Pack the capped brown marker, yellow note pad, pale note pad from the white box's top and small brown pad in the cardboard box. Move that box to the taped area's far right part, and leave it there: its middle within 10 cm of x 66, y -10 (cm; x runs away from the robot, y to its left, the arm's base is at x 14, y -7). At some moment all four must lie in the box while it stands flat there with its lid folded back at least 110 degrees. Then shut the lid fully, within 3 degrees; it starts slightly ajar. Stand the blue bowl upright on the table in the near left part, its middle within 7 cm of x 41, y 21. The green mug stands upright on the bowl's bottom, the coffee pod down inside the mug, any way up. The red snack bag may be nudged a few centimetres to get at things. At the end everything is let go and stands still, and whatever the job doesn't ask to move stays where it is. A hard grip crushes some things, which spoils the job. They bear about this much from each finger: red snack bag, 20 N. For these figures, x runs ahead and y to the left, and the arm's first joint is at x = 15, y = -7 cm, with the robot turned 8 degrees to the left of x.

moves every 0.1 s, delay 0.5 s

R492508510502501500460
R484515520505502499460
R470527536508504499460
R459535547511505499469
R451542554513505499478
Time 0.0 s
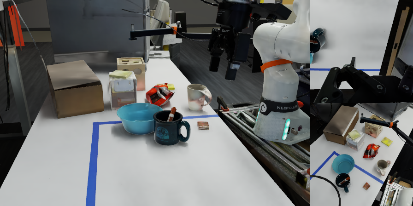C522 R539553417486599490521494403088e640470499

R449545557514505498487
R448546557514505497500
R448546557514505497500
R447545556514505497500
R447545554513506496500
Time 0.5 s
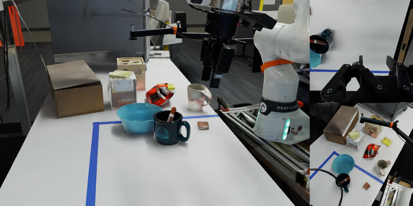C522 R533560427487599499517501401054e637468496

R446544552513507496500
R445544551513507497500
R445544550513507497500
R445544549513507497500
R449541544511506497500
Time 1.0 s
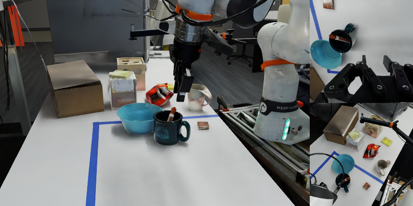C522 R516577450490598517510519402045e621464487

R453537540510506498500
R461530532508505498500
R467523526507504498500
R477512517506503499500
R484504510504502500500
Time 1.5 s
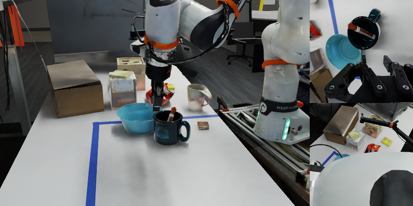C522 R500593471495594535505535406045e596464485

R490499506503502500500
R493496505503501501500
R494495505503501501500
R495496505503501501500
R496497503
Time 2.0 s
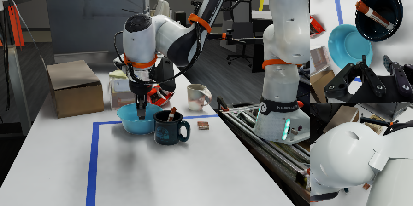C522 R490603481499591541502541409045e578469487

R497498502
hold
hold
hold
hold
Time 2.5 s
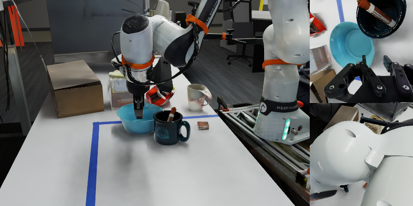C522 R488603482499590543501543410045e576470487

hold
hold
hold
R500513504
R500525510
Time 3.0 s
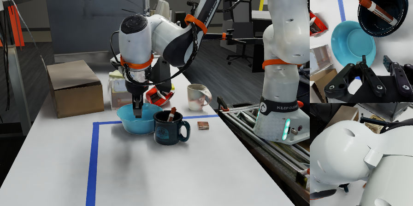C522 R487603482499590544500544410045e575470487

R500534513
R500538514
R500535511
R500531507
R499526504
R499524503
R498517502
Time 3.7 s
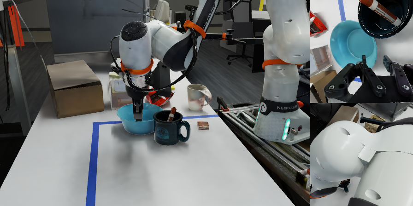C522 R487607484500589546501546411045e573471487

R497511501
R497505500498500501460
R497502500498500501460
R497501500498500501460
R498501500498500501466
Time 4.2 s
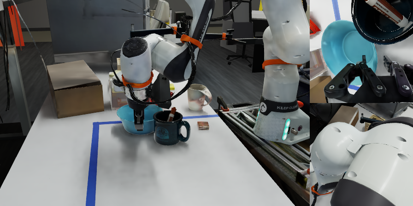C522 R488618487500589546501546411045e566475488

R499502500498500501475
R500501500498500500484
R501501500499499500493
R502501500
R502501500
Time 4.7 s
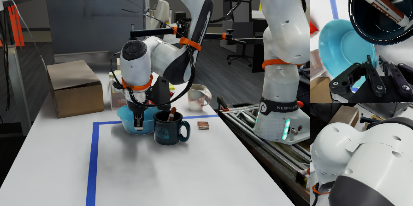C522 R487620488500589545501545411020e564476488

R502501500
R502501500
R502501500
R502501500
R502501500
R502501500
R502501500
R502501500
R502501500
R502501500
R502501500
R502501500
R502501500
R496491505
R490481510
R485464510
R482448508500501500496
R485429497500504499496
R490415487501507499496
R507421464501518498496
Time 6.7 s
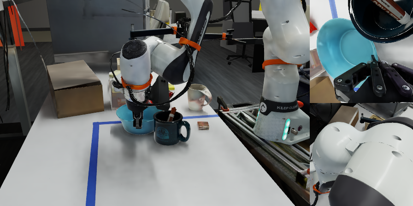C522 R486620488499590544500544410004e565476488

R523432444501527498496
R539454429500536498496
R547471421501541498496
R551485421501544498496
R552493422501545497496
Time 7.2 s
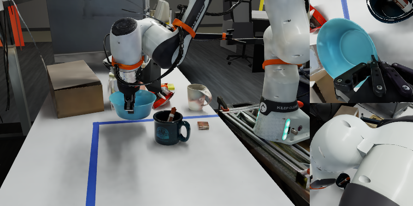C522 R480606489499590543498543410004e570473489

R552500423500544497496
R552505424500543497496
R554511426501541496496
R555514427501539496496
R557521430501536496496
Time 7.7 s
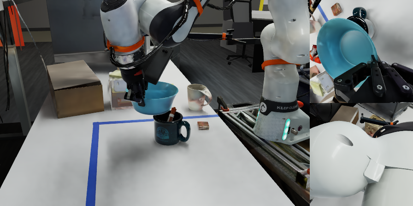C522 R493589464518591538458542420004e576470483

R559527432501533497496
R559533436501531497496
R559535439501529497496
R551535449501525497496
R544534457501521498496
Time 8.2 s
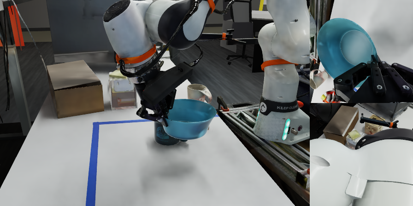C522 R511594437534591523424541449004e574472478

R530531472501515498496
R519528483500510498496
R511524490500506497496
R507521493500504497496
R506513494500503497496
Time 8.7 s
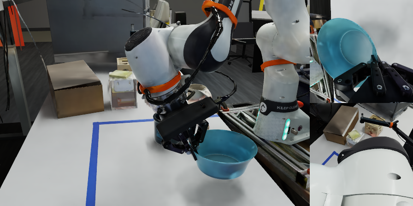C522 R530608415541591510412542477004e572474473

R505505494501503498496
R505499494501502498528
R505499494501502498528
R505499494501502498526
R505498494501502498517
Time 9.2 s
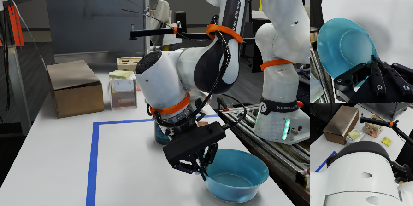C522 R534619411542591507411542485004e567477470

R504498494500502499509
R503497495
R502497497
R500498499
hold
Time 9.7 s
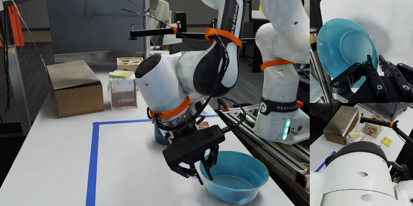C522 R535620410542590507411543486027e566478470

hold
R501499501
R501499501
R501499501
hold
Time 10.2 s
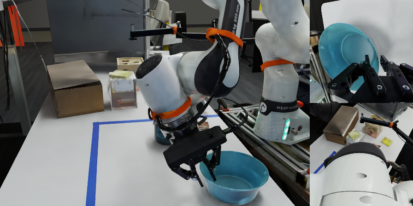C522 R536620409543590506411543487032e566478470

hold
hold
R494485500
R488471499
R479459510500495503508
R472451522499490506508
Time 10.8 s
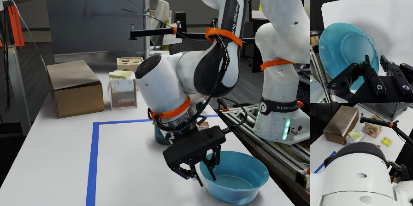C522 R536620409543590506411544488032e567478470

R468454546497483510506
R465461566497477513500
R466469583497475514500
R469476592497475514500
R472480594497475514500
R472483593496475514500
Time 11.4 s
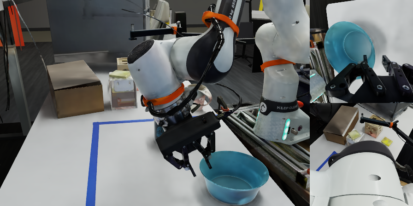C522 R531612409543590507411543486040e569476471

R473484590495475514500
R474485587495475513500
R478487579495477512500
R481488571496479511500
R485491557497482510500
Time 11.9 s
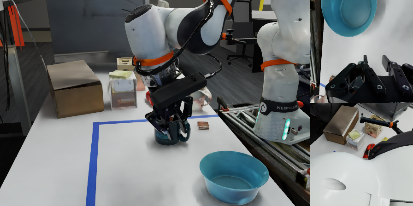C522 R516598436527596510414529458040e583468480

R489494546498485508500
R494497530500489506500
R498500519501492505500
R500502511502494504500
R501503508502495503500
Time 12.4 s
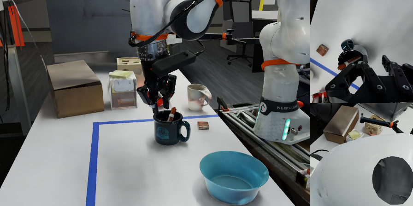C522 R505593464513599506424514436040e595464487

R501502508502496503500
R501502508502496503500
R501502508502497503500
R502501506502498502500
R501500503
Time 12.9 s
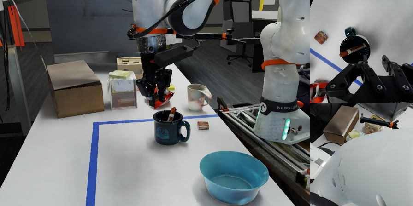C522 R503591471509599504429509430040e598464488

hold
hold
hold
hold
hold
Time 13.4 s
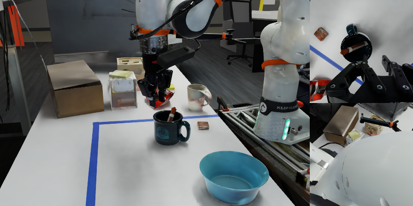C522 R503592473506600506431509428040e599463488

R500514501
R501527502
R502539502
R502547502
R501544501
R500539501
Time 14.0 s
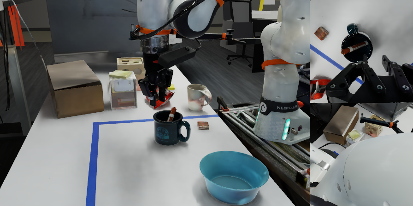C522 R503591474506600507432509428040e599463488

R499532500
R498527499500503499500
R498525499500503499500
R498524499
R498518500
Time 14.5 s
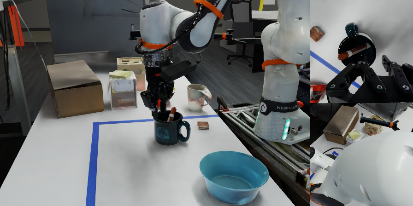C522 R505603475505600507433508426040e593464488

R498513500
R498508500500503500460
R498505500500503500460
R498504500500503500463
R499504501500503500472
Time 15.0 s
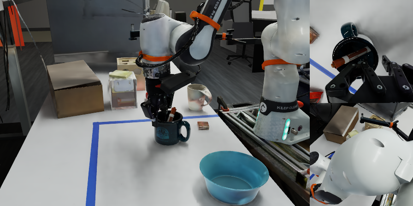C522 R505611475506600506433508426040e586466488

R499504500500502500481
R499504501500501499488
R499504500500501499488
R499504500500501499488
R499504500
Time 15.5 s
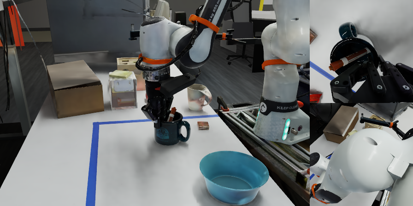C522 R505613475506600506432508427016e584467488

R499504500
R499504500
R499504500
R499504500
R499504500
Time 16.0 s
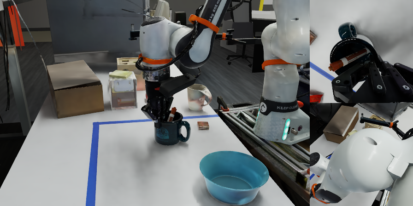C522 R504613475506600506431508428012e585467488

R499504500
R499504500
R499504500
R499504500
R499504500
R499504500
R501489497500498499490
R503474494
R513463475500489499490
R524452456500481499490
R535447436500475500490
R545446425499473500490
R552450423499474500490
R555455426499475500490
R555460429499476500490
R554464430499477500490
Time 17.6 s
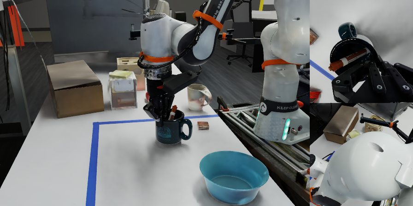C522 R507609469506600507438510422012e589466487

R554470430499476499490
R554474429499475499490
R553480428499474498490
R552485426499473498490
R546498433499475497490
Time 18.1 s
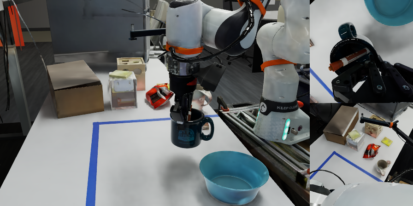C522 R522597439503600509463509407012e604463484

R540511441499478497490
R524528460500485497490
R510541476500490498490
R500541487500495498490
R498537492500498498490
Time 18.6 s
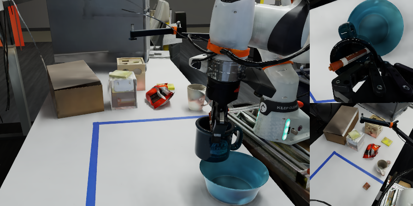C522 R542593413498600509492509401012e609463482

R497528494
R496520495
R495508494
R500500500500500500490
R500500500
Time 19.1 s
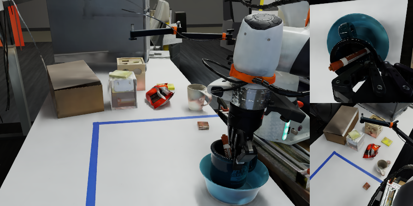C522 R551606402499600509508509401012e599465475

hold
hold
R500500500500500500514
R500500500500500500513
R500500500500500500513
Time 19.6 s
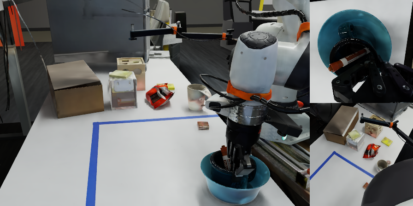C522 R551612402500600509508509401012e592467472

R500499500500500500506
hold
hold
hold
hold
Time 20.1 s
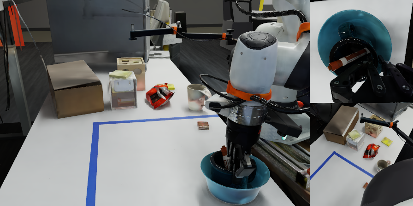C522 R551613402500600509507509401023e591467472

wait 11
R501484500
R501468498
R488460508498503500540
R474458517495505502540
R454473534492510504540
R440490549490513505540
R433505558489515506540
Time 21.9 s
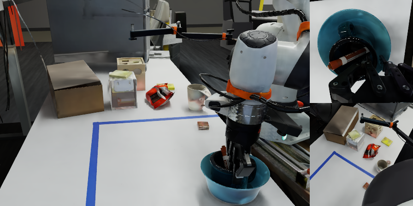C522 R550611401500600508507508401025e593467473

R431514559488516506535
R433516558489518507526
R434516556489519507518
R435516555491521508509
R434517555492522508500
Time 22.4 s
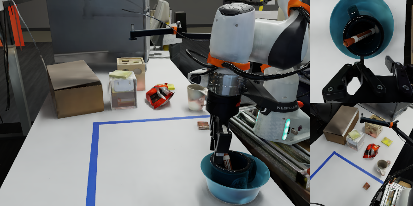C522 R539600407497600502496502400053e602464478

R434517557494524509500
R434518558495525509500
R434518559496527509500
R433517558497529509500
R432516560499530509500
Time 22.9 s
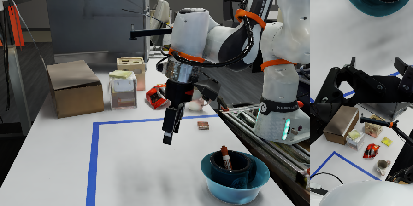C522 R509603432484598491469486406088e595465483

R432516560500531510500
R433513560502532511500
R434510560504533513500
R435504562508533515500
R436498564511534516500
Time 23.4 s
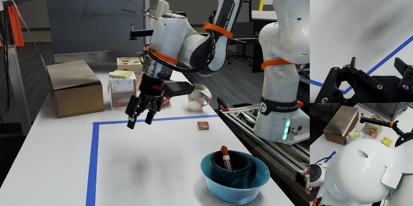C522 R485605457469595494442476422088e583467486

R440489565517534518500
R443481568521534519500
R448474566525532518500
R451471564527530517500
R456477559525524513500
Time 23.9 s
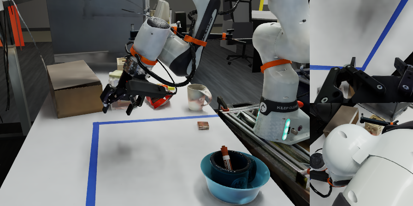C522 R466606482458590511420469449088e572472484

R459484554521518510500
R462497550515512507500
R464506548510507504500e463545481
R467513543506503502500e465542489
R469515537504500501500
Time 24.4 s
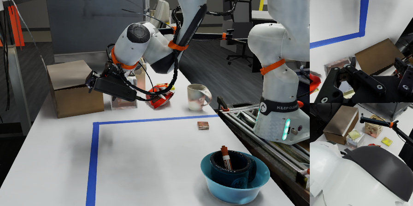C522 R450599508455574549411459481088e566480466

R475512522504498500500
R481509511503497499500
R486506501502496499500
R489505496501496499500
R491504495501496499500
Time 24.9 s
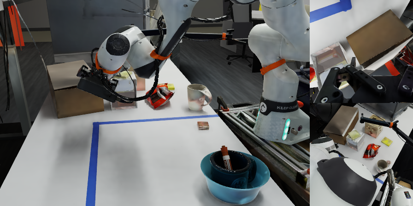C522 R439596528461561569412453491088e556491459

R492504496501497499500
R493504498501497499500
R495503499
R497502500
hold
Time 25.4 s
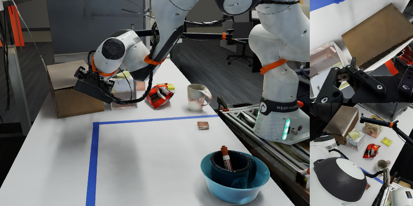C522 R435597533460559571412453490088e551497458

R500499502
R501498502
R501498501
hold
hold
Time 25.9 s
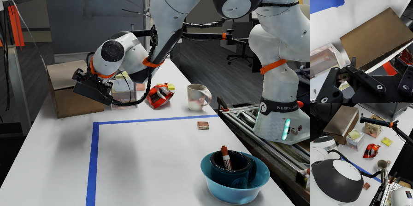C522 R433599532459559570412454487088e550498457

hold
hold
hold
hold
hold
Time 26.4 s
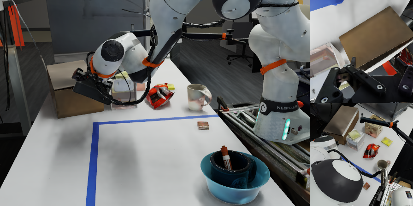C522 R433598533459558570412454487088e550499458

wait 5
R496500507
R491500516
R487499522
R483499526499499500500
R483499523
R484498519
R486498515
R487497513
R488494510
R489491509
R490488507
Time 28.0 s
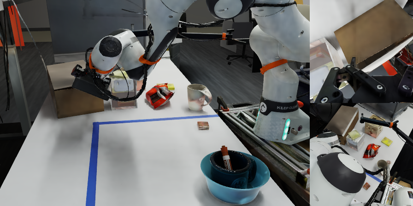C522 R430597540459559570412454487088e548499462

R490485507
R490479506
R490476507
R493481505
R495488504
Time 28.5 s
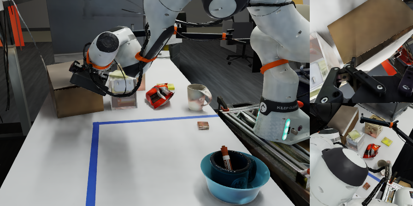C522 R427594544458559569413453487088e546499466

R498496503
R499500503
R499501503
R499501503
R499501502
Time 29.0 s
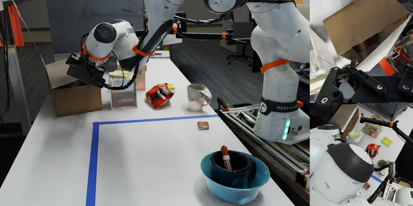C522 R424588546457559569413453486088e547496468

R499501501
hold
hold
hold
hold
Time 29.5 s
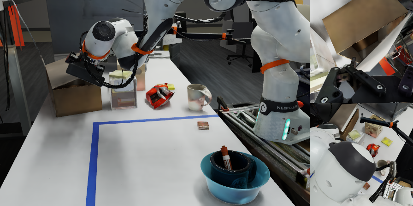C522 R424587546458559569413453487088e547496469

R498505501
R498511502
R496515505
R494519508
R489510508501498500500
R485499506502497501500
R481485500502495501500
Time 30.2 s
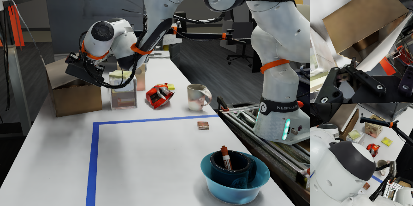C522 R424587546459559569412454487088e547496470

R479476495502494502500
R478470490502492501467
R478466488501491501467
R476463487501490501469
R475462486501490502478
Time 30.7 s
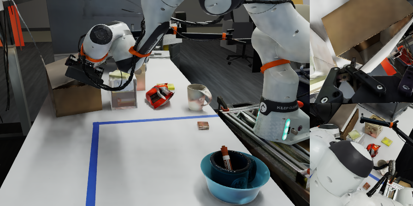C522 R422589549459559570412455487088e545498471

R473466485502490502487
R471470483502490501500
R472476483502491501500
R473480484501492501500
R482488489500494501500
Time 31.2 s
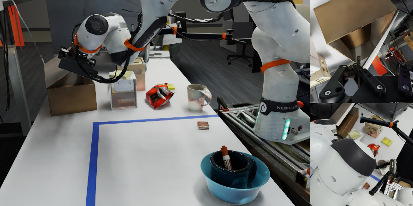C522 R414578546453556568414454478063e545497472

R489495493500496500500
R495500495
R498502496
R499502496
R499502496
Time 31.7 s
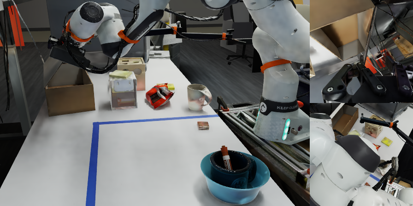C522 R405567541445554564417454468054e545495475

R499502496
R499502497
R499501498
hold
hold
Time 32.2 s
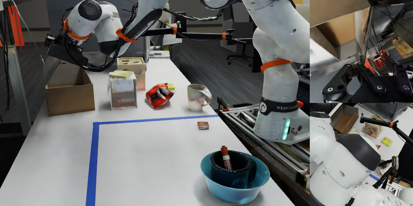C522 R403566541444553564418454467054e545496476

hold
hold
hold
R500508508498501504482
R500515516496502507481
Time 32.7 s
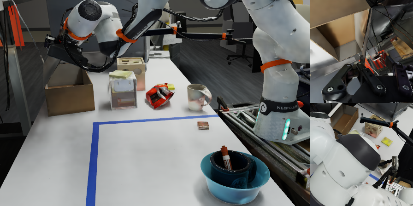C522 R403566540444554563418454466054e545496476

R500520523495504509484
R500523527495505511493
R499518519497504508500
R499512510499503506500
R498506503500503504464
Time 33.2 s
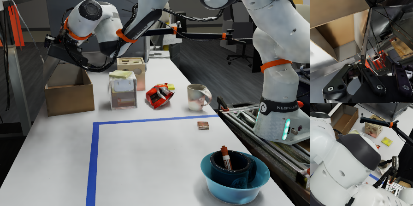C522 R402566540443554562418453466052e545496476

R498500500500502503464
R498498500500502503467
R498498500501502503476
R498499500501502502485
R499500500501501501494
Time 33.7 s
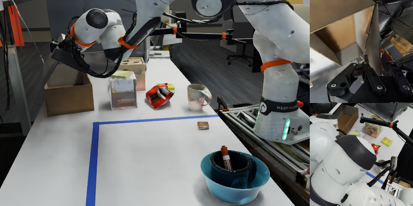C522 R403573547440553561422445471034e542500477

hold
hold
hold
hold
hold
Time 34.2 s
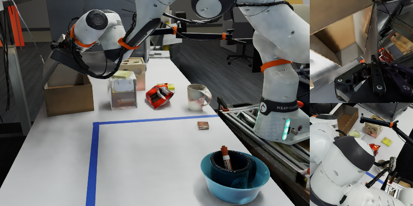C522 R402572547440551561423443472003e541501476

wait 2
R506500487
R512499472
R520498453500501499498
R527497440
R533497433499503499498
R538497433499503498498
R540497435498503497497
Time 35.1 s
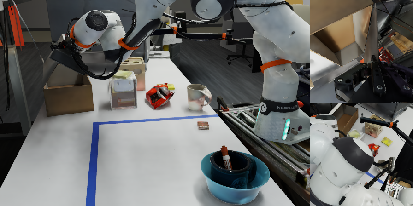C522 R402572546440551562423443472002e542501474

R540497438498502496497
R539497440498502496497
R539497440497501495498
R538497439498501494498
R536496439498501494498e534476490
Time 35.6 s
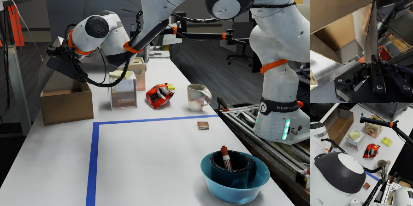C522 R407572523440548563423443471003e548499461

R535496438498501492498
R534497437498501491498
R534498437498501488498
R532498437499500486498
R532496437499500484498
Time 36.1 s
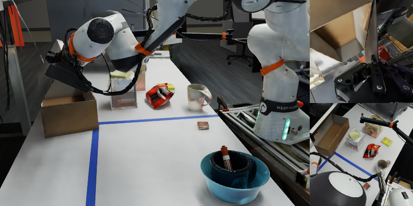C522 R415571498441549564422445470002e559494451

R533494437500500483498
R537494438501500481498
R540494439502499479498
R540495438503500476498
R538495438504500474498
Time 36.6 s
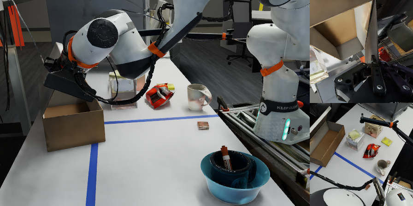C522 R423570474445550566418452468002e567491446

R540497439505502471498
R540499440506504469498
R545504453506507470498
R548508465505510471498
R544510483503511477498
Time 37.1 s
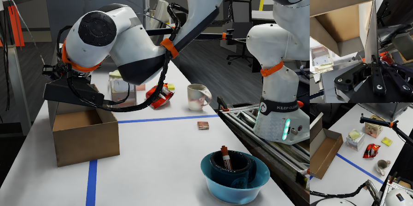C522 R434567450454556570411469466002e571492442

R539509494501511481498
R526506500499507487498
R518506500497504489498
R513506498496502490540
R512506498496501491540
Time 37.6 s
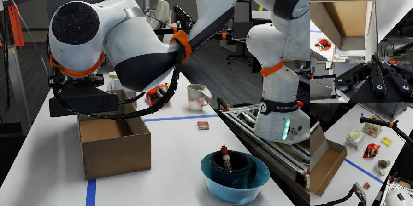C522 R450566433475559577404497472002e569499436

R511506497496501491540
R509506497496500492536
R507504497496500494528
R504502498497500496519
R502500499498500498511
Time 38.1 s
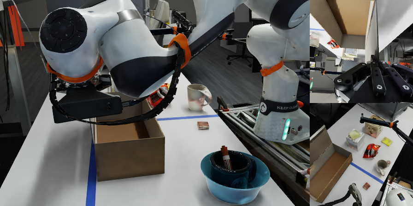C522 R457566432488558581402506481009e567504434

hold
hold
hold
hold
hold
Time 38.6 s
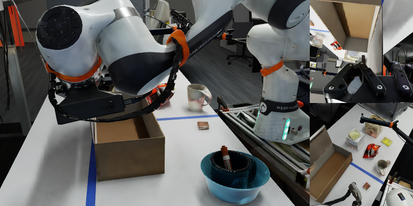C522 R459568431492561579403512481049e566504435

hold
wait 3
R502501501
R502501501
R501501501
hold
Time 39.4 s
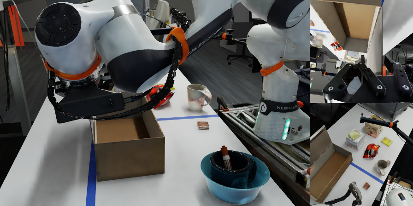C522 R459568431492562578403513481050e566504435

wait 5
R487498495500495504500
R473497490499491508500
R459495486498487511500
R452494486498485513500
R453496488498483512500
R456500490499481511500
R462503490499481509500
R469504490499481508500
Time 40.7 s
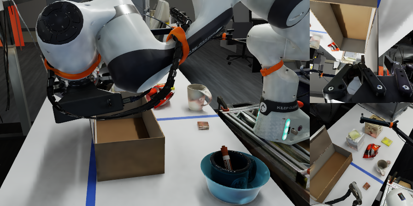C522 R456568429487563577403509476050e566503435

R487495481500486506500
R502485472501491504500
R511479468502495502500
R512477468502497502500
R507482480503499502500
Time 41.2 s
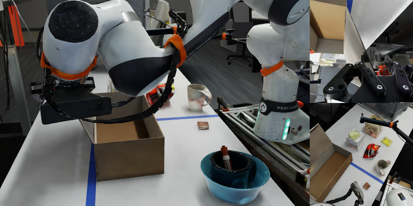C522 R441568424466563569409496459050e566502436

R500488491503500502500
R496494499503500501500
R494496502503500501500
R493496502503500501500
R493496501
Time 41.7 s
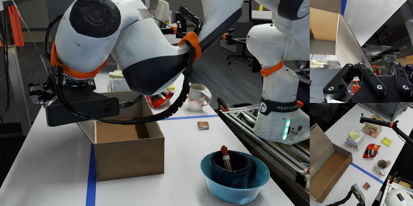C522 R442566414456564563415492448050e570499435

R493497500
R494499499
R496501499
R498501499
hold
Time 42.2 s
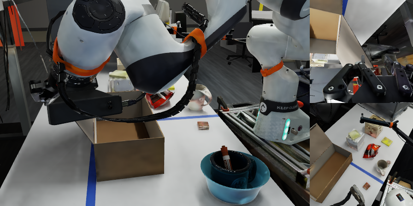C522 R443564412456563564415492448050e571499435

hold
R500498501
R500498501
hold
hold
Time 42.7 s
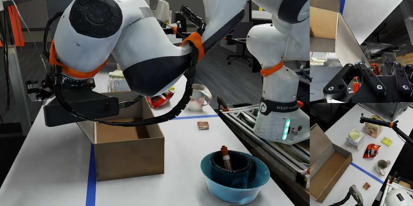C522 R442564411455561565415492448050e570501434

hold
hold
hold
hold
hold
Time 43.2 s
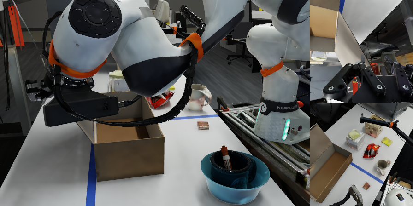C522 R441563412455561565415493448050e570501434

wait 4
R517505500496502497484
R531510499494504495484
R555518498489506491486
R574524497485509488500
R589527498482510488500
R597528499482510488500
R601528502482510489500
R603529503482510490500
R602529503483509491500
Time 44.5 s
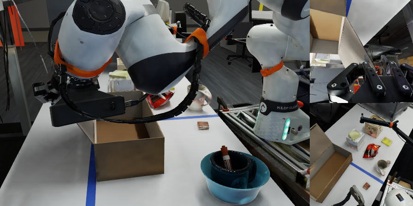C522 R448565411459565564413495450034e572498435

R601529503483508492500
R600528503484508493500
R600528504485508495500
R599527504486508496500
R599526504486507497500
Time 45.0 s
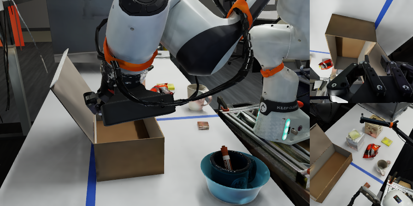C522 R478574410476580556408500460034e583483444

R597525504487507497500
R595523505487507498500
R585521505489507499500
R577518505490506499500
R561515504491506499500
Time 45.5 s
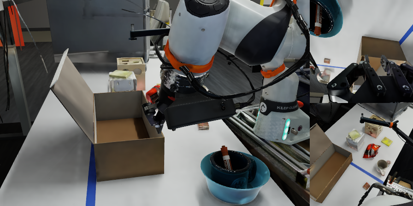C522 R511583410486588546406502467034e592471459

R549512504492506500500
R532509503494505500500
R520506502495505500500
R511504501496504500500
R507503500497504500500
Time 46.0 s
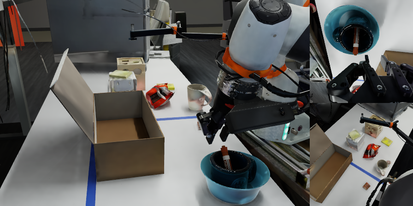C522 R538590410489592539405502470034e597466473

R506503499497504500500
R506503499497504500500
R506503500497503500500
R505502500
R504501500
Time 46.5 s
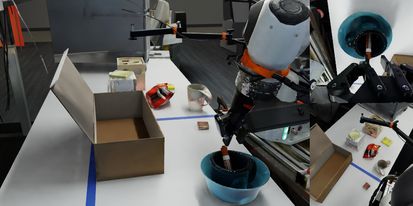C522 R549592411490593535404501472034e598464479

hold
hold
hold
hold
hold
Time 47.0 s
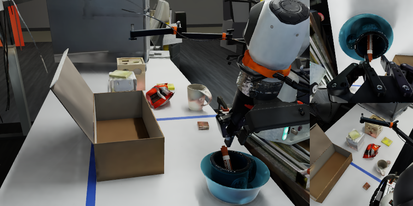C522 R550593411491594533403500474034e598464480

R498514506
R496528512
R495537515
R494541517
R493537513
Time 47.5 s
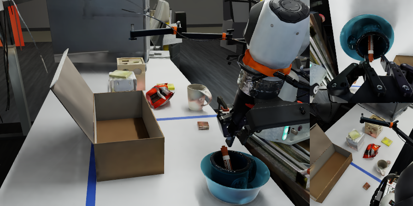C522 R551593411491594532403500475034e598464481

R492532509503499501500
R492528506503499501500
R492526504
R493520503
R493514503
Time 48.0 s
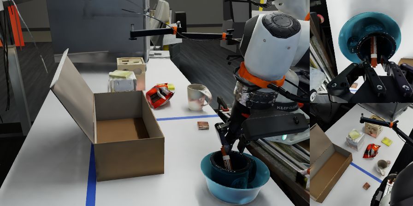C522 R551602415493595531403500476034e597465479

R494508502501499500466
R494505501501499500466
R495503501501499500469
R495503501501499500478
R496503501501499500483
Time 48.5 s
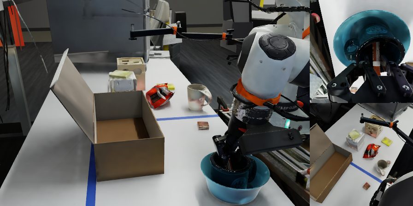C522 R551610417492594532403500476034e597466472

R496503501501499500483
R497503501501499500483
R497503501
R497503501
R497503501
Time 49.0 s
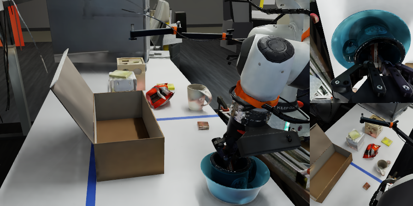C522 R550611417492594532403500476017e597466471

R498503501
R498503501
R498503501
R498503501
R498503501
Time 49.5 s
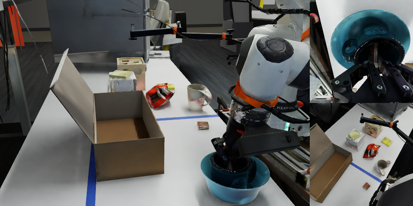C522 R550611417492594532403500476017e597466471

R498503501
R498503501
R498502501
R498502501
R498486501
R498470501
R498451502
R498434501
R484428505494498498490
R470428509489498496490
R448438519483499493490
R433447525478500491490
R424463531477501489490
R424477530475502488490e493502520
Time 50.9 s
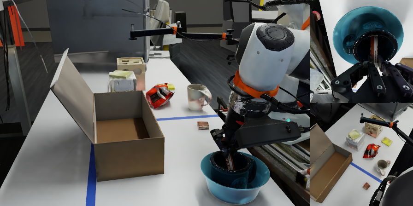C522 R549604417492594534403501476017e597465475

R425492528476502489490e489502496
R425502528478502491490
R424512531480502495490
R423518534481503498490
R424522539482503502490
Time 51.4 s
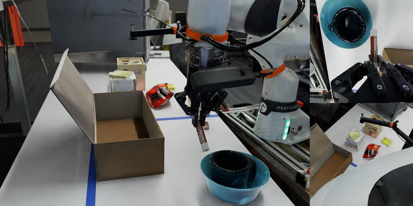C522 R526584424502599513403505476017e595464495

R425524544483504505490
R439534537488503505490
R453544528492501504490
R474555512496499501490
R487562499e460533457
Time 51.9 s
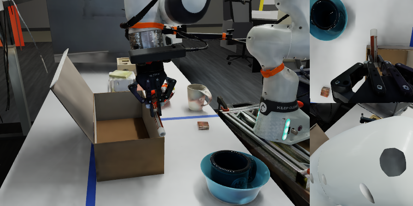C522 R499586437513597479403508479016e589466489

R495563492500498498490e463532464
R496561490
R495549491
R494539493
R493527493
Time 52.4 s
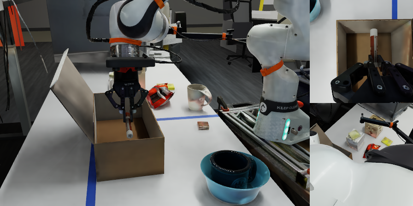C522 R480597452504593463401498484016e578472470

R493520492
R493509491
R494502491
R495498491499500500517
R495496490499500500518
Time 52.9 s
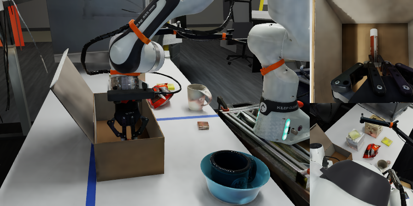C522 R481623452507593464402501482016e565484458

R496496492499500500518
R498496494499501500511
R500497498
R501498499
R501498500
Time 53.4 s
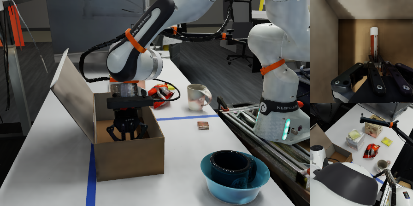C522 R480627451507593464402500482020e562487456

R501498500
R501498500
R501498500
R501498500
R502498500
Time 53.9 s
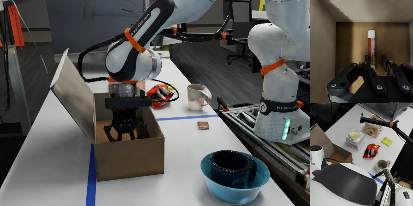C522 R479627450506593463402499481034e562487456

R502498500
R502498500
R502498500
R502498500
R502498500
R502499500
R502499500
R502500501
R502500501
R502500501
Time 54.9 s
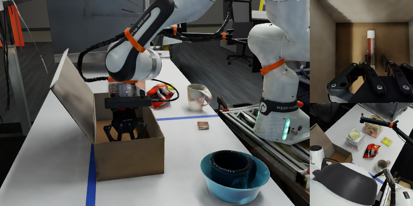C522 R479626450506593463402500482034e562487456

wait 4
R500484500
R500468500
R500442500
R502423498
R512413503499495500539
R523412508498490500539
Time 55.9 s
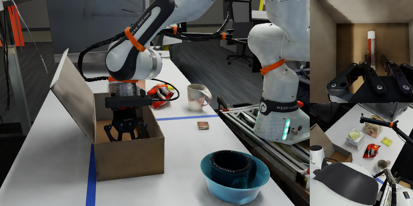C522 R479626450507593463402500482034e563486457

R544436525497478501537
R560460538495469501528
R572486547495462501519
R577501551495458502511
R576512550496456503500
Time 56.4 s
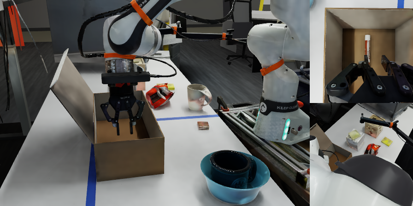C522 R478605452508593465402501479041e572477465

R573516548496456504500
R569520547496456505500
R565523547497457506500e539499549
R562527547497458507500e540501542
R560530548498459507500
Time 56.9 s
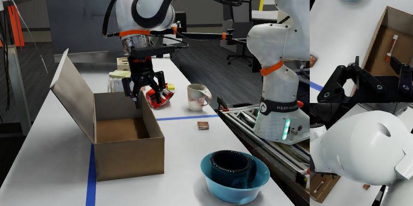C522 R500594470522593471418502443073e586467488

R554530545499462507500
R549529541499464507500
R537531529498472507500
R527533519498479506500
R516534510498487504500
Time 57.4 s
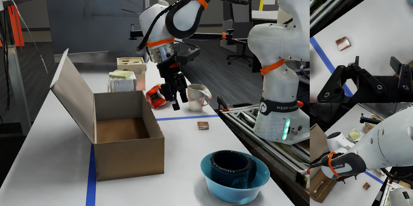C522 R528603492534593487459502409073e597465506

R509535507499492503500
R502526508501495502500
R497517509502496501500
R494509508502498500500
R491505506
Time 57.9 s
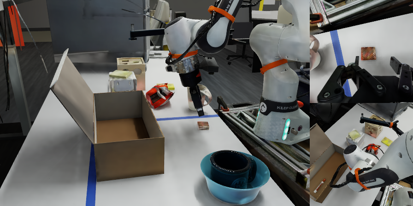C522 R546615504532595498494500400073e606466513

R491503506
R490502506
R491501506
R493501505
R496501503
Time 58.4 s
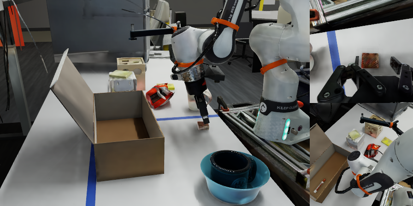C522 R550622505531595499498500400073e601465510

hold
hold
hold
hold
R501499498
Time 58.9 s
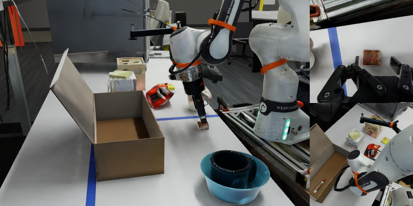C522 R547623506530595499499500400073e598465508

R501499498
R501499498
R501499498
R501499498
R501499498
R501499498
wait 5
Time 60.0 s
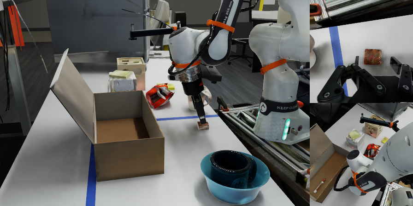C522 R547623507530595500499500400073e597465507

hold
hold
hold
hold
R501506502501501500500
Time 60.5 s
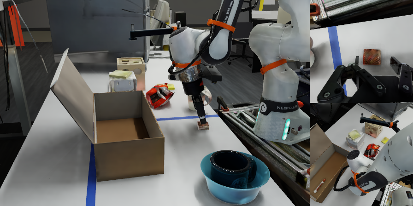C522 R547623506530595499499500400073e598465507

R502513504501503500500
R502519504501503500500
R500523504
R499519506503499500500
R497514510505498500500
R497509511505498500460
R495506509503498501460
R494504507502499501460
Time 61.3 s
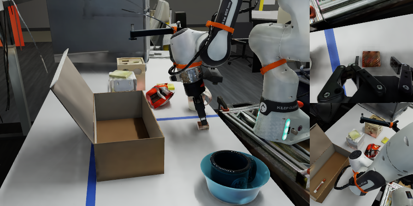C522 R548625505530595495495497400073e596465506

R493503506502499502460
R495502506502499501460
R496502505502499501460
R496502505502499501460
R496502505502499501460
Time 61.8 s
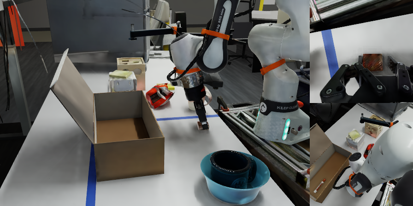C522 R549628506531595497495499400057e589466498

R496502505
R496502505
R496502505
R496502505
R496502505
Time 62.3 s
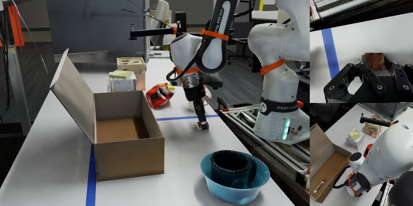C522 R549629506531595497495498400047e589466498

R496502505
R496502505
R496502505
R496502505
R496502505
R496502505
R496502505
R493486504502501501490
R490470503502503501490
R474454493501515500490e554500558
R457442479498527501490
R441436469496536502490
R434436466497539501490
R431441463498540499490
R430446462500539498490
R427453460502539498490
R425460460503539497490
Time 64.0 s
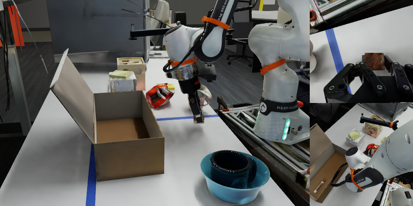C522 R542619504531595495482501402047e597465507

R423471461504540496490
R420481462505540495490
R418495464506541495490
R417505465507541494490
R429524472507535494490
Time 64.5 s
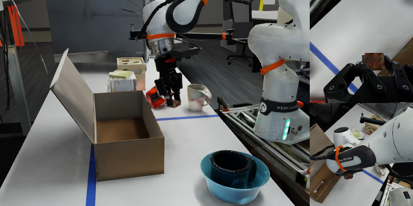C522 R515598490521595476438494422047e599466509

R442540478507528494490e441533425
R464557489506518494490e446535441
R479567499505511495490
R488570505504507497490
R492568506502503498490
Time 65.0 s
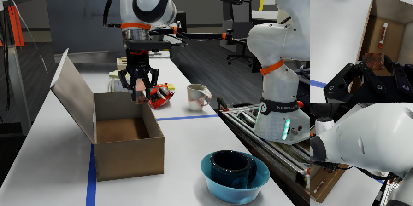C522 R487590474507594466407493463047e585467489

R493558504
R493549503
R492538501
R492531500
R493520500
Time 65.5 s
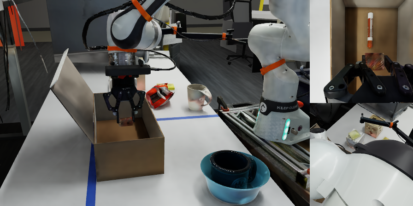C522 R477609469505595470402499481047e569477469

R494512500
R494507500500501501515
R495504499499501501515
R496503499499501500515
R497503499499501500510
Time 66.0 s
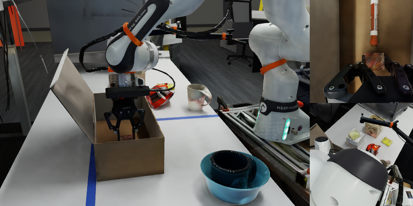C522 R477625470506596471402501481047e560485464

R498502500
R499502500
hold
hold
hold
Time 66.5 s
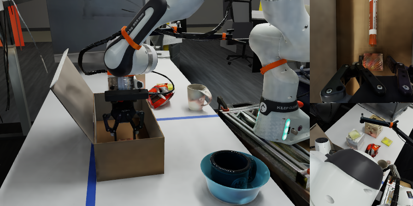C522 R475627470506595471402500482061e558487463

hold
hold
hold
hold
hold
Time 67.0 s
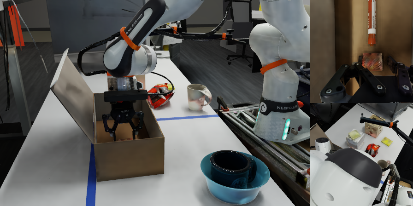C522 R475628470505595470402500482061e557487463

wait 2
R500484500
R500468500
R501443500
R505422498
R507408503501502499527
R509404510502504499527
R509423534508509500524
R508444556514514501516
R507467573518517502507e527479535
R504482581520517503500e517487526
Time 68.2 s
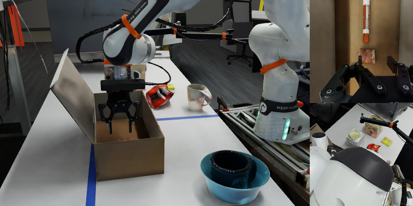C522 R471615472503596473402498481063e563482466

R502489582520516503500
R500491584520516502500
R499490586520515502500
R497490588521515501500
R496488590522514501500
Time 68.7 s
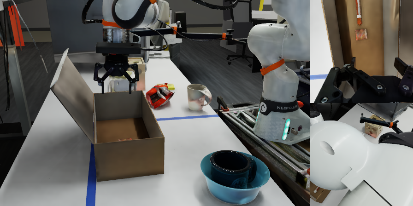C522 R468591486497599485401496491088e575472476

R495486592523514500500e477514486
R495485587523513500500
R496485582522512499500
R497496567518509499500
R497507556515507498500
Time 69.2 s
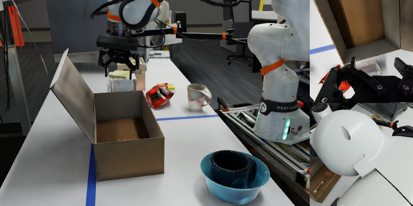C522 R466585521491599512401490509088e574471479

R498519540511505498500
R498527529508504498500
R498522517505503499500
R498514509502502500500
R498505504
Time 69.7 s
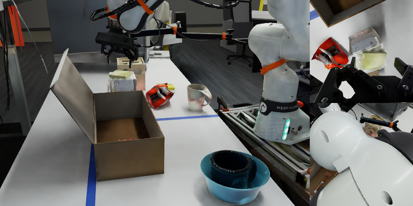C522 R464581550492594534403485519088e567476476

R498500501
R498498500
R499498500
hold
hold
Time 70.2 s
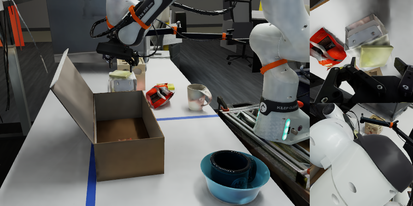C522 R464589559495590542403485520088e559482473

hold
R501500498
R501500498
R501500498
hold
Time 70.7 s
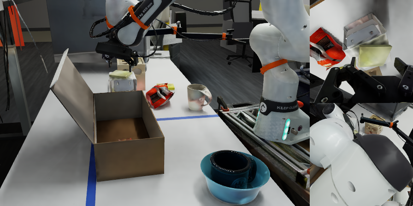C522 R464588559495590542404484521088e559482474

hold
hold
hold
hold
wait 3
R500506502
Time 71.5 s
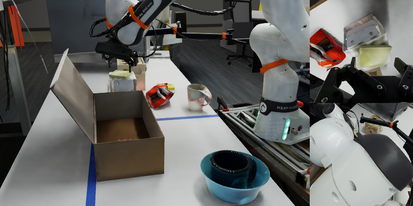C522 R464589559495591542404484522088e559482474

R500511503501501499500
R500515505
R499517506501502500500
R495514508
R490511508
R486507509503501501500
R484505509503501501500
R487504508503500500500
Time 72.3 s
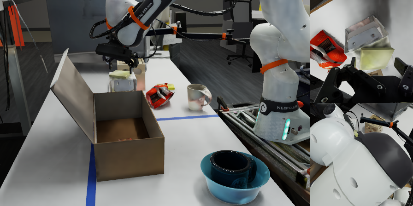C522 R464591558496591540404486522088e558482475

R491504507503500500500
R495506506502501497500
R497508506501502494500
R497509506500502492500
R497510506500502491500
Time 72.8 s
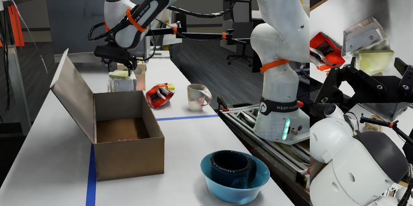C522 R462593559496592540404485524088e556484476

R496511507500502490500
R496511506500501489500
R495510506500500492500
R495508506501499495500
R495507506501499497500
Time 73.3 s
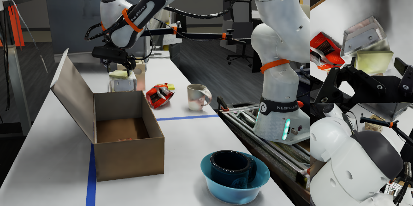C522 R462594559501592539404490526088e554486476

R497507505501498498500
R497506504501498498460
R497506504501498498460
R497505504501499498460
R498504504502499499460
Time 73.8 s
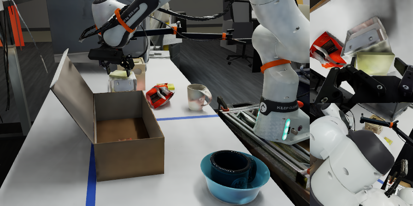C522 R462595560510592537404499529088e550489478

R499505504501499499460
R500505503501500499460
R501505503
R501505503
R501505503
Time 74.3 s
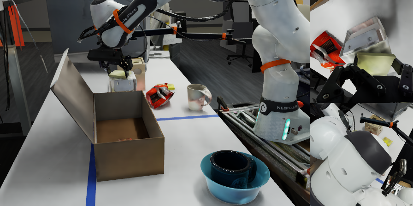C522 R461596560511592537404500528078e549491477

R501505503
R501505503
R501505503
R501505503
R501505503
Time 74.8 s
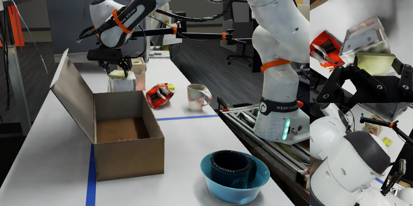C522 R461596560511592537404500527078e549491477

R501505503
R501505503
R501505503
R501505503
R505491499501498500490
R508478495
R511475473500490500490
R515474449498482500490
R519485425496477500490
R521496412495474501490
R523507408494476501490
R524512410494478501490
R523515415495481501490
R521515420496483502490
R518528440497488502490e520487503
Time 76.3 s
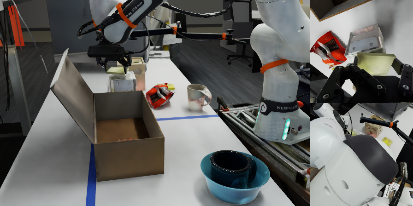C522 R461589548506592538401501513078e556485473

R516540459498492502490e505497499
R513552480499496502490
R509559494
R506560501
R503561503
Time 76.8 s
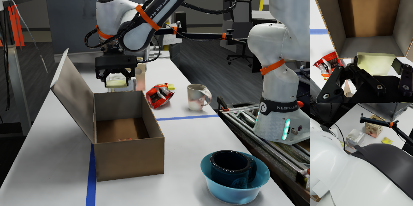C522 R465594516498594534401502487078e568478468

R502552502
R501543501
R499532500
R498525499
R496515499
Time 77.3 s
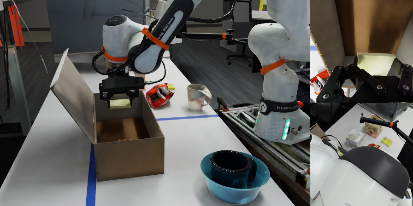C522 R468612508496595532402502482078e564481465

R496507499
R496502499499499502514
R497499498499499502511
R498499498499498502511
R499499498499498502506
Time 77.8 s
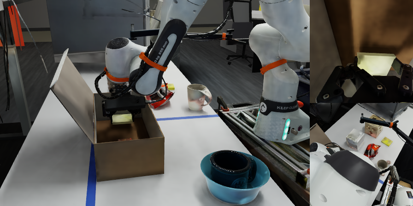C522 R469627509496594533401502483078e556489462

R500500498
R502500498
R503500499
R504500499
R504499499
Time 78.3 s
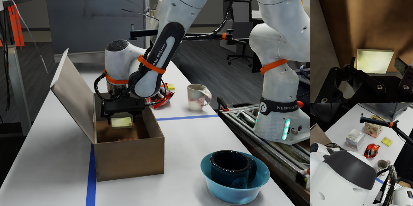C522 R468628509495594533402501483088e555490462

R503499499
R502498498
R501498498
R501498498
R501498499
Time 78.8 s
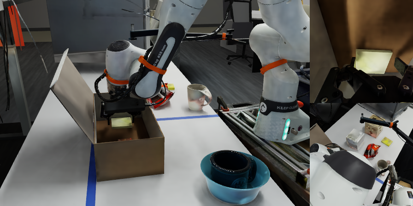C522 R468628509494594533402500482088e555490462

hold
hold
hold
hold
hold
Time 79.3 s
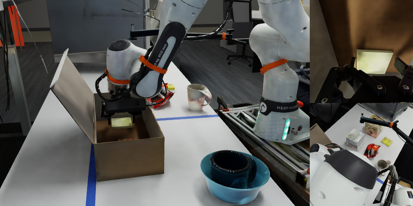C522 R468628508494594532402500482088e555490462

R499485500
R499469500
R500444500
R502425500
R510415505499501498477
R517412510497503498477
R535434529492507497480
R551456545488509497489
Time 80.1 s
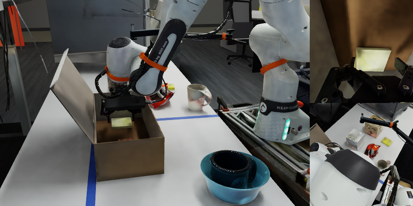C522 R468626508493595532402499482088e556489463

R564480556487511497500
R570494558487511498500
R572503553489511499500
R571507549490512500500
R569508545493513502500
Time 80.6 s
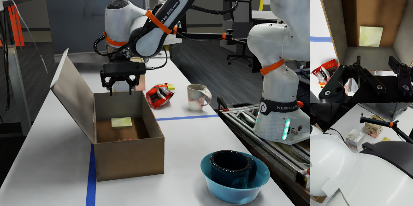C522 R468598512494595531402500482067e571475470

R568508544494514503500
R568506544497516504500e569503552
R569504545499518504500e567505535
R570502545503520503500
R572501545506521502500
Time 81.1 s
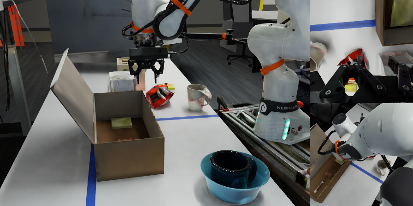C522 R495596538503598519400503496066e589466498

R573499543508522500500
R574498541510523499500
R566502536509522499500
R558506532508520499500
R539516522504514500500
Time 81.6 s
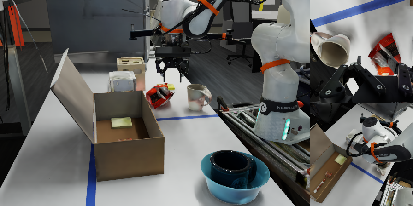C522 R520600554504599515401502512066e609466515

R522524515501509500500
R509520511500506500500e471494500
R504514511502504499500
R502507511503503498500
R501504510503503498500
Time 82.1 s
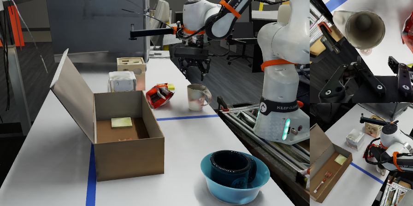C522 R547602569509597521407501537066e626468514

R501502509502503498500
R500502509502503499500
R500501509502503499500
R499500508502502499500
R500499506
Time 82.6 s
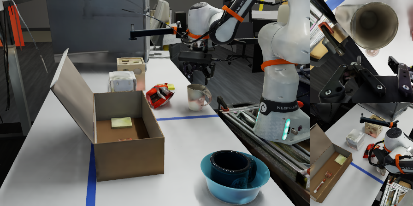C522 R551607569508598519409500541066e624467514

R499499503
hold
hold
hold
hold
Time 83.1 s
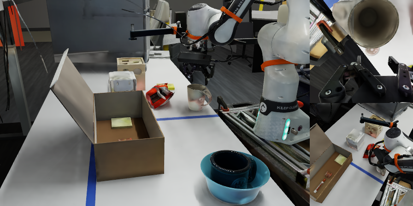C522 R551608571510597520409500542066e621467513

R501513498496500502500
R502525497492500504500
R504532497491499504500
R506533499493498502500
R505529501495497501500
R504525502497497500500
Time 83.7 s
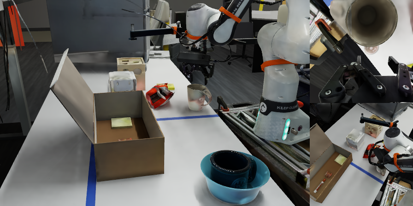C522 R551608572510597521410500543066e618467514

R504516502499496499500
R502510500499497499500e498504511
R501506499499497500460
R500504499499497500460
R500503498499497501460
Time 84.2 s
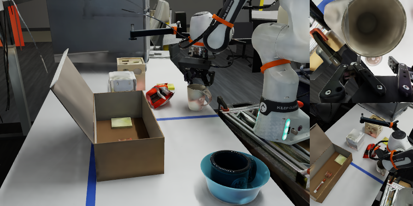C522 R551618571504599509411499546066e608467516

R499503498499497501460
R499503497499497501460
R499503497499498501462
R500503497498499501462
R500503497498500501462
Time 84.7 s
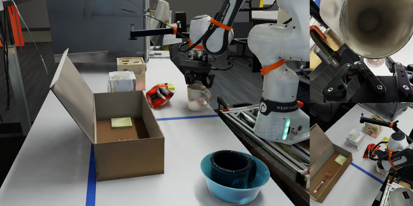C522 R552621572505599510411500545050e603467517

R500503496
R500503496
R500503496
R500503496
R500503496
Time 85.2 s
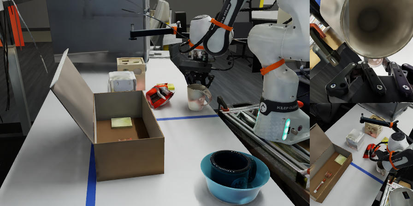C522 R552621572505599510410500543038e603467517

R500503496
R500503496
R500503496
R500503496
R500503496
R500503496
R500503496
R500495496499500502490
R500487497500500503490
R501478497503500503490
R506472499506499500490e542495484
R508463497508498497490e561499485
R506453495509498495490e575502485
R502442490506496497490
R500436486503495498490
R501442484501494498490
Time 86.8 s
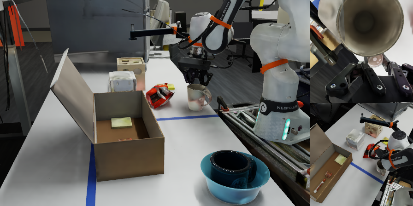C522 R549617572501599511409497542038e607467515

R502451482500494498490
R505470485499495498490
R507486488498496497490
R509498491498497496490
R509504492498497496490
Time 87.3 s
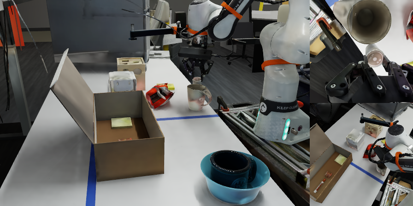C522 R549601571506598520407498537038e626467511

R509505492498497495490
R508505492498497496490
R507505492499498496490
R505505493
R503504495
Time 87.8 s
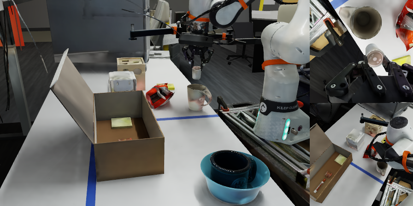C522 R548590569503598521406496535038e641472509

R501502498
hold
hold
R499499502
R498499502
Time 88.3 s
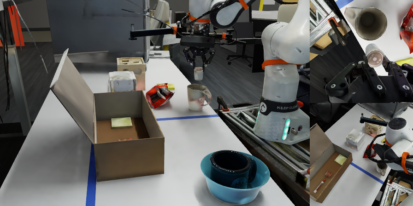C522 R550590568506598521405499532038e641472509

R498499502
R498499502
R498499502
R498499502
hold
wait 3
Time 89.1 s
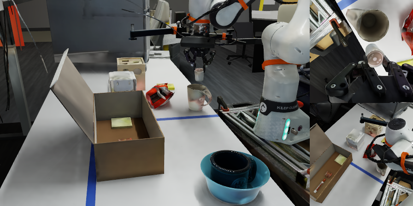C522 R550591567507598520405500532038e640471508

hold
R495498484498496500490
R491496469497493499490
R486492445496487498490
R484490427495484497490
R484488414495481497490
R485486409494479497490
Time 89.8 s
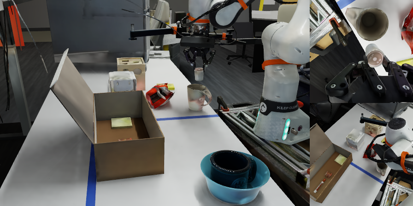C522 R550591567507598520405500532038e640471508

R488486407494478496490
R491487408495478496490
R494488409496477497490
R498490410496476497490
R502492411497475497490e498505517
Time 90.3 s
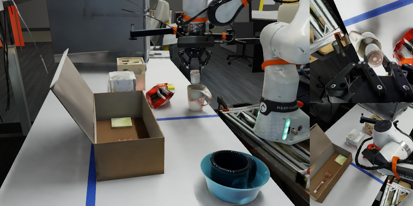C522 R543589550508598518402504519038e642472509

R506493412497474498490e492502516
R509495413498474498490
R512497414499473499490
R514499415499473499490
R514502415498472500490
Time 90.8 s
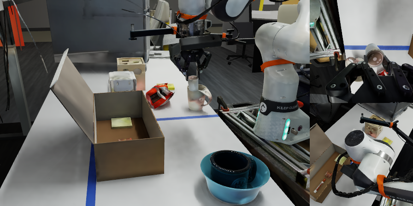C522 R536584512507599514401509486038e642474515

R513505416498471500490
R512508416498470501490
R513511417498468500490
R512513416498467500490
R513517418498466500490e455480459
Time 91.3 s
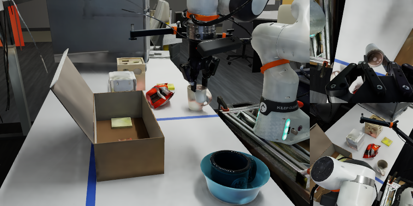C522 R538582477504599512412509453038e635473520

R513520419498465500490e457482450
R511521428499467500490
R510521435499470500490
R506518449499476500490
R504514459499481500490
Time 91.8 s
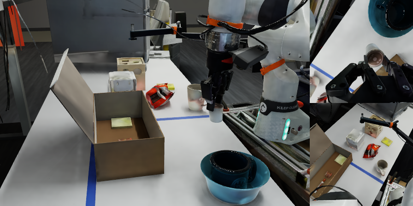C522 R544584443498600507438504421038e621468517

R500509476500488500490
R498504488500494500490
R497501496
R498499499
R498498500
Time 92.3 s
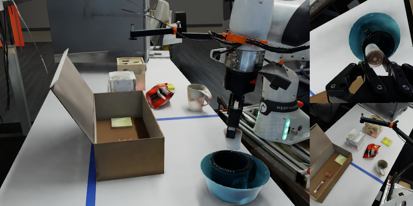C522 R550591418495600501473500404038e609464503

R499498501
R499498501
R499499501
R499499501
hold
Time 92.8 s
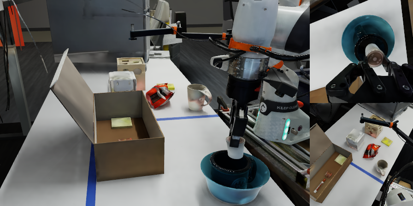C522 R550593413495600501481500402038e606463497

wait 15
R500513502
R499526502
R499540501
R499550500
R499550499
R498547499
R497540498
R497535498
R498525498500499501514
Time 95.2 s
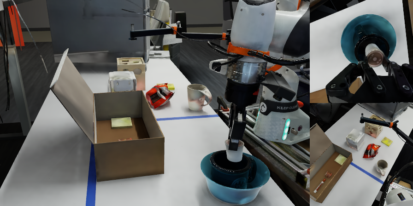C522 R550597413495600500480499402038e604463494

R498516498500499501509
R498510498500500501509
R498506497
R497504497
R497504497
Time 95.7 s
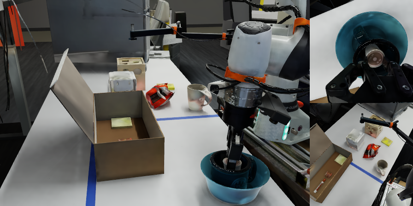C522 R550610413496600501481500402038e599464483

R498505498
R498504499
R499503499
hold
hold
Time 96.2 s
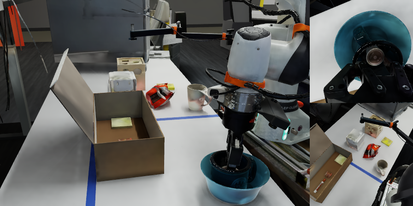C522 R550613413496600501481500402047e598464480

hold
hold
hold
hold
hold
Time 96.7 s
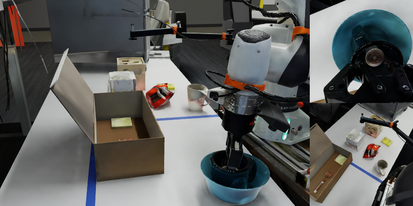C522 R550614413495600501482500402047e597465479

R501483501
R501467501
R496450505500499499540
R493438509500499499540
R473441523501498498539
R455449537501496497530
R439460549502495496522
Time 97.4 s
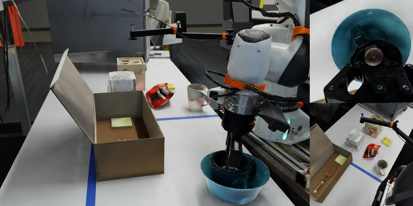C522 R550614413495600501481500402047e597465479

R432467554503495495513
R432471555503494495500
R434471554503494495500
R437472556503494496500
R439473558503494496500
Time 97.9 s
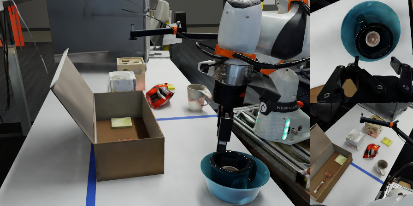C522 R540596417495600502480501402079e602463493

R442475562503494496500
R445476564502494496500
R447476567502495496500
R449476568501495496500
R451476570501495496500
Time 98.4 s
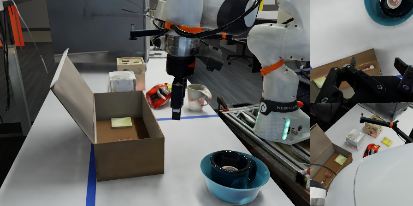C522 R514584438498600504483504402088e601463498

R453476569500495497500
R455476569499496497500
R456477567498496496500
R457477567497496496500
R456477568497496496500
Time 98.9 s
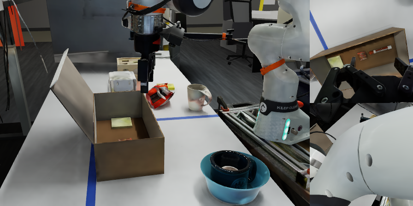C522 R493574463500600506485506401088e598464498

R456478569497496497500
R455479570497496497500
R456480571498496497500
R457481572498496497500e441523484
R458483574498496498500e438528492
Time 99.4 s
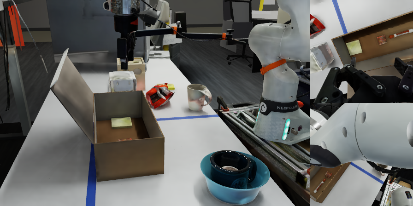C522 R477565492500600506486506401088e592465496

R459485575497495498500
R463487577496495498500
R464488579496495499500
R468491580496494499500
R472493581495494500500
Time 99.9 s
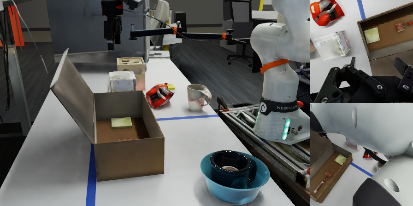C522 R464557518500600505487505401088e580468490

R500500500500500500500
R500500500500500500500
R501501498
R501501498
R501501498
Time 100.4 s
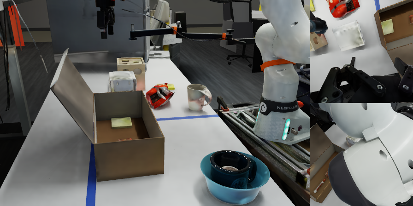C522 R455552543502600501486502401088e563477492

hold
hold
hold
hold
hold
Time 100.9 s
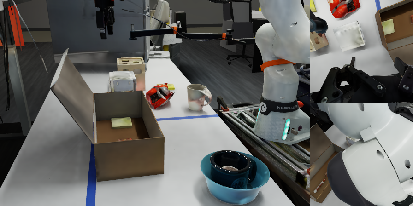C522 R454552544503600502485503401088e562478492

hold
hold
R509495486499498501500
R517491472498497502500
R535488463495490505500
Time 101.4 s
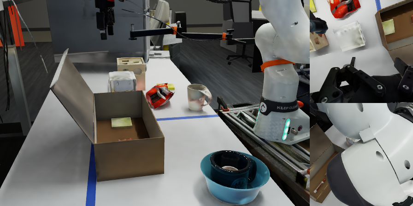C522 R454553543503600503485503401088e562477491

R551487459493485508500
R566486465491483509500
R577485470489482510500
R581482482491486509500
R580478490494490509500
R575473500499496508500
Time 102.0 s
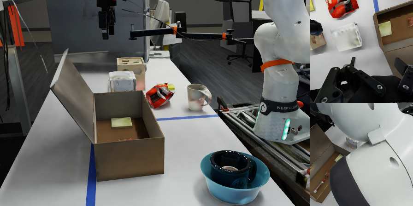C522 R458551538501600503491503400088e569474492

R570469508503502507500
R564466519506507505500
R561464527508511503500
R556463536510514500500
R552462542511516499500
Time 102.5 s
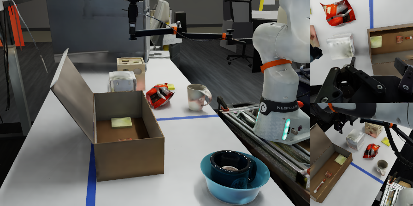C522 R479547533494600496506497400088e598464503

R544464550511517497500
R538467555510517496500e509499485
R529471563508516495500
R521472568507514494500
R511477573505512494500
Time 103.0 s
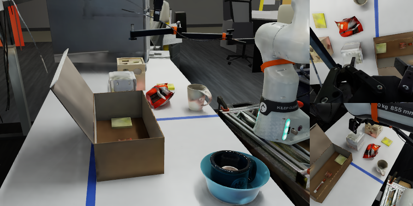C522 R503534542488599505499504400088e627468511

R504481577504509493500
R498485580502507493500
R493487581501505493500
R486490578499503495500
R480492576498501496500
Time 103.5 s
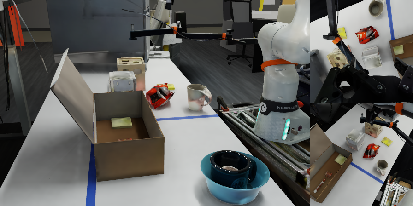C522 R515525562490598515482513403088e633469509

R477498575498499498500
R476503575499498499500
R478511572500497500500
R480517570501496500500
R482525567502495501500
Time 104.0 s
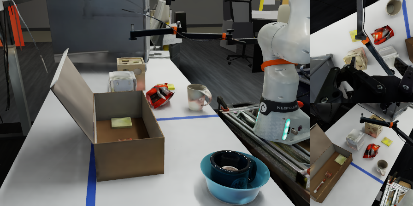C522 R517523589494599514475512404088e618466509

R485531564501494501500
R487530555500495501500
R488526547500495502500
R488515532500496501500
R489506520500497500500
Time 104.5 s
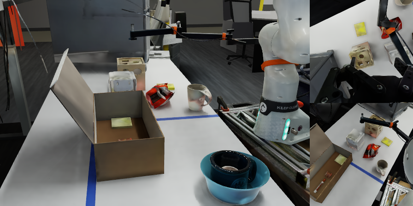C522 R512528611488599507477504403088e590467508

R489499511
R490496506
R491496503
R493497503
R495498503
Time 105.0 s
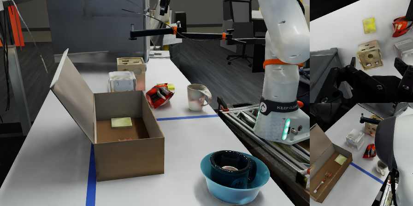C522 R511539626486599506481503402088e573474514

R497499503
R498500502
hold
hold
hold
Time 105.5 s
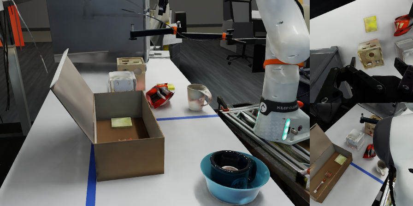C522 R509538628485599506482503402088e571476515

hold
hold
hold
hold
hold
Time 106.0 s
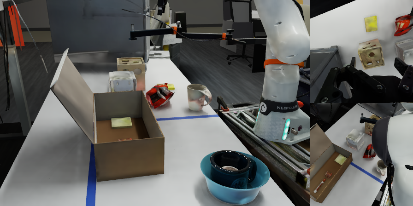C522 R508539629486599506483503402088e569477517

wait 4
R504513502498497503500
R507528504497495506500
R510545508494492508500
R512557511494490510500
R512562513494490511500
R511565513495490511500
R509566511496491512500
R507567509497492513500
R506567506498493514500
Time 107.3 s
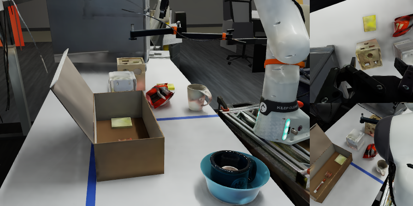C522 R509543629482598502487499401088e570477518

R506567503498493515500
R506566500498494516500
R507566499498495516500
R507566497499496517500
R507566495499497517500
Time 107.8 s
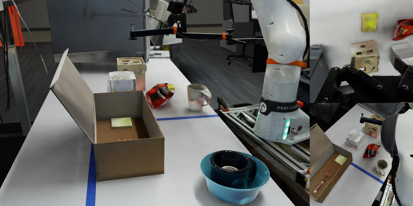C522 R514567632465593488501488401088e570481526

R507564491499499518500
R507562489499500518500
R507557484499502518500
R506553480499503517500
R505547482499502513500
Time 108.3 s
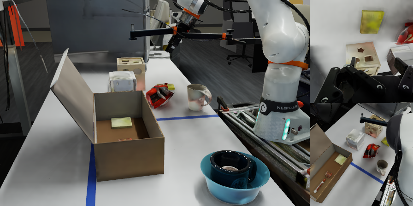C522 R516589630447582480512484402088e570487534

R504544485499502509500
R503540491499501505500
R502538495
R502529497
R502521499
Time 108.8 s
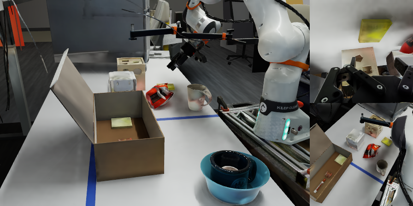C522 R518607626430568479515486402088e571492542

R502513501
R502509502
R502508502
R502509502
R502509501
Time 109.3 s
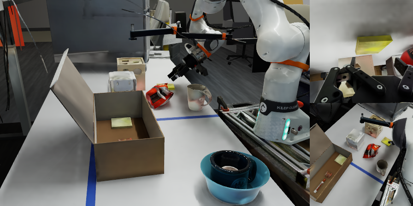C522 R518620622424561480514486402088e571498547

R502508501
R501505501
R500502501
hold
hold
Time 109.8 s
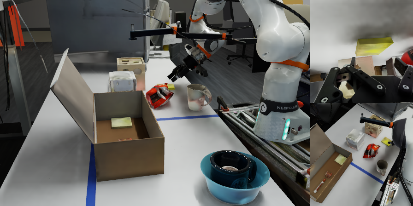C522 R518621622424561480515486402088e571499547

hold
hold
hold
R500505500
R500511500
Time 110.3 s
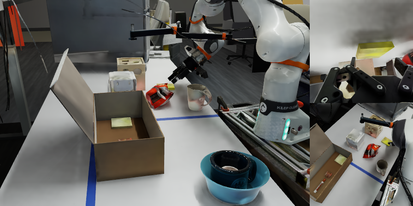C522 R519623623424562479515486402088e570500548

R501516499
R501520500
R501517498
R501513496
R501508494
R501504492
R502502493
R502502494
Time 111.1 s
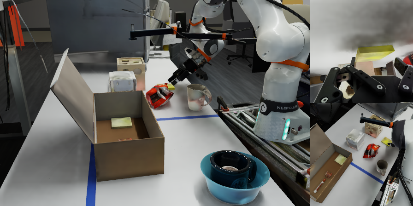C522 R519626622424561479515485402088e570502549

R502502495504502499500
R501503496507503499500
R501503495508504499500
R501503493509505498500
R501503492509505498500
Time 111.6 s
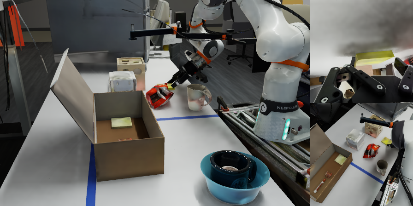C522 R518628621424561479515485402088e569503550

R501504491509505498500
R502502490507503498500
R504501490504502498500
R504500490
R504500490
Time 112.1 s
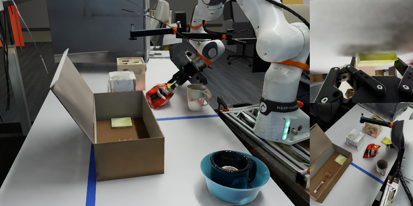C522 R518629622422561485512492401088e569502549

R504500491501501498460
R504500491501501498460
R503500491500500498460
R503502492500500498460
R502502494500500499460
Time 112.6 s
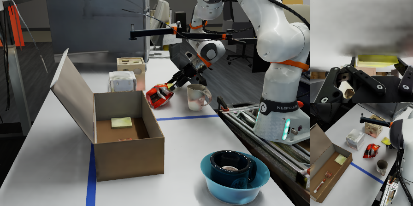C522 R517630622422562493509499400088e568500547

R502502495500500499460
R502502497
R501502499
R501502500
hold
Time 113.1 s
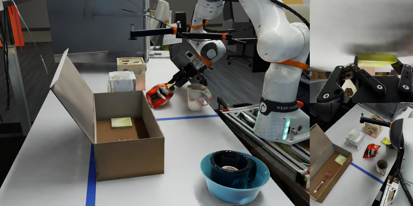C522 R518630621422563494508500400077e569499546

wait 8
R500490507499499500490
R499478513497498500490
R498465525491495501490
R496453537484492502490
R495432541484494499490
R498421541487498495490
R499414532493503490490
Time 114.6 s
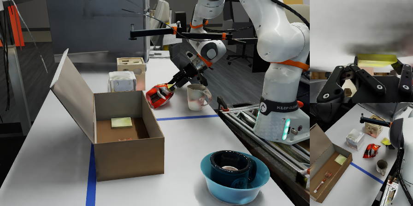C522 R518630620423563494508500400077e569498545

R496406521497506488490
R495400511500508486490
R496398506502510484490
R498398499503513483490
R501400493503514483490
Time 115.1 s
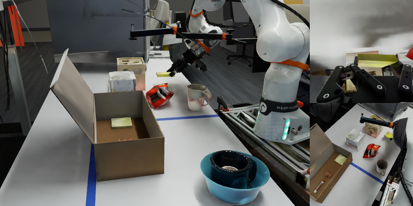C522 R518612630424563484512489401077e572496546

R504403484502516482490
R506405477501517482490
R508409466499519481490
R509413457498521481490
R513421446496523483490
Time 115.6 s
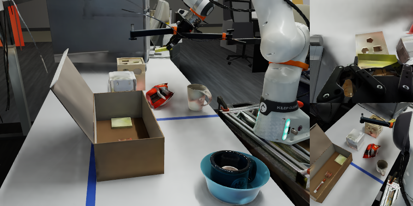C522 R515578637436577494501492400077e576482532

R516426439496526485490
R523436431495529489490
R528442425495531492490
R534449420497532496490
R539454418499534498490
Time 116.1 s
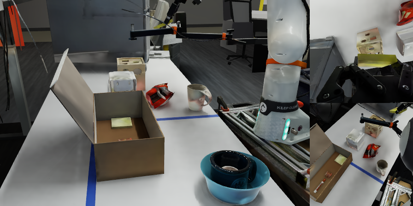C522 R514545627458591506481498402077e589469514

R540464415501535500490e578508446
R541472414502536501490e570514441
R532489413502535500490
R524503415503533499490
R510521421502529498490
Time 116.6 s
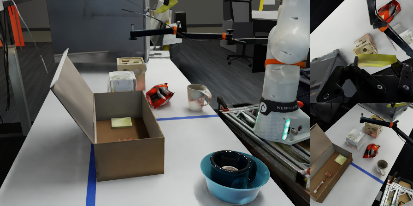C522 R517523602473595514450499413077e613464501

R500533429502526497490
R491544440501521496490
R483549448501518496490
R475552455501516497490
R469553456501514499490
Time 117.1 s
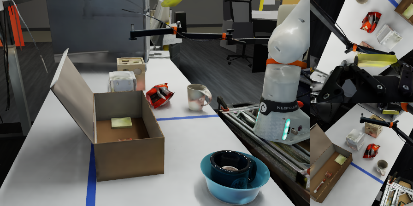C522 R522516567478595523423498436077e634467484

R463553455502514500490
R460554453503513502490
R458553451505513503490
R458553452507513503490
R457552453511513504490
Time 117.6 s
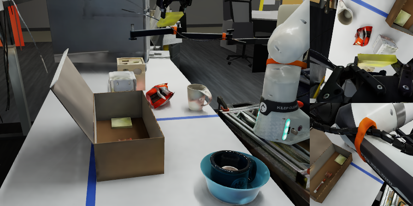C522 R515534541486595527413501450077e636469477

R455552455513513505490
R453552457516513506490
R451552458517513507490
R447549457517513508490
R443548456517514509490
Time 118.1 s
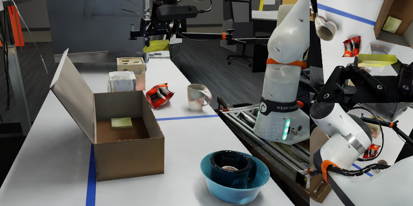C522 R503554521486594532409501458077e626466477

R444543461515514508490
R444540465512514507490
R449533475508513506490
R456528482507512505490
R466516493505510504490
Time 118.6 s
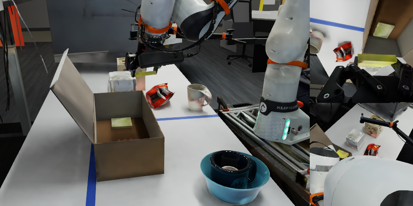C522 R491576500484583553406503467077e605464478

R474506502504508504490
R480496509504507504490
R483490513504506505490
R485488513504506505490
R487488513504506505490
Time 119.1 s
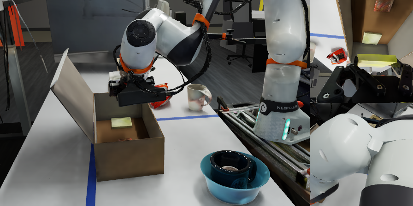C522 R479591484484573567403502474077e572472492

R489492510503505503490
R493496506502503502490
R496500502
R499502500
hold
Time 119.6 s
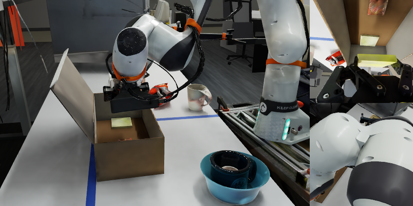C522 R475594482486572568403502478077e564476493

hold
hold
hold
hold
hold
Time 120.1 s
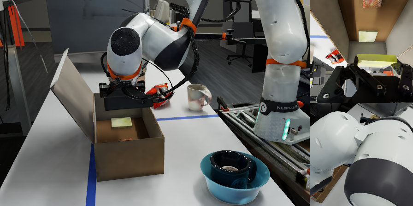C522 R472592485487569571402500482077e562477494

hold
hold
hold
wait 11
R501516501
R500531502
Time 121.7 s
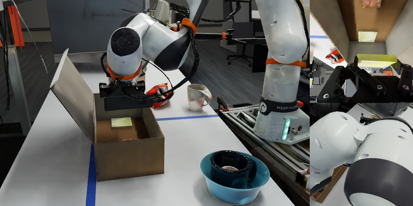C522 R472592485487569571402499482077e562477494

R499549503
R497565502
R497572501
R496574499497502500490
R495565497497502500490
R493554496497502501490
R491543494498502502490
R491536494498502502490
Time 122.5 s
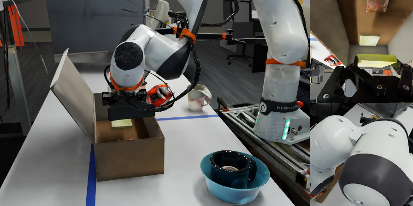C522 R473602487486568572402501480077e558481494

R491526493498502502490
R492519494498502502490
R492514494498502502514
R493511495498502502512
R494510495498502502511
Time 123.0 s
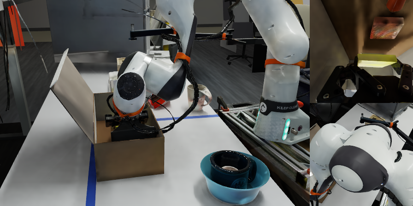C522 R474620489487569572402502480077e548490496

R494510495498501502506
R495510496
R497509497
R499506498
R499502499
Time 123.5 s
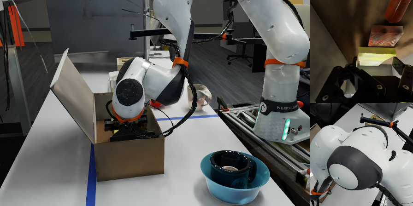C522 R474624488487569572402502481082e546492495

hold
R500498500
R501498500
R501498501
R501498501
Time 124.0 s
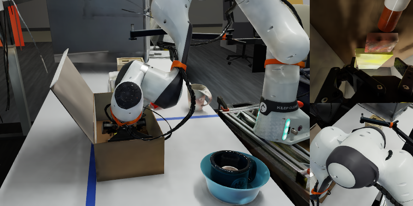C522 R472627487487570570402500482088e544494495

R501498501
R501498501
R501498501
R501498501
R501498501
R501498501
R501498501
R501498501
R502498501
R502499501
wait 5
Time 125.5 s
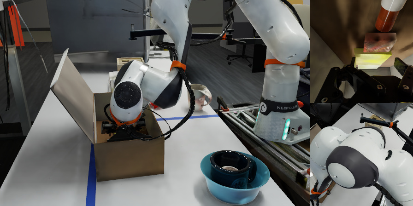C522 R472626487486570570402499482088e544494495

hold
R500485500
R500470500
R500446500
R503428499
R505414498498498498500
R507407499498495497500
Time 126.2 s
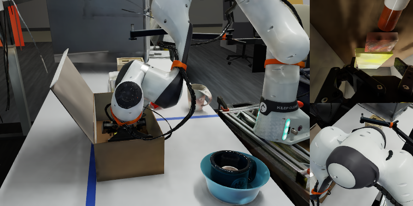C522 R472626487486570571402499481088e545494495

R506410498495483496500
R506416497492473495500
R503425497491465494500
R502431498492461494500
R491434494494459493500
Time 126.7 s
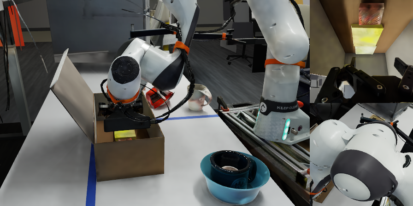C522 R469610487485570570402498481088e553485494

R481436489495458493500
R466439483497459492500
R453443478497459492500
R439455473497459490500
R428466469496458488500
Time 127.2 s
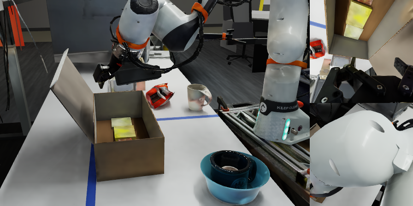C522 R465577482465579550417498445088e583467488

R419487468496458486500
R413506469495458483500
R417523473495462482500
R421532476494466482500
R433532478494473484500
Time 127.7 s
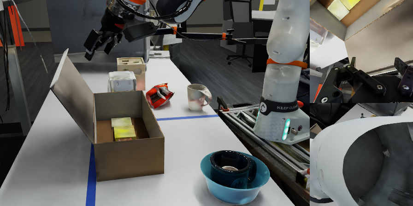C522 R452553477451583525456501410088e593465485

R444527479494478486500
R462519482495486490500
R476511486495492493500
R487507490496496494500
R494504493497498495500
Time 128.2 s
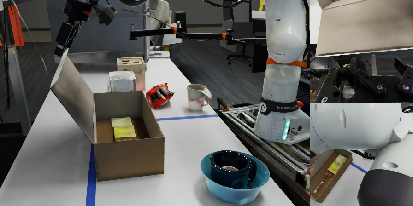C522 R430550471456589506499506400088e573471495

R497504494498499495500
R498505494498499495500
R498506495498499496500
R497504497498500498500
R498503499
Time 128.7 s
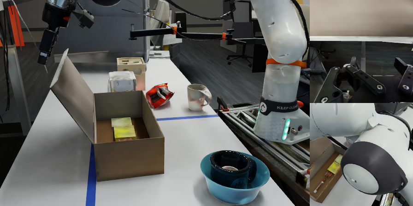C522 R416556467463593496517503401088e556483500

hold
hold
R502498500
R502498500
R502498501
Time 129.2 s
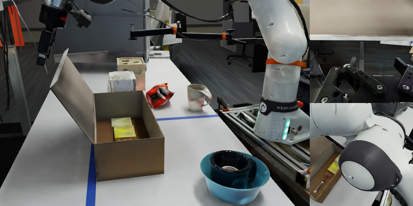C522 R416557465466594495518501402088e554485500

R502499501
R502499501
R502499501
R502499501
R502499502
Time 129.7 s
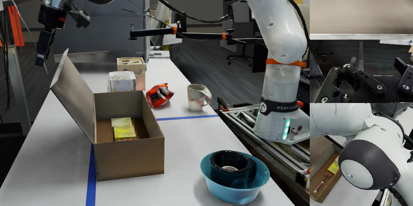C522 R415557465467594494518500402088e553485500

R502499502
R502500502
R502501501
R502501501
R502502501
R502501501
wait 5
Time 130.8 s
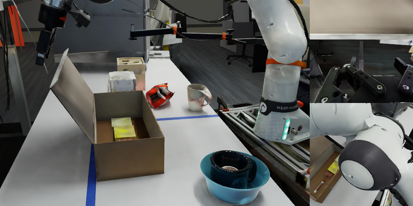C522 R416557465466594494518500402088e553485500

hold
R503514501
R507527502
R518531504
R528530505499500499500
R546512509
R560494512500501498500
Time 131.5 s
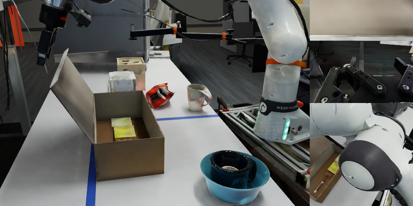C522 R416557465467594494518500402088e554485500

R572484514502500497500
R582483515503499496500
R585493516504499496500
R586503516504498496500
R582517517505498496500
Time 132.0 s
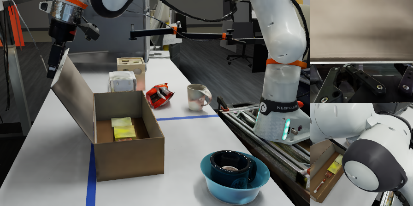C522 R422567466468595493518499402088e556483501

R579527516505498497500
R573536515505499497500
R568542515504499497500
R559548514504498496500
R551553512504498496500
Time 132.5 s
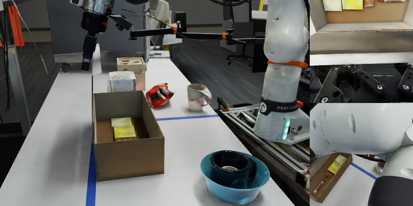C522 R450563471475597492517496401088e579469494

R537553507503497496500
R527552502502497497500
R515543498501496498500
R506537495501496498500
R500531493501496499500
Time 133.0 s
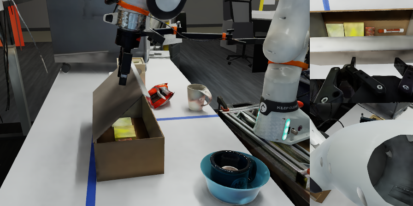C522 R475578477482598495515498401088e594464484

R496528493500497499500
R494526492
R493525493
R491519493
R491512493
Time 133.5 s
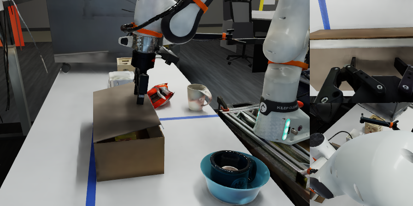C522 R487594480487599498516500401088e593465485

R491507493
R490503493
R491502494
R491502494
R491502494
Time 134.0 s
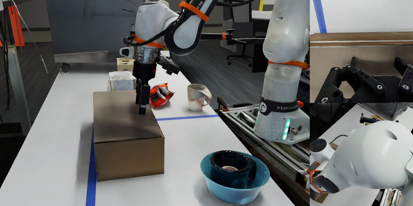C522 R488602480488599498516500401088e588466489

R493502494
R495503494
R497503495
R498503496
R499503497
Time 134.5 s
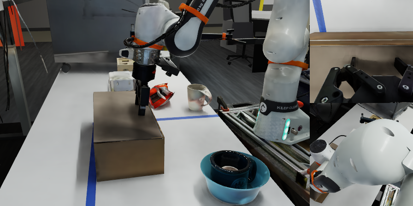C522 R487603480488599498517500401088e586466490

R500503497
R501503498
R501503498
R502489498
R502476498
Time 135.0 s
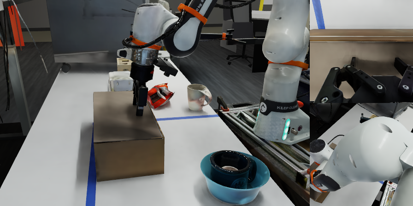C522 R486603479487599498518500402088e585466491

R504461499
R508447501
R515437503
R522432503502498499500
R528433503502498499500
R531436503
R529445501
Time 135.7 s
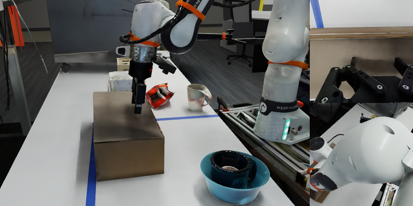C522 R484599478487599496516498401088e588466489

R527453499500497501500
R521468497499497501500
R516480496498497501500
R513490495498497500500
R512494495497497500500
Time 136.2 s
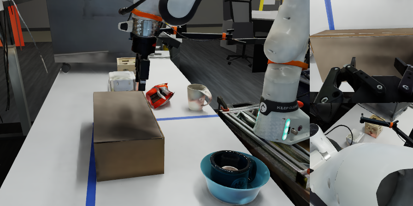C522 R489580480489599498516500401088e603464479

R511495495497497500500
R511495495497497500500
R509494495
R507495497
R504496498
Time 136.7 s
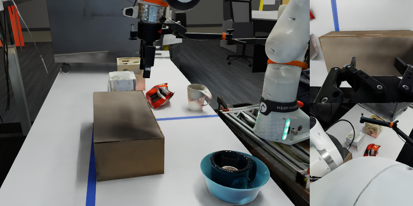C522 R492571481488599500516502401088e612465475

R502499500
hold
hold
R498502500
R498501500
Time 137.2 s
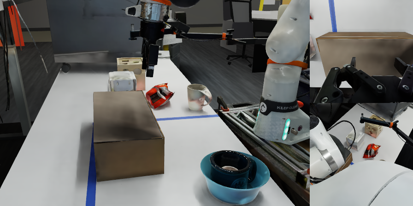C522 R494570480488599497518500402088e615465474

R498501500
R498501500
R498501500
R498501499
R498501499
R498500500
R497499500
R497499500
R497499500
R497499500
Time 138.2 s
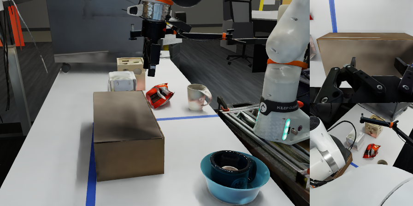C522 R495570480488599498518500402088e616465474

R498499500
hold
hold
hold
hold
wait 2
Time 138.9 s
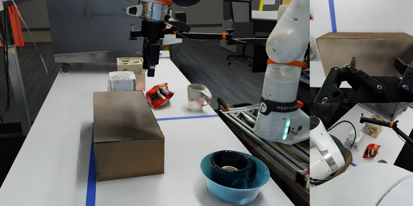C522 R495570480488599497519499402088e615465474

hold
hold
hold
hold
hold
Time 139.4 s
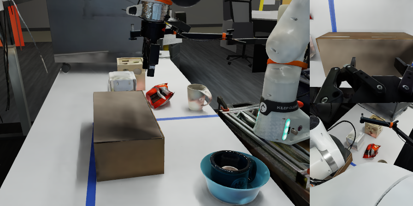C522 R495570480488599497519499402088e615465474

hold
hold
hold
hold
hold
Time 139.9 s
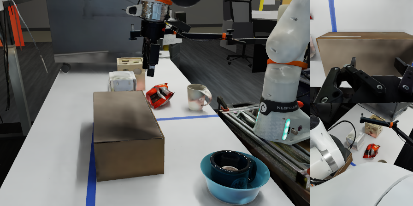C522 R495570480488599497519499402088e615465474

done
